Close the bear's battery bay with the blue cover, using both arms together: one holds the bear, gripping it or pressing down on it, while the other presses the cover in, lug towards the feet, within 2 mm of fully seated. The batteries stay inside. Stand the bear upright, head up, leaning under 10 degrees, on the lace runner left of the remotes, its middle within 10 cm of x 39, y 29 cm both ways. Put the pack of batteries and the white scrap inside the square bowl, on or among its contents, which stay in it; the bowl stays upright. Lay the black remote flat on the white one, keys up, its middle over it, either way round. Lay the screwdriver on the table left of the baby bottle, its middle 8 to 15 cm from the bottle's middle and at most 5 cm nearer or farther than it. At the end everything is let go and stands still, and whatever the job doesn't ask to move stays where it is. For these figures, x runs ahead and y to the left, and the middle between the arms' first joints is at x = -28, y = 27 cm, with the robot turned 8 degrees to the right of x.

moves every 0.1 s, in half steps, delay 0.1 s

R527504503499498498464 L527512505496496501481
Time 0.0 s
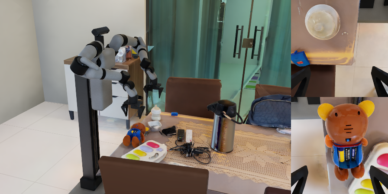C521 R480683643498600500593502463089e414595612 L514682731500600500405500533089e482595800

R554508508501496497464 L553522506492492501481
R571510514500492496477 L568530511492488501491
R547506512500494496500 L536522504492494503500
R544508516501494497500 L536520500492494503500
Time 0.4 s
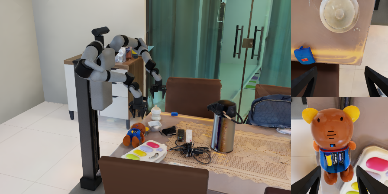C521 R490685643501600499594499465051e420598612 L525688734500600496404501527070e483597800

R559508510501494497500e546514509 L551522500491492503500e513514489
R574508515500492496500e555520512 L571528508490490502500e517518487
R549500516500494496500 L542516499492494501500
R545504518501494497500 L544512492491494499500
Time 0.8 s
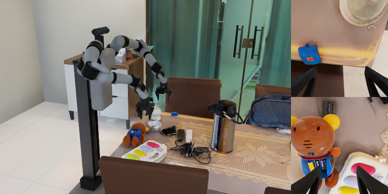C521 R500686643503600497595496468051e427601614 L534692736498600492403500522070e485600799

R556510513501494497500 L550524497490492502500
R571510512500494496500 L566530506490490502500
R546506520504494499500 L539520501492494503500
R543508518504496499500 L535520496491494505500
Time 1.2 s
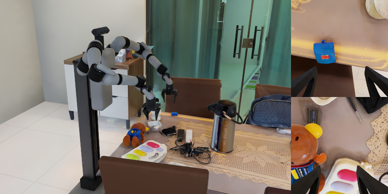C521 R511688644505600497596494471051e434605616 L545696738499599487401502517070e488605797

R556512513501494497500 L547524494489494504500
R569512515500494496500 L565528504491490503500
R544506520503494497500 L536520500493494505500
R546508520503494497500 L509508490
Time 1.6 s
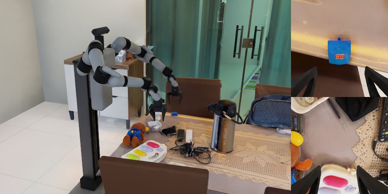C521 R521690645508600497596492474051e441609619 L555701740498598482401500511070e490610794

R560512512501494497500 L497498486
R570512517501494497500 L500496489
R569510526503492497500 L501496491
R568512524503492497500 L498494490
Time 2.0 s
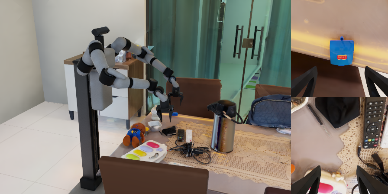C521 R535692646511599496597489479051e449613624 L555702739497598481401499511070e491612793

R563514520501494497500 L498494490
R539510518 L500496494
R531506521 L500498496
R533506515502496499500 L499498496
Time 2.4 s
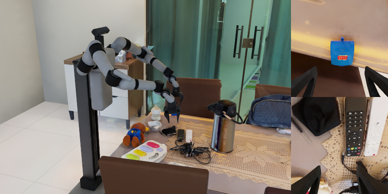C521 R544694647512599496597488481051e456616630 L556702739497598480401500511070e491612793

R533506514
R525506516
R520506514504498499500
R517504513
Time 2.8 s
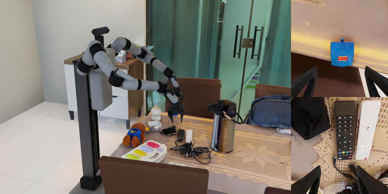C521 R550695648513599496598486483051e459617634 L556702739497598480401500511070e491612793

R512504510
R512504510
R512502510502498499500
R512502510
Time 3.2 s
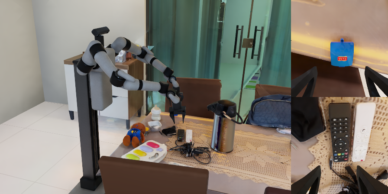C521 R552695648514599496598486484051e461618635 L556702738497598480401500511070e491612793

R512504510
R508502510
R502502512
R502502510
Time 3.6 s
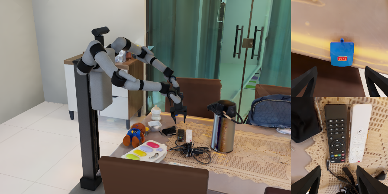C521 R554695648514599496598485484051e462618637 L556702738497598480401500511070e491612793

R501502508
R502502510
R500500506
hold
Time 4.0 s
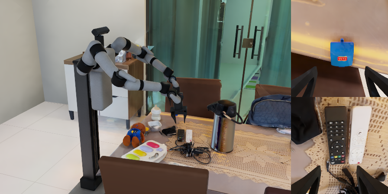C521 R554696649514599497598486484051e462618637 L556702738497598480401500511070e491612793

hold
hold
R501528504500498500500 L499526492
R504556505 L496552482
R500576511 L494570479
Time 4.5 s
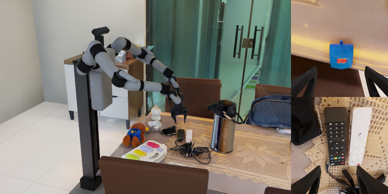C521 R555700649514599497598486485051e463621639 L555706736496598480401499511070e491615792

R500576513500498500500 L496570482
R506554511 L503550490
R509538507 L504530494
R508524504 L510514498
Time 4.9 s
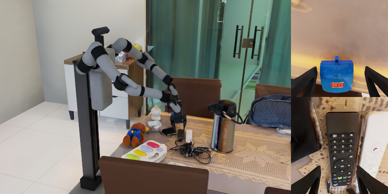C521 R554713650513599497598487486051e465626644 L552717733495598479401497512070e492622788

R506516504 L511510500
R504510505 L509506501
R504506500 L505506502
R504502499 L508504505500500496469
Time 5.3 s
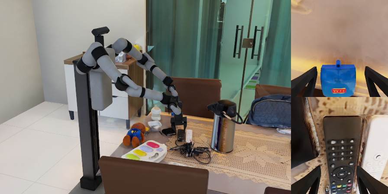C521 R555715651513599497598487486051e466627646 L553718733495598479401498512070e492623787

L508502505500500496469
L507502506503500497482
L508502505503500497494
L506502504501500497494
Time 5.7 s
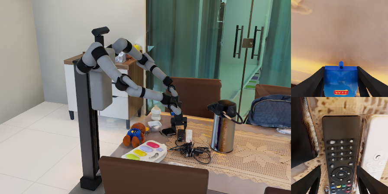C521 R555715651513599497598486486051e466627647 L554718733496598479401499512046e492623787

L503502503501500497494
L501492504502500499504
L499482503
L498474501
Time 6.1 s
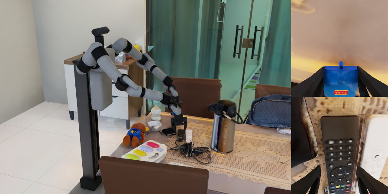C521 R555715651514599497598486486051e466627647 L555717734498598480401501512046e492622788

L497468499
L494472496
L492480496
L491484499
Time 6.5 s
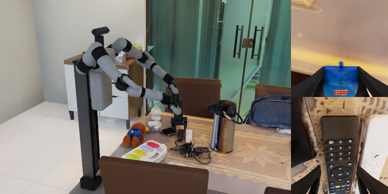C521 R555715651514599497598486486051e466627647 L556712734499598480401501512046e492620789

L491486499
L493486498
L492486496
L492488496
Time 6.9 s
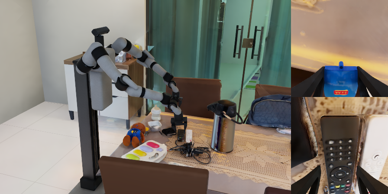C521 R555715651514599497598486486051e466627647 L555710734499598480401501512046e492618790

L492490496
L492494496
L490496497
L490498497
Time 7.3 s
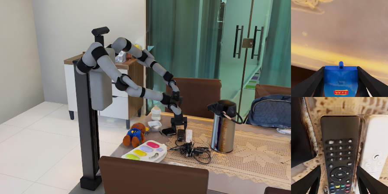C521 R555715651514599497598486486051e466627647 L556709734499598480401501512046e492617790

L490498497
L492498496
L492498496
L495498498
L497500497
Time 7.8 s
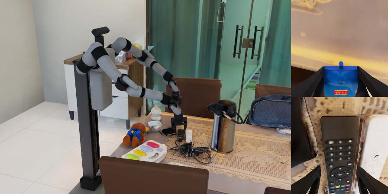C521 R555715651514599497598486486051e466627647 L555708733498598480401500512046e492617790

hold
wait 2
R500506500
R502510499502500499500
R501514502
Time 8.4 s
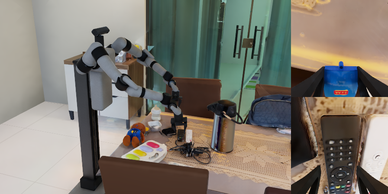C521 R555716650514599497598486486051e466628647 L554708733498598480401500512046e492617790

R503512501
R501508504
R500510504
R501506504
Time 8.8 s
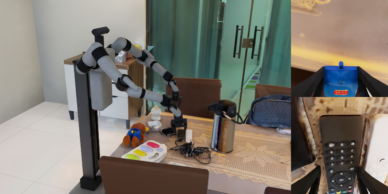C521 R555718650514599498598486486051e467628648 L554708733498598480401500512046e492617790

hold
R503498501500500500477
R503500501500500500477
R502500499500502500486
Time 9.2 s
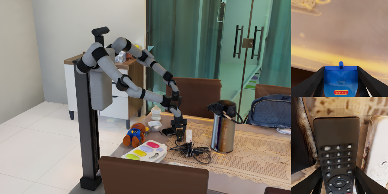C521 R555719650514599498598486486044e467629649 L554708733498598480401500512046e492617790

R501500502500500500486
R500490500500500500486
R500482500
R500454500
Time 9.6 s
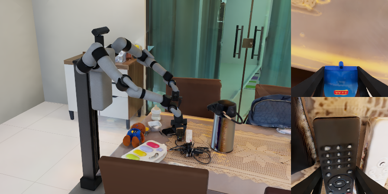C521 R556718652515599499598485486044e467628647 L554708733498598480401500512046e492617790

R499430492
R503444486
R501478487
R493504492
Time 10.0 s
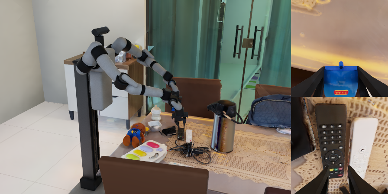C521 R557707652517599498598483487027e465625644 L554708733498598480401500512046e492617790

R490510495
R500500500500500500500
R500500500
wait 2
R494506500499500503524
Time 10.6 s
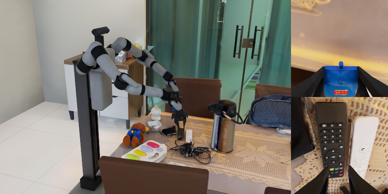C521 R557708652516599498598484486027e465625644 L554708733498598480401500512046e492617790

R488510502500502504524
R490518502500502504513
R494522502
R498522501
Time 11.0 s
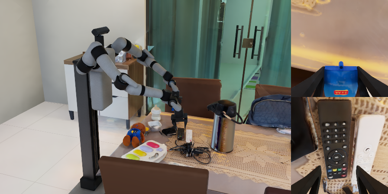C521 R555711650513599497598486485050e465625644 L554708733498598480401500512046e492617790

R503512508
R507504506
R508506504
R505510502
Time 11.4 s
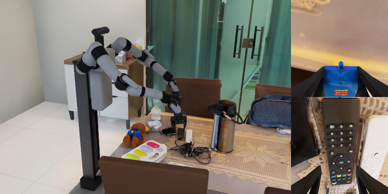C521 R555713651512599497598487485050e466626646 L554708733498598480401500512046e492617790

R503508503
R505506502
R507504502
R505502502
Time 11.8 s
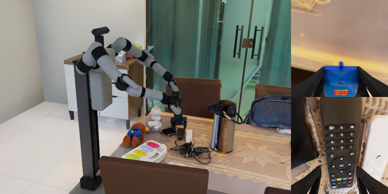C521 R555715651512599497598487485050e466627647 L554708733498598480401500512046e492617790

R504500505
R505498502
R505498502
R503498501
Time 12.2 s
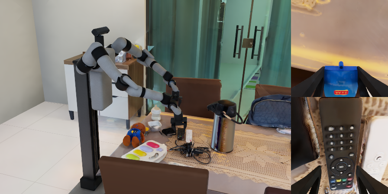C521 R555715651513599497598487485050e467627647 L554708733498598480401500512046e492617790

hold
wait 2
R503502497499500498500
R506504498
R504508499
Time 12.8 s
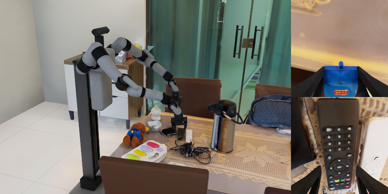C521 R556715651514599497598486485050e467627647 L554708733498598480401500512046e492617790

R501510502
R500510504
R501512502
R501510502
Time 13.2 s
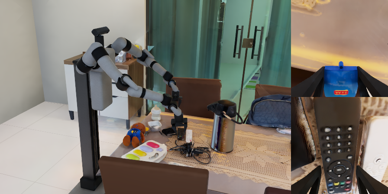C521 R556717651514599497598486485050e467628649 L554708733498598480401500512046e492617790

R500510504
R500506504
R499504503
R501500502501498497479
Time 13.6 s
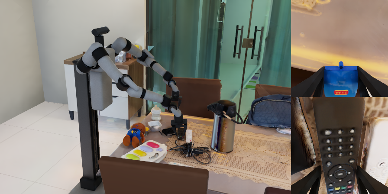C521 R556719651514599497598486485050e468629650 L554708733498598480401500512046e492617790

R501500502500498500479
R499502498500500500486
R497502499500500500486
R497492499500500500486
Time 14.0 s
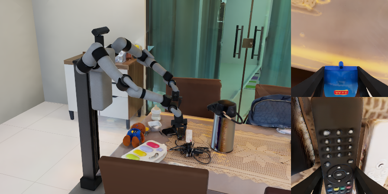C521 R556719651515599497598485486043e467629649 L554708733498598480401500512046e492617790

R500482500
R499454498
R500428496
R507444489
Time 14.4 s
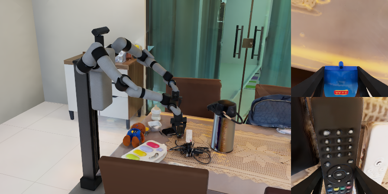C521 R556712653515599499598485486043e466627646 L554708733498598480401500512046e492617790

R503478486
R496502495
R492506496
R496504500
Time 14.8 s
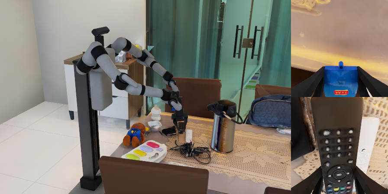C521 R557708652516599498598483487043e466625645 L554708733498598480401500512046e492617790

R497502497
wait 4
R524498485499502498490
R551492471498506494490
R561498475498506490490
R563498504500498487490
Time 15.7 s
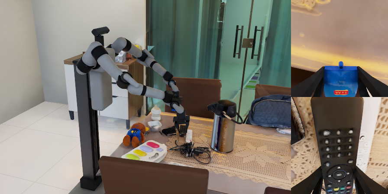C521 R562710642517598495597483481043e469625650 L554708733498598480401500512046e492617790

R537508520502496493490
R510526526
R495536521
R498522511
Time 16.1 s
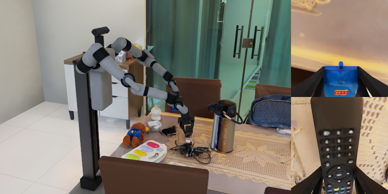C521 R566713643519598495596480482043e473628657 L554708733498598480401500512046e492617790

R504508511
R507500512502498499533
R504500511502498499533
R505498509501498497525
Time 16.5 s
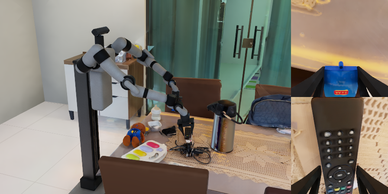C521 R566714644519598495596480482069e473631658 L554708733498598480401500512046e492617790

R505496507501498497507
R502484506
R499474496
R496438484
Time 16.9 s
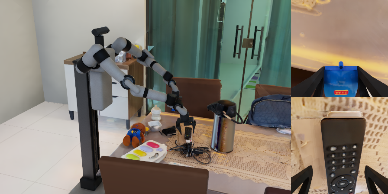C521 R566712649519598498597481484075e472628655 L554708733498598480401500512046e492617790

R487418481
R492440477
R497476474
R493506488
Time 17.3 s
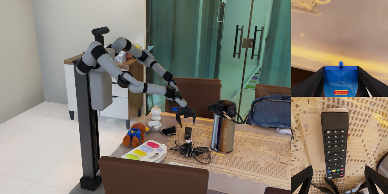C521 R566700647522597497596478484075e469623647 L554708733498598480401500512046e492617790

R492510496
R493508498
R496506500
R497504499
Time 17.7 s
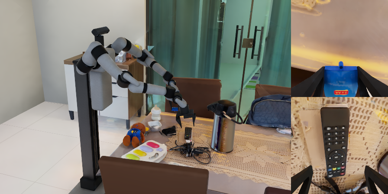C521 R566701646521598496596478483075e469623647 L554708733498598480401500512046e492617790

hold
hold
hold
R476464498 L485458495
R453426494499502503500 L470416488
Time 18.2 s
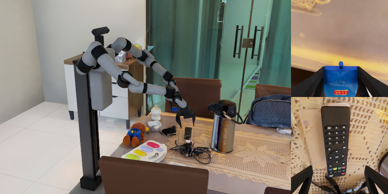C521 R564701646521598497596479483075e467622645 L554708733497598480401500512046e492616790

R439434480495502504515 L468406482499506498500
R439456467492506503515 L472424487500508496500
R428486477494504507509 L464442490502510499500
R422500486495504508500 L457462486503516501500
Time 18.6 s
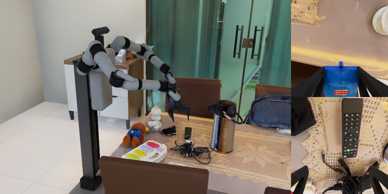C521 R550691644517598493597482481088e457617632 L546690729497598480402501517046e490605795

R429496486496504506500 L460470485503522497500
R431494485496504506500 L460476483503524497500
R429494481494504507500 L460484483503526497500
R428494484494504507500 L466488483503526497500
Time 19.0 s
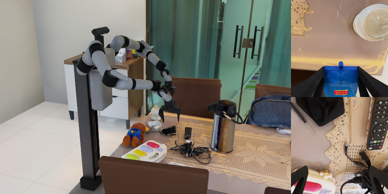C521 R535691643512599490597487479088e449614624 L538686725496598483405502532046e488601796

R427494486494504507500 L464494483503526497500
R429494486496506506500 L464494483503526497500
R429496488496506506500 L463494481504526499500
R429496486494504507500 L466494483503526497500
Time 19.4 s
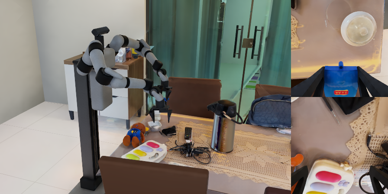C521 R520691641506599487596491475088e441609619 L530685722494599487413501549046e487599797

R429496488494504507500 L465496481503526497500
R431494487496504506500 L461496480503526497500
R432494489496504506500 L465496481503526497500
R429496488495504504500 L463494480503526497500
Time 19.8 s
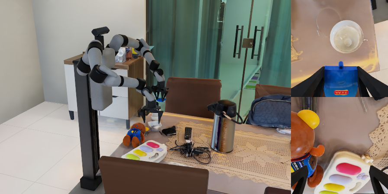C521 R505691639499599484596496473088e434605616 L523685719495599491423502563046e487598796

R429496488495504504500 L463496481503526497500
R431496487494504507500 L462494478502528499500
R433506486495504504500 L464494477504528499500
R436516489496502501500 L462494478503528497500
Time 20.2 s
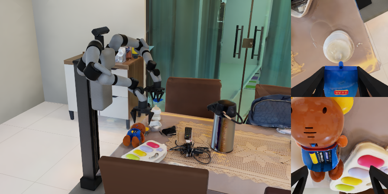C521 R492691638495598481596499471088e428602615 L517684717495600494433501574046e487597796

R438522489497502503500 L459494477501526497500
R462518495 L455494476503530497500
R493504498 L450494474505536496500e510486479
R506496500 L448494470503536497500e511484477
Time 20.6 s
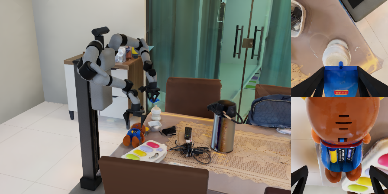C521 R482695636491598480595502469088e423601613 L509684713496600498449499586046e488596794

R506496500 L464492473502532495500
R506496500 L473492478502526495500
R506496500 L476496487502514499500
R504498500 L481496490500512500500
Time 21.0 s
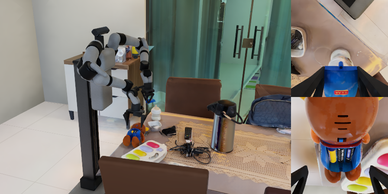C521 R482695636492598480595502469088e423601613 L502683709498600501466498594046e489595791

L484496491501514497500
L479498489502514499500e506484483
L481498488500512500500e506482483
L491496488499510498500
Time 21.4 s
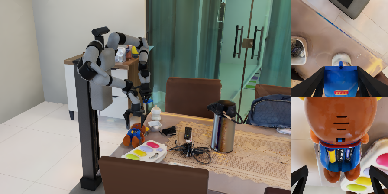C521 R482695636492598480595501469088e423601613 L497682707498600503475497597046e490593789

L495498491499508498500
L489500493500508500500
L491500493500508500500
L492500495500508500500
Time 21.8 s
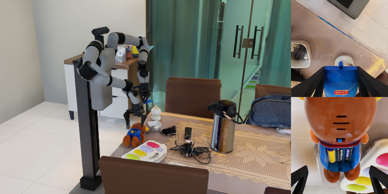C521 R482695636493598480595501469088e423601613 L496682706499600502478497598046e491592787

L495500498e503488490
Le501486491
L503498497
L500500496
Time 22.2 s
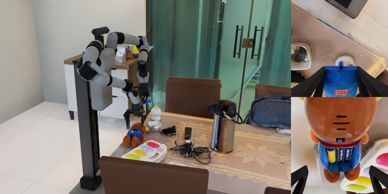C521 R482695636493598480595501469088e423601613 L496682706499600503481497598046e491591786

L497502497
hold
hold
hold
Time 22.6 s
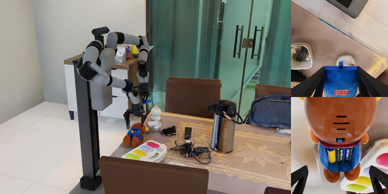C521 R482695636493598480595501469088e423601613 L496682706499600503481497598046e491591786

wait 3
R497520486501502497500
R494540472
R486560480
R488566491
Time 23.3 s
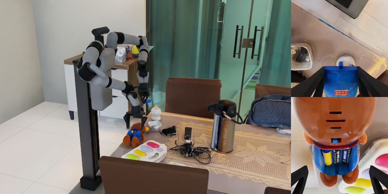C521 R482701632494598479595499468088e422604613 L495682706499600503481497598046e491591786

R497550503
R503534509
R503520503
R501516502
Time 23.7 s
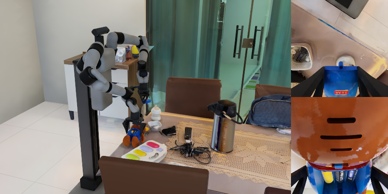C521 R481708632493598480595500468089e423608613 L495682706499600503481497598046e491591786

R501510502
R501508504
R501504502502500499480
R501504502502500499480
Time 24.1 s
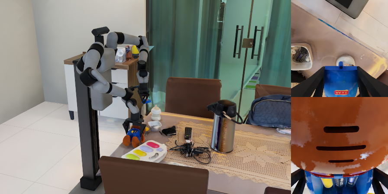C521 R482709633494598480595499468083e423609613 L495682706499600503481497598046e491591786

R501504502502500499487
R501504502502500499487
R501494502500500500487
R501486502
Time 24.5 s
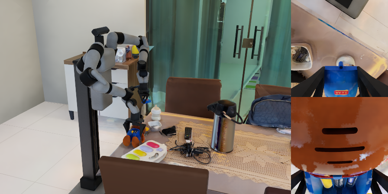C521 R482709632494598480595499468082e423608613 L495682706499600503481497598046e491591786

R498458501
R501428502
R502446493
R500480489
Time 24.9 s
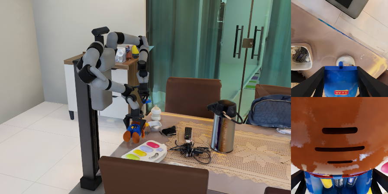C521 R483699634496598480595498470082e422605613 L495682706499600503481497598046e491591786

R495498498
R493502498
R494500496
R495500498
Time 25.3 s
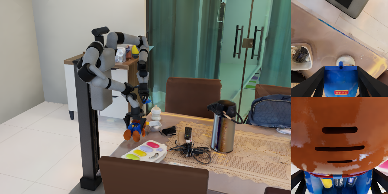C521 R483700634495598480595498469082e422603613 L495682706499600503481497598046e491591786

hold
hold
hold
R503500501501516502490
R506502504501532502490
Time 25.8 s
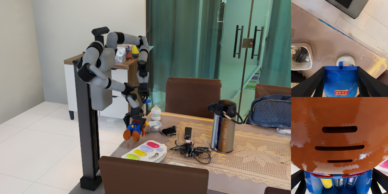C521 R481700632492598480593500464082e423605613 L495682706499600503481497598046e491591786

R515504512500536500490
R517506517500534500490
R513508519502536499490
R514506516502536499490 Le501486491
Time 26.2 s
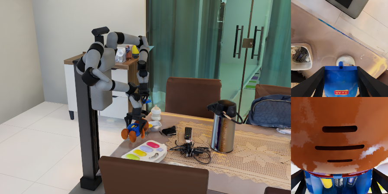C521 R482700633487597482582501442082e426610614 L495682706499600503481497598046e491590786

R514506514500536500490 Le501484491
R514508514500536500490 L504496499
R516506515499536498490 L503496497
R517500511497538499490
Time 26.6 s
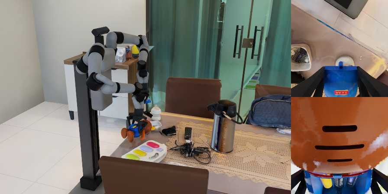C521 R483702635481597487564502423082e432617616 L495682706499600503481497598046e491589785

R528492507497540497490
R527494509499542496490
R519502512499540498490
R519506510497540499490e572382546 Le501488491
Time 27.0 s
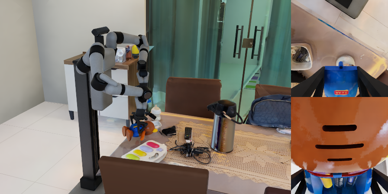C521 R484704638476597494536503407082e440613620 L495682706499600503481497598046e491588785

R535496496492536496490e571400553 Le500486489
R560494495493532488490
R535510508497514492490
R505522509
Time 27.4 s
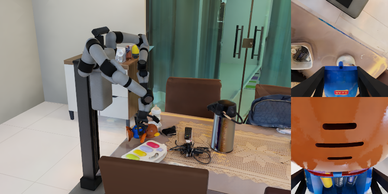C521 R488705636477597496515499401082e449600626 L496682706499600503481497598046e491587784

R500522504e521492522
R500516500e522484524
R513500501
R510502505
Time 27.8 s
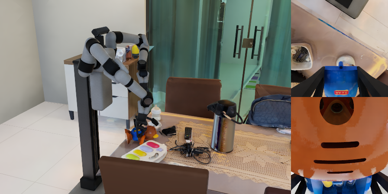C521 R487709637475597495515499401082e452599630 L495682706499600503481497598046e491587784

R508502504501500497514
R507502502501500497508e516480522 Le499488492
R505502502499500498506e516480522 Le499488492
R510496503
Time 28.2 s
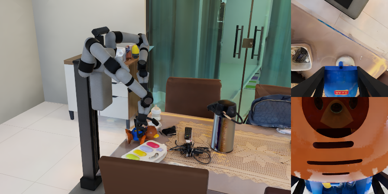C521 R486709637475597496515500401088e453597631 L495682706499600503481497598046e491586783

R512468504501500497500
R504444500
R509426497500504500500
R537436495506516498500e510450526
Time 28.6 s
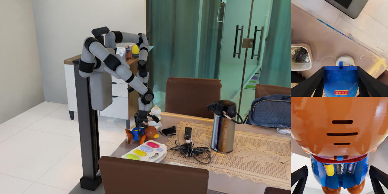C521 R489700638476597497514500401088e454592632 L495682706499600503481497598046e491586783

R554452495513526500500e522470532
R545470494508518499500
R536486506510516498500 L493502470
R536494510513518500500 L487504441
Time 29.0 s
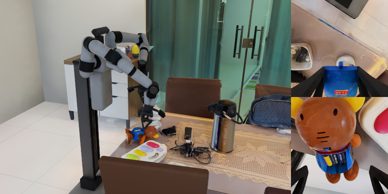C521 R497693636477597507500507400088e456589635 L495682704499600503481497598046e492587781

R546494504513520500500 L481504424
R530498506509514501500 L482504451
R529502509508512499500 L483504455
R537498508511516500500 L486504445
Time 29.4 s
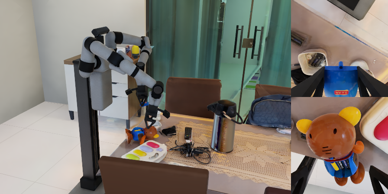C521 R504691635478596515488513402088e459592637 L492683693499600502482498598046e497591772

R548496504510520498500 L481504426
R532498505506512500500 L481504449
R513504512 L483504453503500501500
R506502511 L486504445
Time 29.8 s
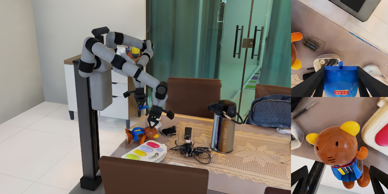C521 R510691635480595523478518404088e463596640 L490684681500600503481497598046e501596760

R505500509 L479502427
R506498504 L479502448
R506498504 L483504453
R506498504 L486506443
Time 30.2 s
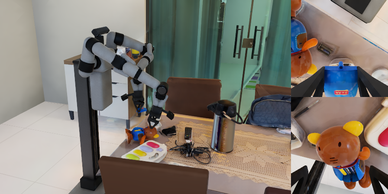C521 R510691636480595523478519404088e463596641 L487684669500600502482498598046e502600750

R506500504 L482502432
L479500448
L486502461
L491504465
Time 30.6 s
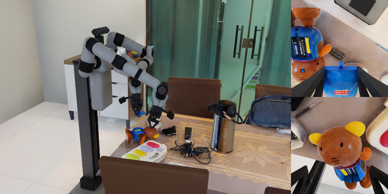C521 R510691637480595523479519404088e463596642 L484685658500600503482497598046e501604739

Re503492509 L492502467
Re503492509 L489498470
R503496503 L494500477
R503498501 L498500482
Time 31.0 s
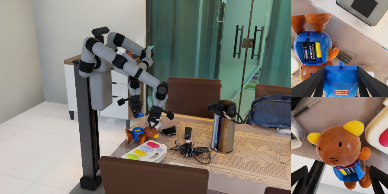C521 R510691637480595524478519404088e464596643 L483685651499600503482497598046e500605734

L497500486
L500500489
L500500489
L500500489
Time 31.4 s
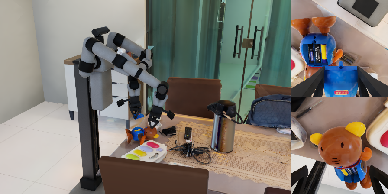C521 R511691637480595524478519404088e464596643 L482685649499600503482497598046e500606731

L498500490
L497500492
hold
hold
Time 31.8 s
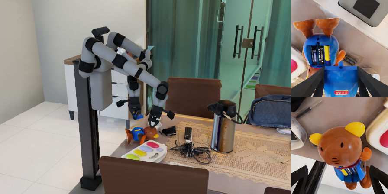C521 R510691637480595523479519404088e464596643 L482685647499600503482497598046e499606730

L504498500
L504498500
hold
hold
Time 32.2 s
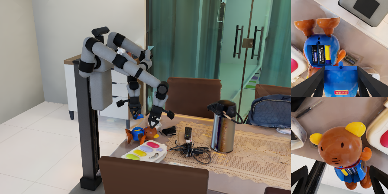C521 R510691637480595523479519404088e464596643 L482685647499600503482497598046e499607729

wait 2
R491526505 L500514477
R486548509501500497500 L497524458
R479554512 L489524453
R476548509 L484516461
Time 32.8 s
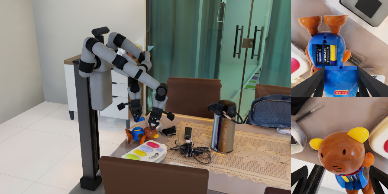C521 R511696639482596524480520404088e464597642 L483689643500600504479496598046e498609726

R485530499 L489510476
R491518499 L494514485
R494512500 L498518488
R494510500 L499520492
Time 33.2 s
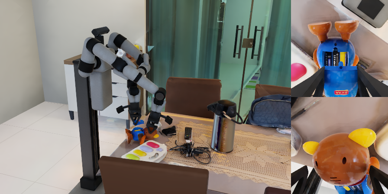C521 R508701639482595524479521404088e463600641 L483692638500600504480496598046e495612721

R494510500 L497516492
R494508500e493508488 L495514493
R493508498e493508488 L495514493
R493508498 L496514495
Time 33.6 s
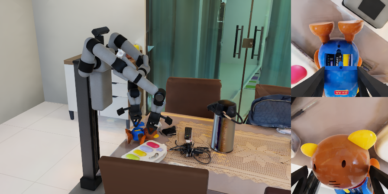C521 R509702640483595524479521404088e463601641 L483694637499600504480496598046e495614720

R492508496 L496514495
R493506498 L497510497
R494506500 L495506498
R494506500 L495502498
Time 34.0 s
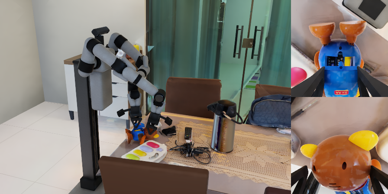C521 R508703640482595524479520404088e463602640 L483696636499600504480496598046e494614719

R495506498500500500483 L495502498
R495504498500500500483 L497504499
R496504500500500500490 L497504499
R496504500501500502494
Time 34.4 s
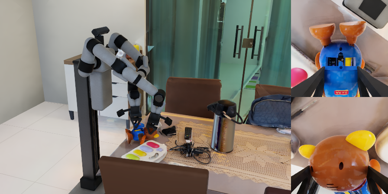C521 R508703640483595524479520404078e463602640 L483696636499600503481497598046e494614719

R496504500501500502494
R494504500501500502494
R493504498498500501504
R496504500
R496502500
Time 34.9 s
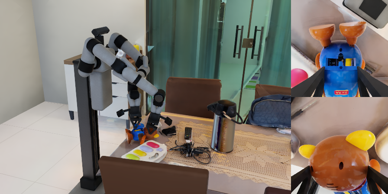C521 R508703640483596524479520404078e462601640 L483696636499600503481497598046e494614719

R496502501
hold
hold
R496502500
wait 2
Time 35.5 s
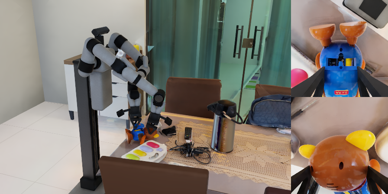C521 R508703640483596524479520404078e462601640 L483696636499600503481497598046e494615719

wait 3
L494498502502494499500
L491498503502490499500
L491500503500494500500
L492502503
L494506502
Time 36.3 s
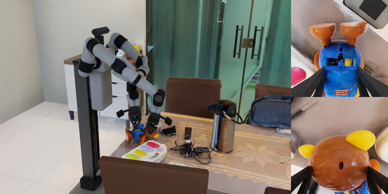C521 R508703640483596524479520404078e462601640 L482696636500600503478497597046e494615719

R497502499 L496508501
L499512503
L500512500
L502506499
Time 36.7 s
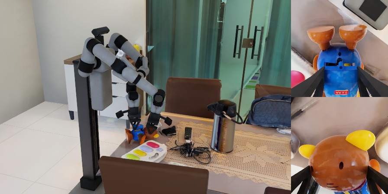C521 R508703640483596524479520404078e462601640 L482698636500600503477497597046e493616719

L497506499
L498510501
L498508501
L498506501
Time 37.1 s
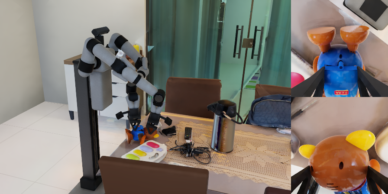C521 R508703640483596524479520404077e462601640 L482699636500600503477497597045e493617718

L498506501
L498504501
hold
hold
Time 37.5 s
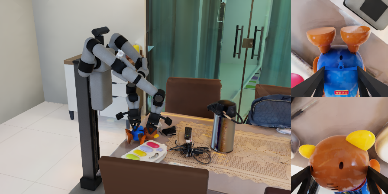C521 R508703640483596524479520404077e462601640 L482700636500600503477497597045e493617718

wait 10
L500500500503500501518
L500500500503500501518
L500498500500500500511
hold
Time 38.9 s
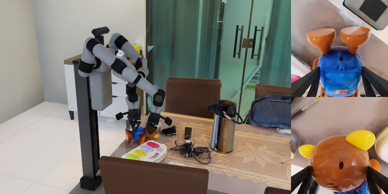C521 R508703640483596524479520404077e462601640 L481700636500600504478496597061e493617718

L504486500500498496500
L502472499499500492500
L517470505498502488500
L531480510500502487500
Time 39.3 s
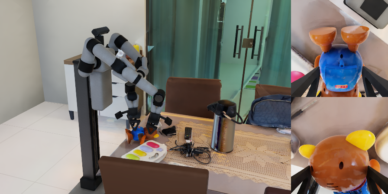C521 R508703640483596524479520404077e462601640 L481697635503600503478498598061e493615718

L542490515500498489500
L529494509499498492500
L513496501500500496460
L506498498499500498460
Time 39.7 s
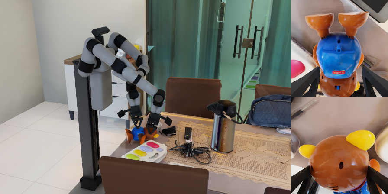C521 R508703640483596524479520404077e462601640 L486696638508600503478498597047e494613719

L504504499499500498474
L504508499499500498494
L504512499
L505512496
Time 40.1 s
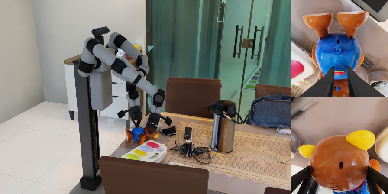C521 R508703640483596524479520404077e462601640 L486697638508600504478498597019e494613719

R499504503 L502510495
R499504503 L503512497
R499502503 L506514498
R497502503 L504514499
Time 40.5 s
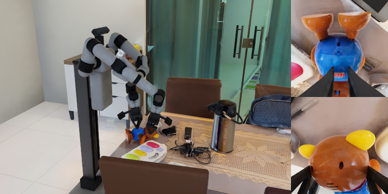C521 R508703640483596524479520404077e462601640 L486698638508600504478498597019e493614719

R499502503 L504510499
R497504499 L504510499
R498502501 L504510499
R499502503 L504510499
L504510499
R498504501 L504510499
R499504503 L504510500
R499502503 L504510500
R497504503 L504510499
R499504503 L504510499
L504510500
R499502503 L504510500
R497502503 L504510499
R497504503 L504510499
L504510500
R498502501 L504496500
L504482499
L494476525
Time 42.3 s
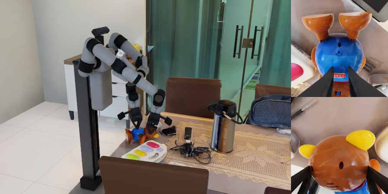C521 R508703640483596524479520404077e462601640 L486698638508600504478498598021e494614720

R499504503 L485474552
L485478569
R499502503 L499490545
R497502503503500501514 L509472531
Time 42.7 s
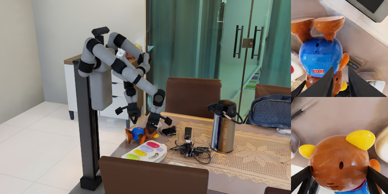C521 R508703640483596524479520404077e462601640 L482694647508600504479498598021e497610726

R499502503503500501513 L507448531
R499502503500500500509 L506436540
R498480494496494500500 L517444547499492498500
R496460489493490498500 L521454558499486498500
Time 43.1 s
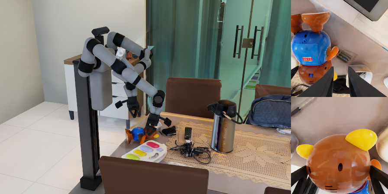C521 R506704640481595524480520404089e462601639 L482684656508600503478499598021e500603735

R496450484492490496500 L523462564499486498500
R491462488492488496500 L526474565497484499500
R480476492490484497500 L527484567497480499500
R478484498490482497500 L526492569497480499500
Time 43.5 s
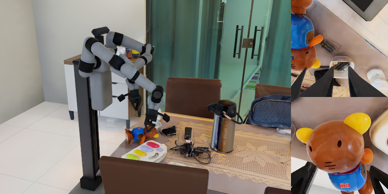C521 R503698638479596517488515402089e459595637 L485680667508600504469499595021e502599745

R488488496492490496500 L516496543497488499500
R493486494492490495500 L515498546498488501500
R483486495490484497500 L516496556496484501500
R476486498490482497500 L521498573498480501500
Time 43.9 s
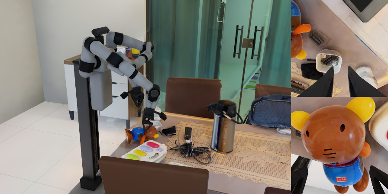C521 R497697639477597509500509400089e456591636 L487679680506600503459500591021e501596756

R492486495492488496500 L519500546499486498500
R491486493492490496500 L514498544497488499500
R483486494490484495500 L514494555496486500500
R475486496489480498500e491462512 L522498577500480500500
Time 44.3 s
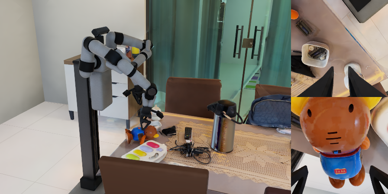C521 R492696639478597501510504401089e454587635 L490679691506600503451501587021e499594767

R492488495492490496500e499470515 L518498549500486500500
R511486500498496494500 L514496544497488499500
R517490511 L514496555497486499500e471468549
R510494509 L518498568500482500500e464462554
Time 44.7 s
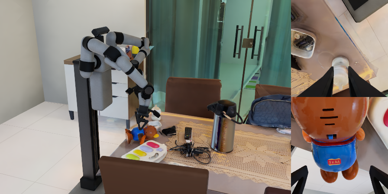C521 R489696636478597495515499401089e453584636 L492679701505600503443500582021e496591776

R509494507 L520494544497488497500
R509494507 L514496531497492497500
R506494504 L507502531498494501500
R505496502 L508500529497494499500
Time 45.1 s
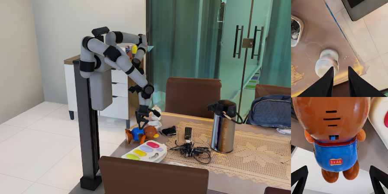C521 R490695637479598496515499401089e453583636 L495680711504600503436500577021e490587784

R503498503 L509500524497494499500e481476513
L505500519497496499500e485474506
L514496514
L517496511499496496500
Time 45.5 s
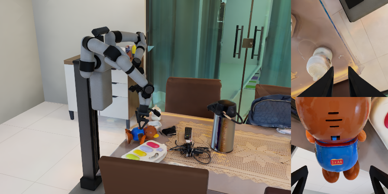C521 R490695637479598496515499401089e453583636 L495680716504600502434501575021e487583788

L510500511
L510500511499496498500
L509500512e492482496
L509500512e492478495
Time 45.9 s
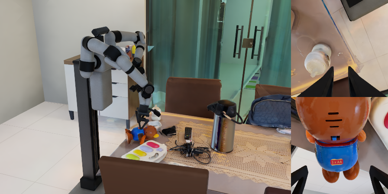C521 R490695637479598496515499401089e453583636 L495681718503600503432500573021e485582789

L512496504
L509494497
L506498498
L506498498
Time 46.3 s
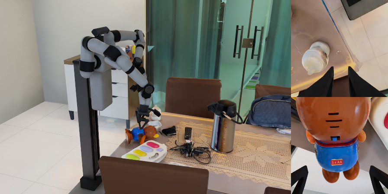C521 R490695637479598496515499401089e453583636 L496680719504600503432501573021e484580789

L506498498
L506498498
L504500499
hold
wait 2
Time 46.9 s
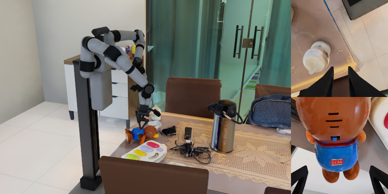C521 R490695637479598496515499401089e453584636 L497680719504600502432501573021e484580788

R485524499501498504500
R472546500500494506500
R473566501500494506500
R479574501
R488546496
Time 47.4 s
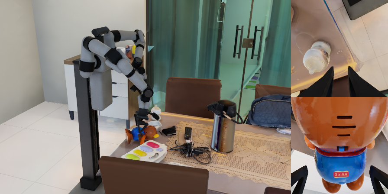C521 R488705638478598497518501402089e455588636 L497680719504600502432501573021e484580788

R490528495
R494522496
R494522496
R491518499
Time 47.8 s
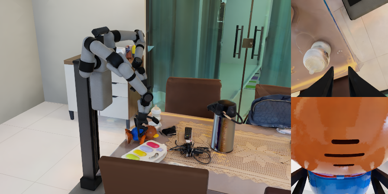C521 R488709638478597496519500402089e456592636 L497680719504600502432501573021e484580788

R493512498
R493510498
R493508498501500502479
R493508498501500502479
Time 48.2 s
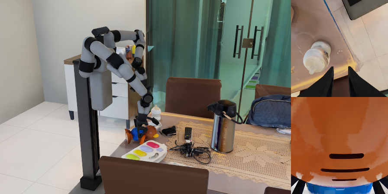C521 R488710638478597496519500402086e457593636 L497680719504600502432501573021e484580788

R493508498501500502487
R493508498501500502487
R493498498501500502487
R493488498
R495458498
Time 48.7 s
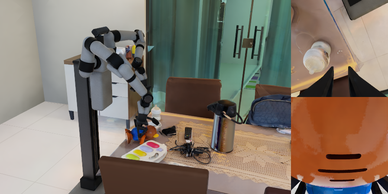C521 R488710638478597496519501402083e456593636 L497680719504600502432501573021e484580788

R497432497
R503444486
R503476484
R497496492
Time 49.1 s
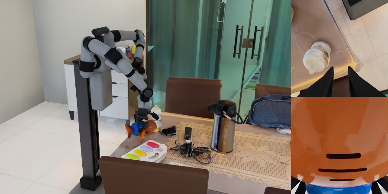C521 R488701639478598496520501402083e455587636 L497680719504600502432501573021e484580788

R494498496
R494498496
R495498493
R498496494
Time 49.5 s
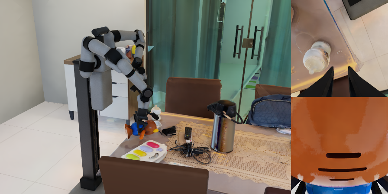C521 R487701639478597497519501402083e454587636 L497680719504600502432501573021e484580788

R499498496
R500498496
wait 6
R500470500 L502500512500496500500
R500440500 L505500524
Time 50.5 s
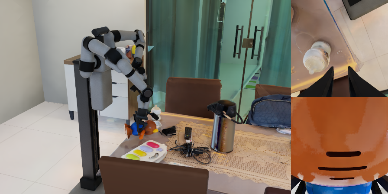C521 R487700638477597496519501402083e453584636 L497680719504600502432501573021e483579789

R504422500 L505500532500494500500
R523432511501500491490 L507498531500494500500
R538440522505500483490 L507496531497494499500
R544448527506500481490 L507498530e474476510
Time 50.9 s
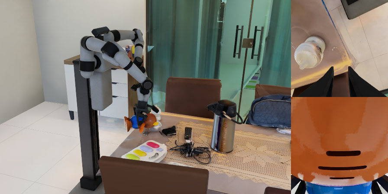C521 R489686639480598497519500402083e450577636 L497681726503600502429501570021e479578792

R556468531506500476490 L507498531500494500500e473476508
R568486535507502472490 L514494531499494498500
R558496536506500476490 L509496524
R557498534506500475490 L508500533500494500500
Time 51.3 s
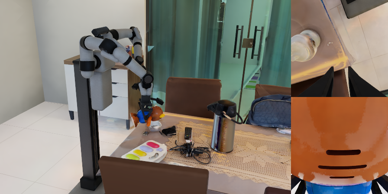C521 R500681644497600501518502402083e448573637 L498681732503600502426501568021e474575795

R563502539507500472490 L510498533500494500500
R558500536508500476490e510500509 L511496530
R557500534508500476490e512502510 L508498533499496498500
R566500540507498472490 L507500536500494500500
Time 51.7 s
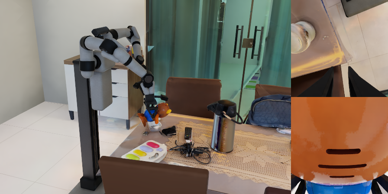C521 R511681649514599505517503402083e449574637 L499681737503600501425501566021e470573798

R558500536506500476490 L508500533502494499500e477490508
R558500541506500476490 L509498531502496499500
R566500542507500472490 L507496530498494501500
R559500538506498475490 L508496529497494499500
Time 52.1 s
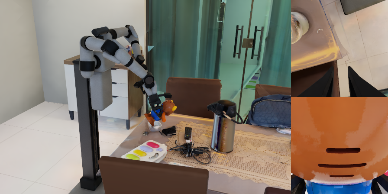C521 R523681655532594510517504402083e451576637 L500681744502600502422501563021e465572800

R559500540506498475490 L506500534500494500500
R569498538506500470490 L506500534500496500500
R562496537507500474490 L507498531499496498500
R559498538508500476490e523518515 L505498532500494500500
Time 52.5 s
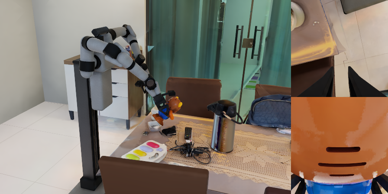C521 R534682661547587514518506402083e454580638 L501681750502600501420501560021e460572803

R568498539507500472490e527522520 L506498534500494500500
R559496538506500475490 L505500532
R554500544508498476490 L504500533503496501500
R567498544509500471490 L504500535501494502500
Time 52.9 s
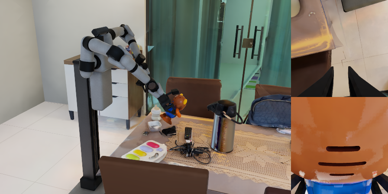C521 R545682666561577516519506402083e458585640 L502681756502600501418501557021e455572805

R563494539507500474490 L506498534
R559494544507500474490 L504500535500494500500
R565494544509500471490e531538533 L504500535
R559494540507500474490e529532534 L504500533502496499500
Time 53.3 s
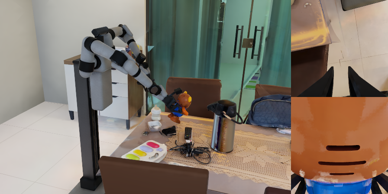C521 R559681671575563518518506402083e463593643 L503682762502600500416502554021e452572806

R558496547507498474490 L504498533503494501500
R561502550509500473490 L504498535501494502500
R553502546508500476490 L506500534e479506512
R547518547509498478490 L503500531500496500500
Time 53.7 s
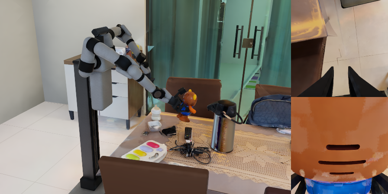C521 R568682676584551519518506402083e467601649 L504682768502600501414501551021e449572807

R551532545508498476490 L497502531499494503500
R542538540508500480490 L491504529500494504500
R519554540507498491490 L501502532
R507560531506496493490 L501502532501496502500
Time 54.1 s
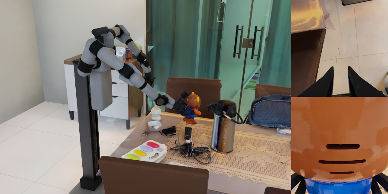C521 R577690680590540520519506402083e470616658 L505682774502600500413502549021e445572809

R504564522505498496490 L502500533501494502500
R502548516 L504498539501494502500
R500526523 L505496543499492503500
R505508524 L505478532500494500500
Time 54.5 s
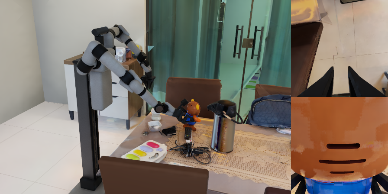C521 R578700680590538520519506402083e471625665 L506682781501600500411501545021e442572809

R501512525 L502460516
R499510520 L503468503
R496510518 L505484496
R495510517 L499496496
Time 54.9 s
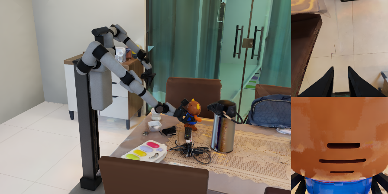C521 R579700681591537521520506402083e471626667 L506677784502600501410501543021e438572809

R495510517 L499496496
R495510517502498499514 L499498496
R494510517503498501508 L499498496
R494508517504500500506 L501498497
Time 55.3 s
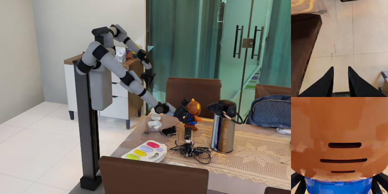C521 R579701681591537521520506402088e471627668 L506677784501600501410501543021e438572809

R498502511
R491502503
R484502502
R480498497
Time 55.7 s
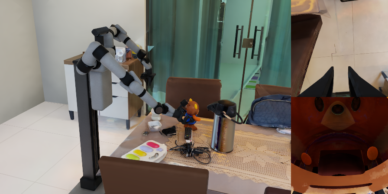C521 R577702683590537522520508402089e470627667 L506677784501600501410501544021e438572809

R479498489
R477496479
R475496477
R470492477
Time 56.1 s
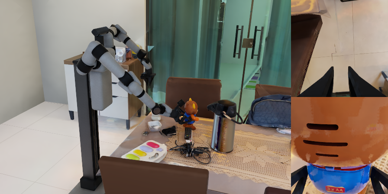C521 R571702684590537524522509403089e469625660 L506677784502600501410501544021e438572809

R466486476
R471476474495502504500
R482472475495502508500
R491468476495502508500
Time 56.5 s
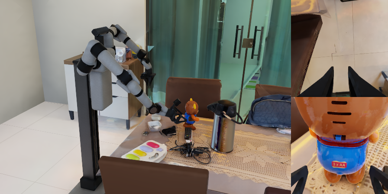C521 R565699683589539524522509403089e468620653 L506677784502600501410501544021e438572809

R491476480496502508500
R489486483496502508500
R491488482496502506500
R494488483
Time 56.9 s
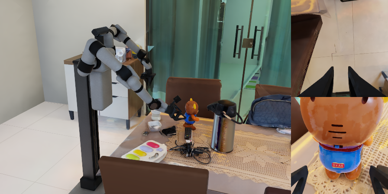C521 R563695682587544523522509403089e467613650 L506677784502600501410501544021e438572809

R494490483497502503500e502474499
R493494486496502506500e503474501
R497486492
R500484500501500502500
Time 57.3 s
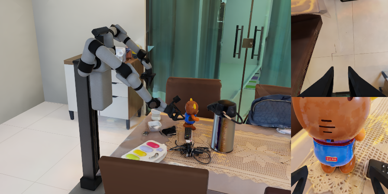C521 R562694680586547522521508403089e467610649 L506677784502600501410501544021e438572809

R500492494
R502496489
R502496489
R503496490
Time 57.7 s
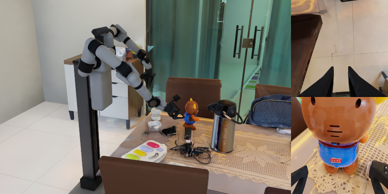C521 R561694680585548523521508403089e467609649 L506677784502600501410501544021e438572809

R502496493
R502496493
R501498497
hold
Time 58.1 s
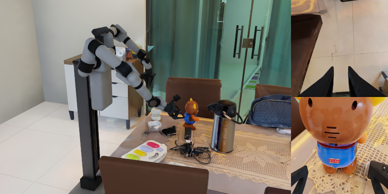C521 R562693679585548522521508402089e467608649 L506677784502600501410501544021e438572809

hold
hold
R476504492490490508465
R452510486481480518465
R444508476476474522478
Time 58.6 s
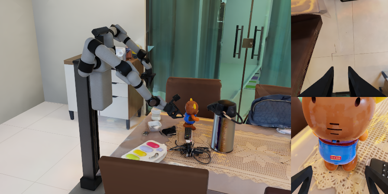C521 R557694679581554524526505404056e466604648 L506677784502600501410501544021e438572809

R445506473478474521500
R445506478478474521500
R442510481478474521500e482464481
R442510481478474521500e482470479
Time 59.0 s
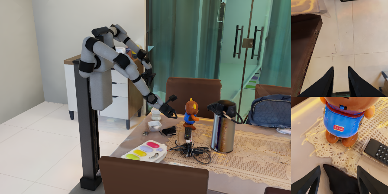C521 R545697675565571527544495410052e464595646 L506677784502600501410501544021e438572809

R444510476479478523500
R445508478478476521500
R443506478478474521500
R438512482479472523500e485480488
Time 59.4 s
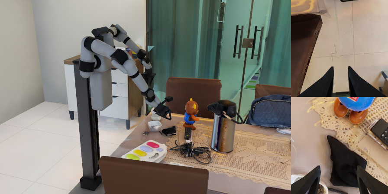C521 R534699670549584525558491419052e461589644 L506677784502600501410501544021e438572809

R441510483479472523500e486486484
R443510478480478522500
R439514478479476523500
R442510476478474521500
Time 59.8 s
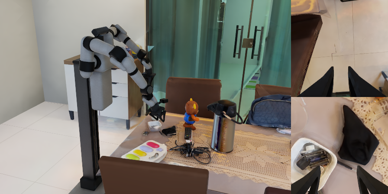C521 R523700667532593520571490430052e460585643 L506677784502600501410501544021e438572809

R441510485479472523500e494492496
R464506494488482513500e491506482
R470506494491488512500
R460512485488486515500
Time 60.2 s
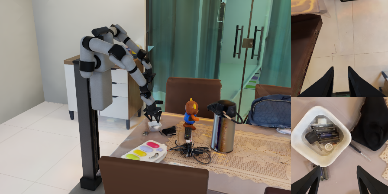C521 R514701665518598512582492443052e459583644 L506677784502600501410501544021e438572809

R459512487487484516500
R477506496492488507500e496508489
R482504498494490507500e493510481
R479506495495494508500
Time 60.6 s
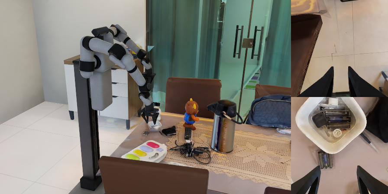C521 R509702663510599506587494450052e459582644 L506677784502600501410501544021e438572809

R476508492493492509500
R480508497494492507500
R482508496496492506500e497508491
R484504497496492506500e495510487
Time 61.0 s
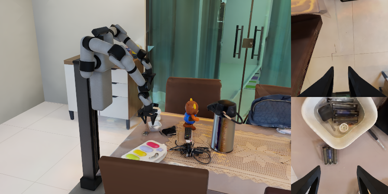C521 R505703661505600502589496454052e458583643 L506677784502600501410501544021e438572809

R486506497498496505500
R483508495496496506500
R486506497498494505500
R491504499
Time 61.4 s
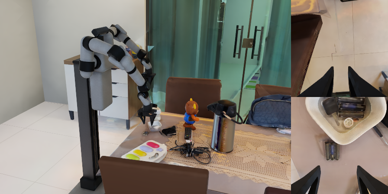C521 R503704660502600500590498456052e458584641 L506677784502600501410501544021e438572809

R494504500e497506492
R496504500e497508492
R494504500
R496504500
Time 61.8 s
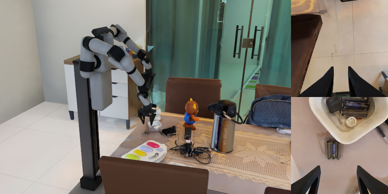C521 R503704660501600499591498458052e458584641 L506677784502600501410501544021e438572809

R496504501
R498504501
hold
hold
hold
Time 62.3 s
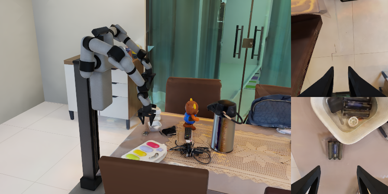C521 R502704660501600499591499458052e458586640 L506677784502600501410501544021e438572809

hold
R494530500500506500500
R487558500500510500500
R483574500500510500500
R489556506
R498538505e504542492
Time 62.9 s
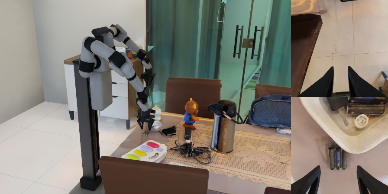C521 R499716660500600500588500453052e459593639 L506677784501600501410501544021e438572809

R503522501e499530492
R503516501
R501512491
R504508492
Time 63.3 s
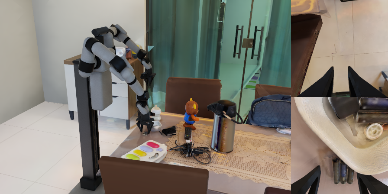C521 R499720661500600500589500454052e460598639 L506677784501600501410501544021e438572809

R505506496
R503504497
R505502496497502499469
R505502496497502499469
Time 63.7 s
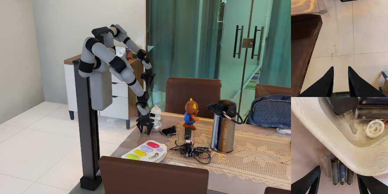C521 R499720661500600500588500453041e460599639 L506677784501600501410501544021e438572809

R502502499499500498481
R502502499499500498491
R503502497499500498491
R501502497499500498491
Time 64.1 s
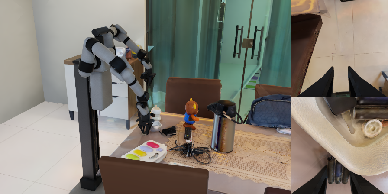C521 R499720661500600500588500453031e460599639 L506677784501600501410501544021e438572809

R501494497
R502484499
R502454499
R503428497
R507446491e483462487
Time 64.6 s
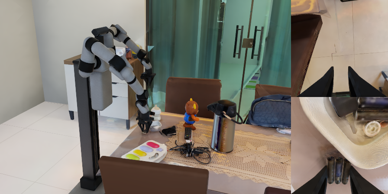C521 R499714661501600499589499454031e459596638 L506677784501600501410501544021e438572809

R505478492e490488491
R496498500
R491500503
R492500503
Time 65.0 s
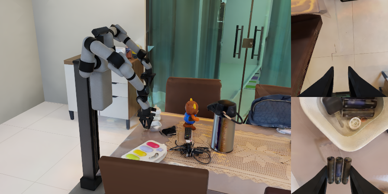C521 R501710661503600499588497453031e457592637 L506677784501600501410501544021e438572809

R494500500
R496500500
hold
hold
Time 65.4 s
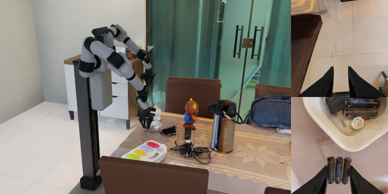C521 R501710661502600499588498453031e457590637 L506677784501600501410501544021e438572809

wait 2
R510464509
R523430521
R547436534
R563458545
R547482547
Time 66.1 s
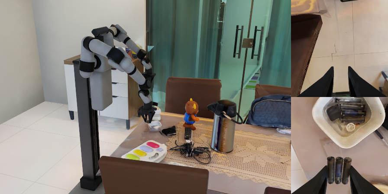C521 R505701665501600499588498452031e458586640 L506677784501600501410501544021e438572809

R543504552
R548522550501500502490
R539526549
R521542535e521550516
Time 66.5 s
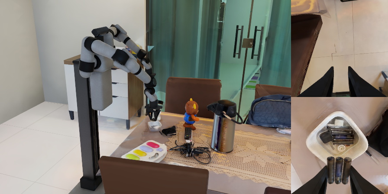C521 R513702673500600499588499452031e464591646 L506677784501600501410501544021e438572809

R510562516e515562505
R503566508
R503544508
R505528509
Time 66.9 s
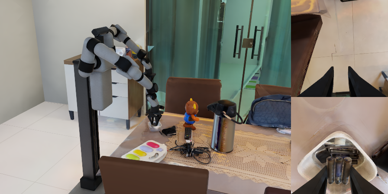C521 R514713676498600500588501452031e467601648 L506677784501600501410501544021e438572809

R508518505
R507514502
R506508504500498496514
R508502504500498496509
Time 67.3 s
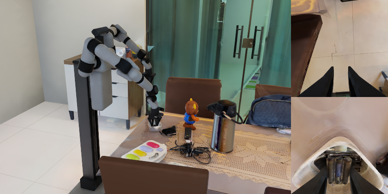C521 R515716676499600500588501452033e468603648 L506677784501600501410501544021e438572809

R507500502499498498506
R507500502
R506488500
R506476500
R506444500
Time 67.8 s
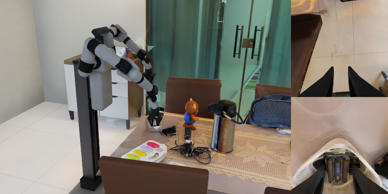C521 R515715677500600500588500453039e467601648 L506677784501600501410501544021e438572809

R506418498
R508442493
R511474496
hold
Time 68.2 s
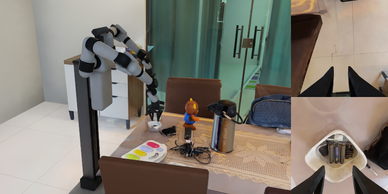C521 R516704677501600499589499454039e466595647 L506677784501600501410501544021e438572809

hold
hold
R486494473 L500506489499510498520
R472488446 L499512479500520496520
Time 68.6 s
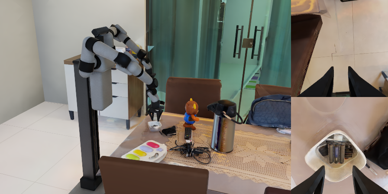C521 R515704676500600499589499454039e465594647 L506677784502600501410501545025e438572809

R468480431 L500516472502524493511
R486484450 L496512478499516498500
R485484454 L496512478499516498500
R478482451 L500514477500520494500
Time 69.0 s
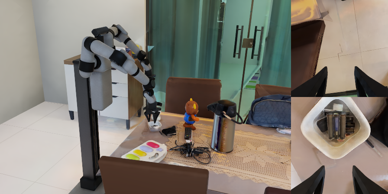C521 R509702666500600500588500453039e459589640 L507679780505600502418503557039e441572809

R469480433499498498500 L497518469500524494500
R483484449 L495512476499518498500
R483484455 L498512477501518497500
R478482453 L499514475500522494500
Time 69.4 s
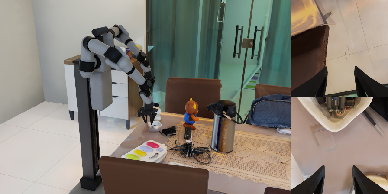C521 R504699655500600500588500452039e453584635 L507681777508600502425505566039e444572809

R470480434e450476469 L495518468500524494500
R481484449e463486475 L494512477499516498500
R482486456 L496512478499516498500
R477484455 L499514475500522494500
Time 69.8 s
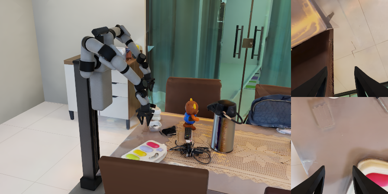C521 R498697645500600500588500453039e445580630 L507684772513599501436507576039e447573808

R470480434499498498500 L498518471500524494500
R480484450 L494514479499516498500
R483484455 L496512478499516498500
R479482454 L495514474500522496500
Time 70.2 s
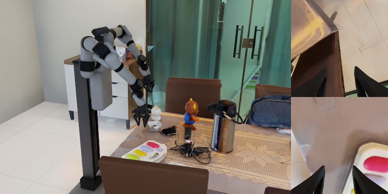C521 R493694635500600500589500454039e437576628 L508686768516599501447508584039e451573807

R468480435e446488479 L493518470500526496500
R480484452e457496482 L494512477499516498500e512510504
R480486458501498497500 L495512476499516496500e512512504
R478486457 L493516481500520496500
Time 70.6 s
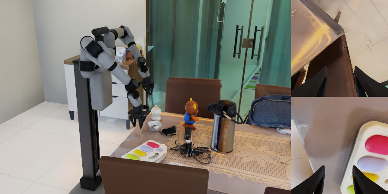C521 R488691624500600500589500454039e429574625 L509688763520598498460510591039e455574807

R470482436 L488522479501522497500
R478486451 L497512480499516498500
R496490478e478504491 L497516474500522496500
R504496499e488508490 L496522467502532493500
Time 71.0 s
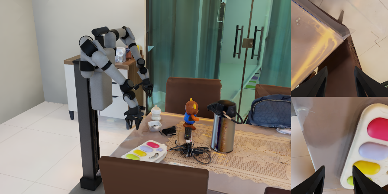C521 R483689616500600500589500454039e424573624 L508691760522597497472510596039e458576806

R504498505 L496528459502538493500
L500526460501536491500
L498526460501536491500
L496526461501536491500e533526492
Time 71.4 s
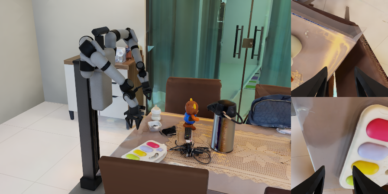C521 R483689616501600500589499455039e423574623 L507696751527596491501509600039e466579803

L499526462501536491500e531528493
L496526461502536493500
L492526456502538493500
L497526458501538491500
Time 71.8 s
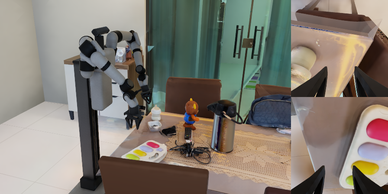C521 R483689616501600500589500455039e423574623 L508701743531594486527505596039e473583801

L494518477501522497500
Re493506494 L492516479501520497500
Re493508494 L496518478500524496500
R496504500 L495520476500524496500
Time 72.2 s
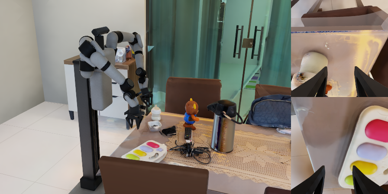C521 R484688616501600500589499455039e422574623 L508704738533593481544503590039e478586798

R495504498 L493512486502514499500
L492510490502512499500e505514502
L497510491501512497500e503514503
L499510492499510498500
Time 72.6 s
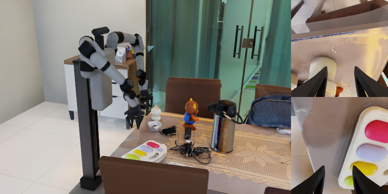C521 R484688616501600500589499455039e422574623 L508706735532592479553501585039e480589797

L497508492502510499500
L496506489500510500500
L500506489499510498500
L500508489499510498500
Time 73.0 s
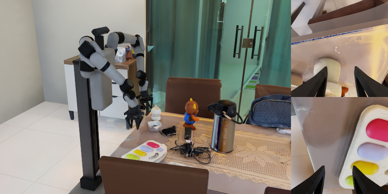C521 R483689616501600500589499455039e422575622 L507707733532592477558500582039e481590796

L497506492500508500500
L497504497
hold
hold
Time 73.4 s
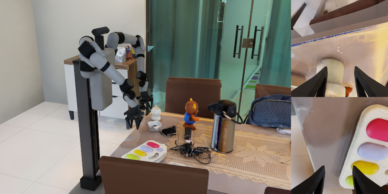C521 R483689616501600500589499455039e422575622 L507708732532592476560500580039e482591795

hold
hold
L504520494500496500500
L509536488502492499500
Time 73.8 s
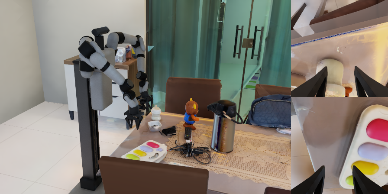C521 R483689616501600500589499455039e422575622 L507709732531592476560500580039e483592795

L509540484501490497500
L507530485499492498500
L505526492500492500500
L509520495500492500500
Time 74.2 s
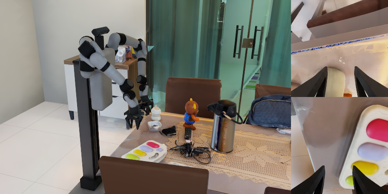C521 R483689616501600500589499455039e422575622 L508715730533592478557499582039e486597792

L507512495
L508508497
L508508499
L509508497
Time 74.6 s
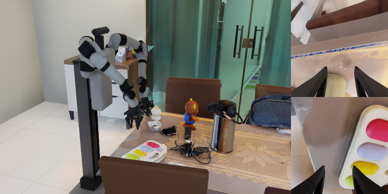C521 R483689616501600500589499455039e422575622 L509718729533592479556499583039e488600791

L508508497
L508504497
L508506497
L509508497
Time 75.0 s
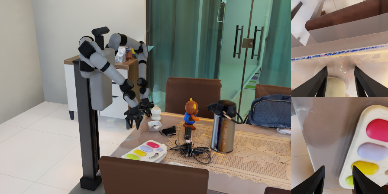C521 R483689616501600500589499455039e422575622 L509720729533592479556499583039e488601791

L509506497
L509506497
L508506497
L508506497
L509506497
L509506497
L508506497
L508506497
L508506497
L508506497
L508506497
L508506497
L509506497
L508506497
L508504497499498498466
L509500497499498498466
L507498495497498499480
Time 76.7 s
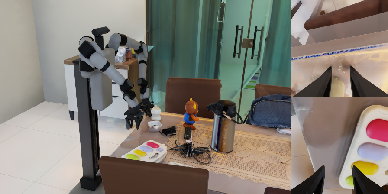C521 R483689616501600500589499455039e422575622 L511720730534592480555498583007e488601791

L498498494
L497498492
L498498494
L498490494
L498480494
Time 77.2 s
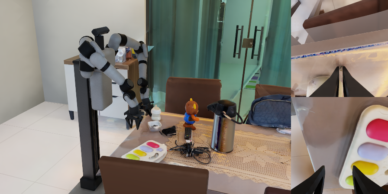C521 R483689616501600500589499455039e422575622 L511720729534592479555498583005e488601791

L499454496
L503430501
L505452507
L503484508
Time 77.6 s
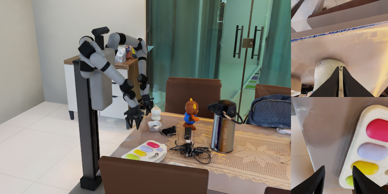C521 R483689616501600500589499455039e422575622 L511709727535591477556500583005e486595793

L496502508
L496502506
L496502506
L494502507
L498500505
hold
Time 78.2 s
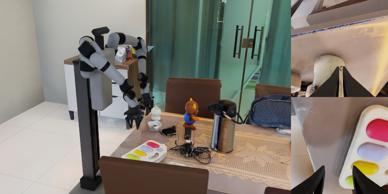C521 R483689616501600500589499455039e422575622 L511710728534591478555500583005e485594793

hold
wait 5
L468474495501492502500
L436448489501486504500
L433456463498474507500
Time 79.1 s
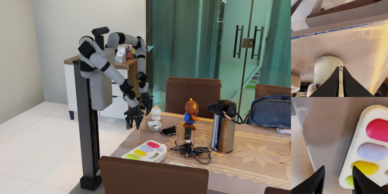C521 R483689616501600500589499455039e422575622 L503705728533593481551499586005e484593794

L462478450498464507500
L468494437497462510500
L461498429496464512500
L469500428496464512500
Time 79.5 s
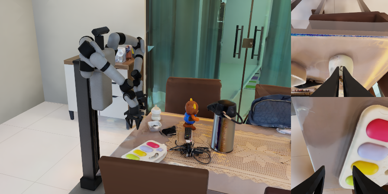C521 R483689616501600500589499455039e422575622 L498702720532594490528500596005e485596793

L480500428496464512500
L495500427496464512500
L501500427496464512500
L515500426498464511500
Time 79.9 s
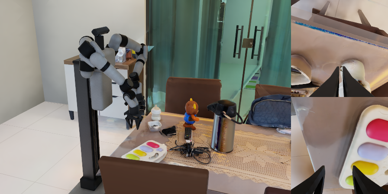C521 R483689616501600500589499455039e422575622 L496702705526597497498503600005e492608785

L528504430500464511500
L520502454498478507500
L521502458498480507500
L535504455499472509500
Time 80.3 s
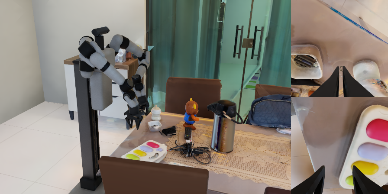C521 R483689616501600500589499455039e422575622 L500703696519598503479501598005e496617776

L542498446497474503500
L534500447498476507500
L536506448500472511500
L542500451498474505500e511516449
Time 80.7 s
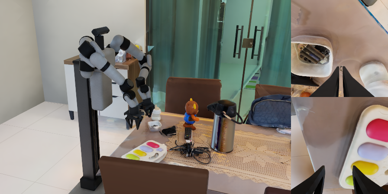C521 R483689616501600500589499455039e422575622 L510703687514599507460499592005e498622769

L528514460498482505500e508512457
L520526467497486503500
L519526472496488501500
L514520476496490501500
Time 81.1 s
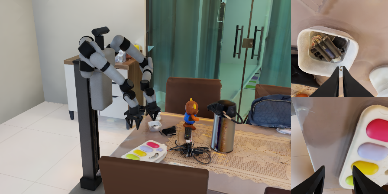C521 R483689616501600500589499455039e422575622 L514707681510599508451498587005e499626761

L513514478496492501500
L510510481496494501500
L506510487
L503512490
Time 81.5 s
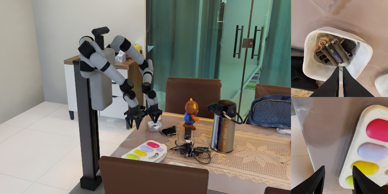C521 R483689616501600500589499455039e422575622 L516710679509599508447498585005e499628758

L502512493
L502510493e501498491
L504508492e501498491
L504506494
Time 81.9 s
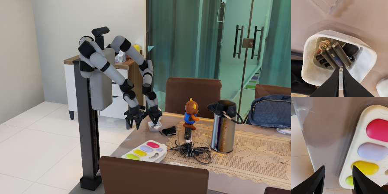C521 R483689616501600500589499455039e422575622 L516712679508599508447498585005e499629758

L504506492
L502506493
L502504493
L500502494
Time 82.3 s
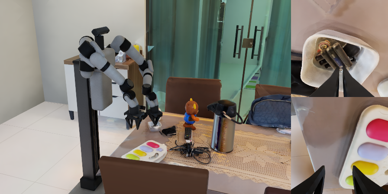C521 R483689616501600500589499455039e422575622 L516713679508599508447498585005e499629757

L502502493
L502502493
L502500493
L500500496
hold
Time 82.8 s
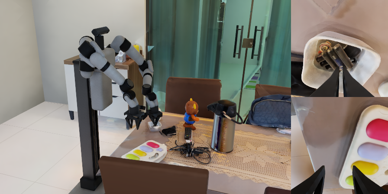C521 R483689616501600500589499455039e422575622 L516713678508599507447498585005e499629757

hold
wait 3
L502500499500500500516
L500498500500500500516
L500500500500500500510
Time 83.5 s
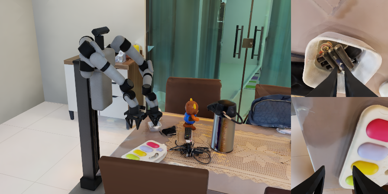C521 R483689616501600500589499455039e422575622 L516713678509599507447499585014e499629757

hold
L501464497500492500500
L502430495500484500500
L506440487498474501500
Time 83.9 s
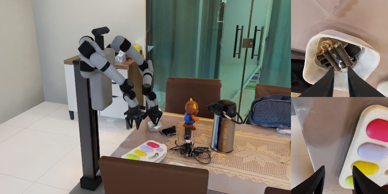C521 R483689616501600500589499455039e422575622 L516708678508599508443498582019e499629756

L513468483496466500500
L503494486497462503500
L499502485498462505500e500506466
L505502483498462505500e499504462
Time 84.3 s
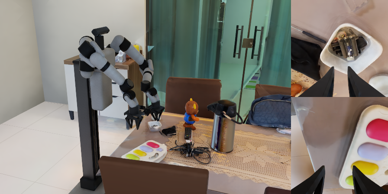C521 R483689616501600500589499455039e422575622 L518704675508600506426501567019e499628753

L510500479496462501500
L508500476496462501500
L503506480497462503500
L503506480495462504500
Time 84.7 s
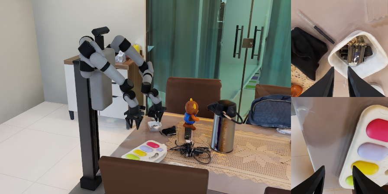C521 R483689616501600500589499455039e422575622 L521704671505600506409502541019e498631745

L505504479494462502500
L505506479496462501500
L503506480496462501500
L507502478496462501500
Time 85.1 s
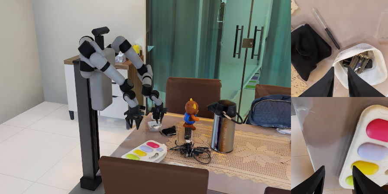C521 R483689616501600500589499455039e422575622 L522705668503600504401502514019e496635738

L505504479494462502500
L506504481496466501500
L503506484497472503500
L499502485497476503500
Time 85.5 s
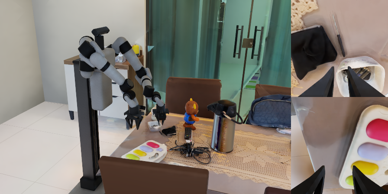C521 R483689616501600500589499455039e422575622 L524707664501600502400501491019e494636731

L500498494500484500500e512470485
L505490492499484498500
L509494488497480499500
L505500490498480501500
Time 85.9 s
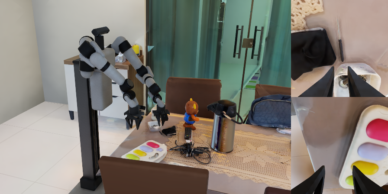C521 R483689616501600500589499455039e422575622 L525707663502600501402502480019e494633728

L499502492499482503500
L494502496500490504500
L496500500
hold
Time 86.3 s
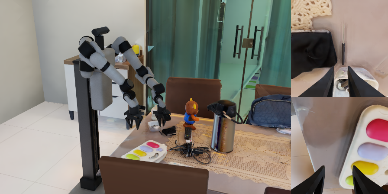C521 R483689616501600500589499455039e422575622 L526707661502600500404502471019e494634725

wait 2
L494522496
L491542493
L490546489
L490536491499502503500
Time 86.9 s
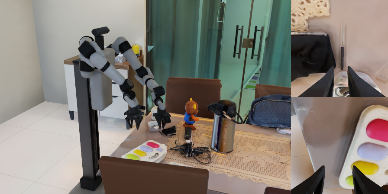C521 R483689616501600500589499455039e422575622 L525713661501600501405501470019e493634723

L494526489e498484484
L495520491e498482484
L502510495
L504506492
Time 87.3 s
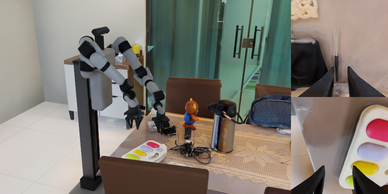C521 R483689616501600500589499455039e422575622 L524718660499600500405499470019e492633720

L500508496
L501510497
L501512497
L499508498e501484491
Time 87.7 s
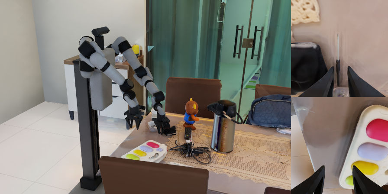C521 R483689616501600500589499455039e422575622 L524720660500600500405500470019e491632719

L497508497e501484491
L499508498
L499508498
L499506498
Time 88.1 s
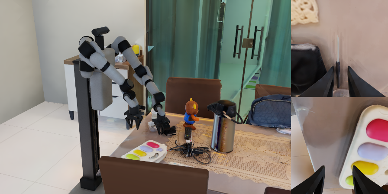C521 R483689616501600500589499455039e422575622 L524720660500600501405500470020e491630718

L499506498
L499508498
L499506496
L499508498
L499508498
L499506498
L499506498
L499506496
L498506494
L499506496
L499508498
L499508498
L499502496498502501487
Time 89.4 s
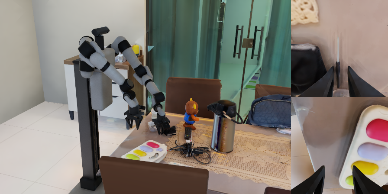C521 R483689616501600500589499455039e422575622 L524720660500600501405500470020e491630717

L499500496498502501487
L502500499499502498495
hold
L504492500
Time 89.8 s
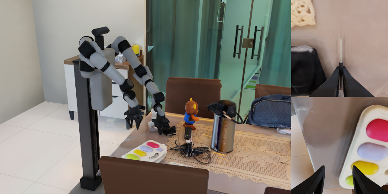C521 R483689616501600500589499455039e422575622 L523720659499600500404499471005e491630717

L505482496
L506454487
L509430478e510456492
L510448481e507464491
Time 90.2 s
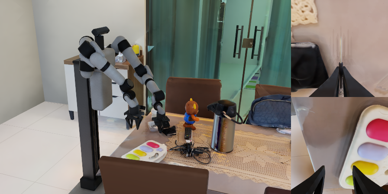C521 R483689616501600500589499455039e422575622 L523715658498600500405498470005e492628717

L510478492
L501502504
L503504508
L503504508
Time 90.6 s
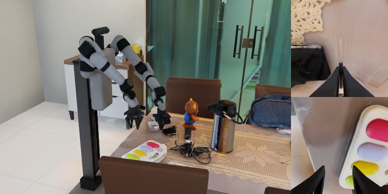C521 R483689616501600500589499455039e422575622 L524710655499600499404499471005e493624716

L503504508
L502502506
hold
hold
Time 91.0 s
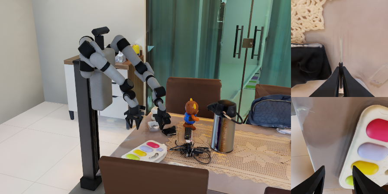C521 R483689616501600500589499455039e422575622 L525710656500600500404500471005e493624717

hold
hold
L509462520
L518426542
L531434561499498498500
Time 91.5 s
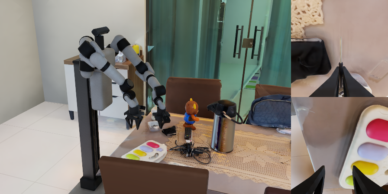C521 R483689616501600500589499455039e422575622 L524706659499600500404499472005e495624721

L536462570498494501500e531480574
L529480573499494503500e527474569
L533482571
L530482564497496499500
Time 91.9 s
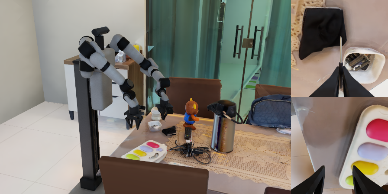C521 R483689616501600500589499455039e422575622 L529699673498600500405498469005e501621735

L524490566
L523492568496494501500e511462560
L521492569497492503500e509454559
L529486568497492499500
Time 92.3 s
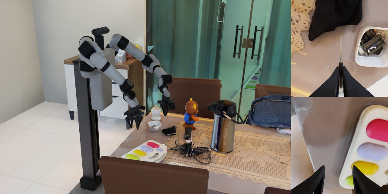C521 R483689616501600500589499455039e422575622 L533698687496600500406496466005e503617748

L526486565496492500500
L513494565495492504500
L514496567496490506500e495460551
L514496567494488507500e494458547
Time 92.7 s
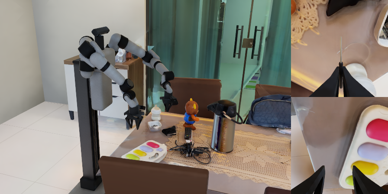C521 R483689616501600500589499455039e422575622 L537697701496600498408495461005e503612759

L518490566493486505500
L517492570495486504500
L503500567494484507500
L498504565492484507500
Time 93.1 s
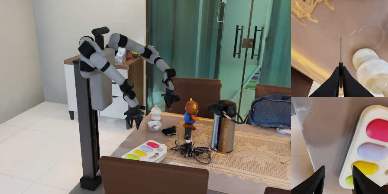C521 R483689616501600500589499455039e422575622 L540696717492600495413490451005e501606771

L497506567494482507500
L483514564495482508500
L472520557493482509500
L468524557494482507500
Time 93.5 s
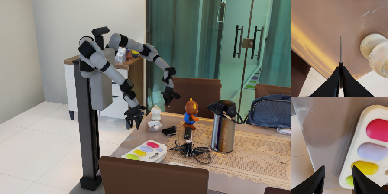C521 R483689616501600500589499455039e422575622 L537699731488599490421484441005e497604781

L462528554496482506500
L457530546494482507500
L453532541494484507500
L463546533496488506500
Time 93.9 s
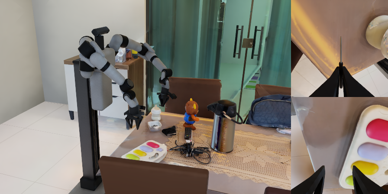C521 R483689616501600500589499455039e422575622 L529705741485598485430479432005e493605788

L474560522497490503500
L481560511496492501500
L488546509
L500532500
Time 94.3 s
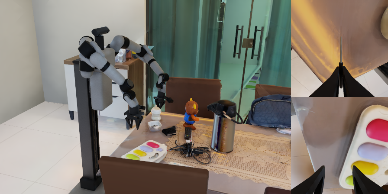C521 R483689616501600500589499455039e422575622 L524715745483597483434476429005e491608791

L506520493
L505512490
L504506492497500499517
L506500493497500499517
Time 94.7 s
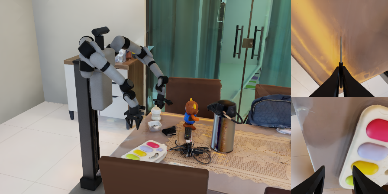C521 R483689616501600500589499455039e422575622 L523719746483597483434477429012e491611790

L508498493497500499510
L508498493
L504488494
L505474496
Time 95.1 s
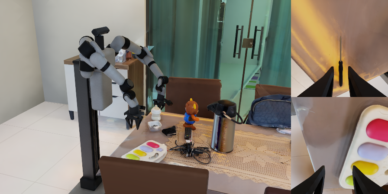C521 R483689616501600500589499455039e422575622 L524719746483597483434476429021e491609791

L503430497
L500392500
L506376504
L505378509
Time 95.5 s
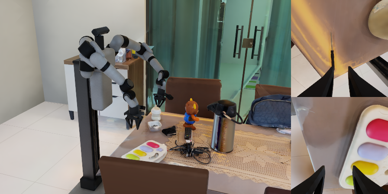C521 R483689616501600500589499455039e422575622 L525701744484597481434475429021e489601793

L500428506
L500476506
L493502505
L492502503
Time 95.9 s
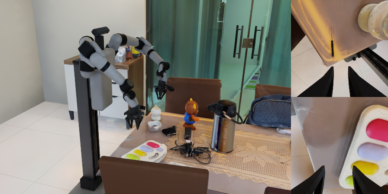C521 R483689616501600500589499455039e422575622 L525692745485597482434476429021e487594795

L494502502
L494502502
L494502502
hold
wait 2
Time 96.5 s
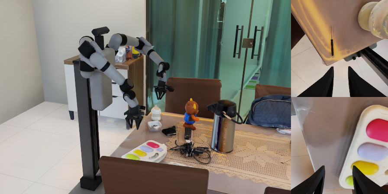C521 R483689616501600500589499455039e422575622 L525692745485597482434476429021e487594795

hold
hold
hold
hold
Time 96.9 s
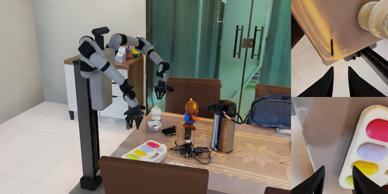C521 R483689616501600500589499455039e422575622 L525692745484597482434476429021e487594795

hold
hold
hold
hold
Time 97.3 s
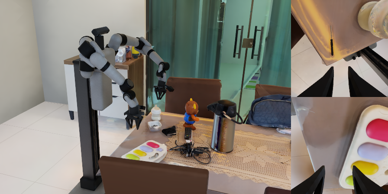C521 R483689616501600500589499455039e422575622 L525692745484597482434476429021e487594795

hold
hold
hold
hold
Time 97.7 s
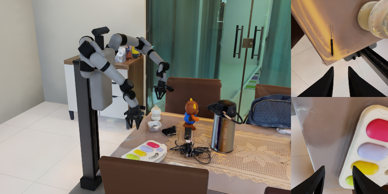C521 R483689616501600500589499455039e422575622 L525692745484597482434476429021e487594795

done
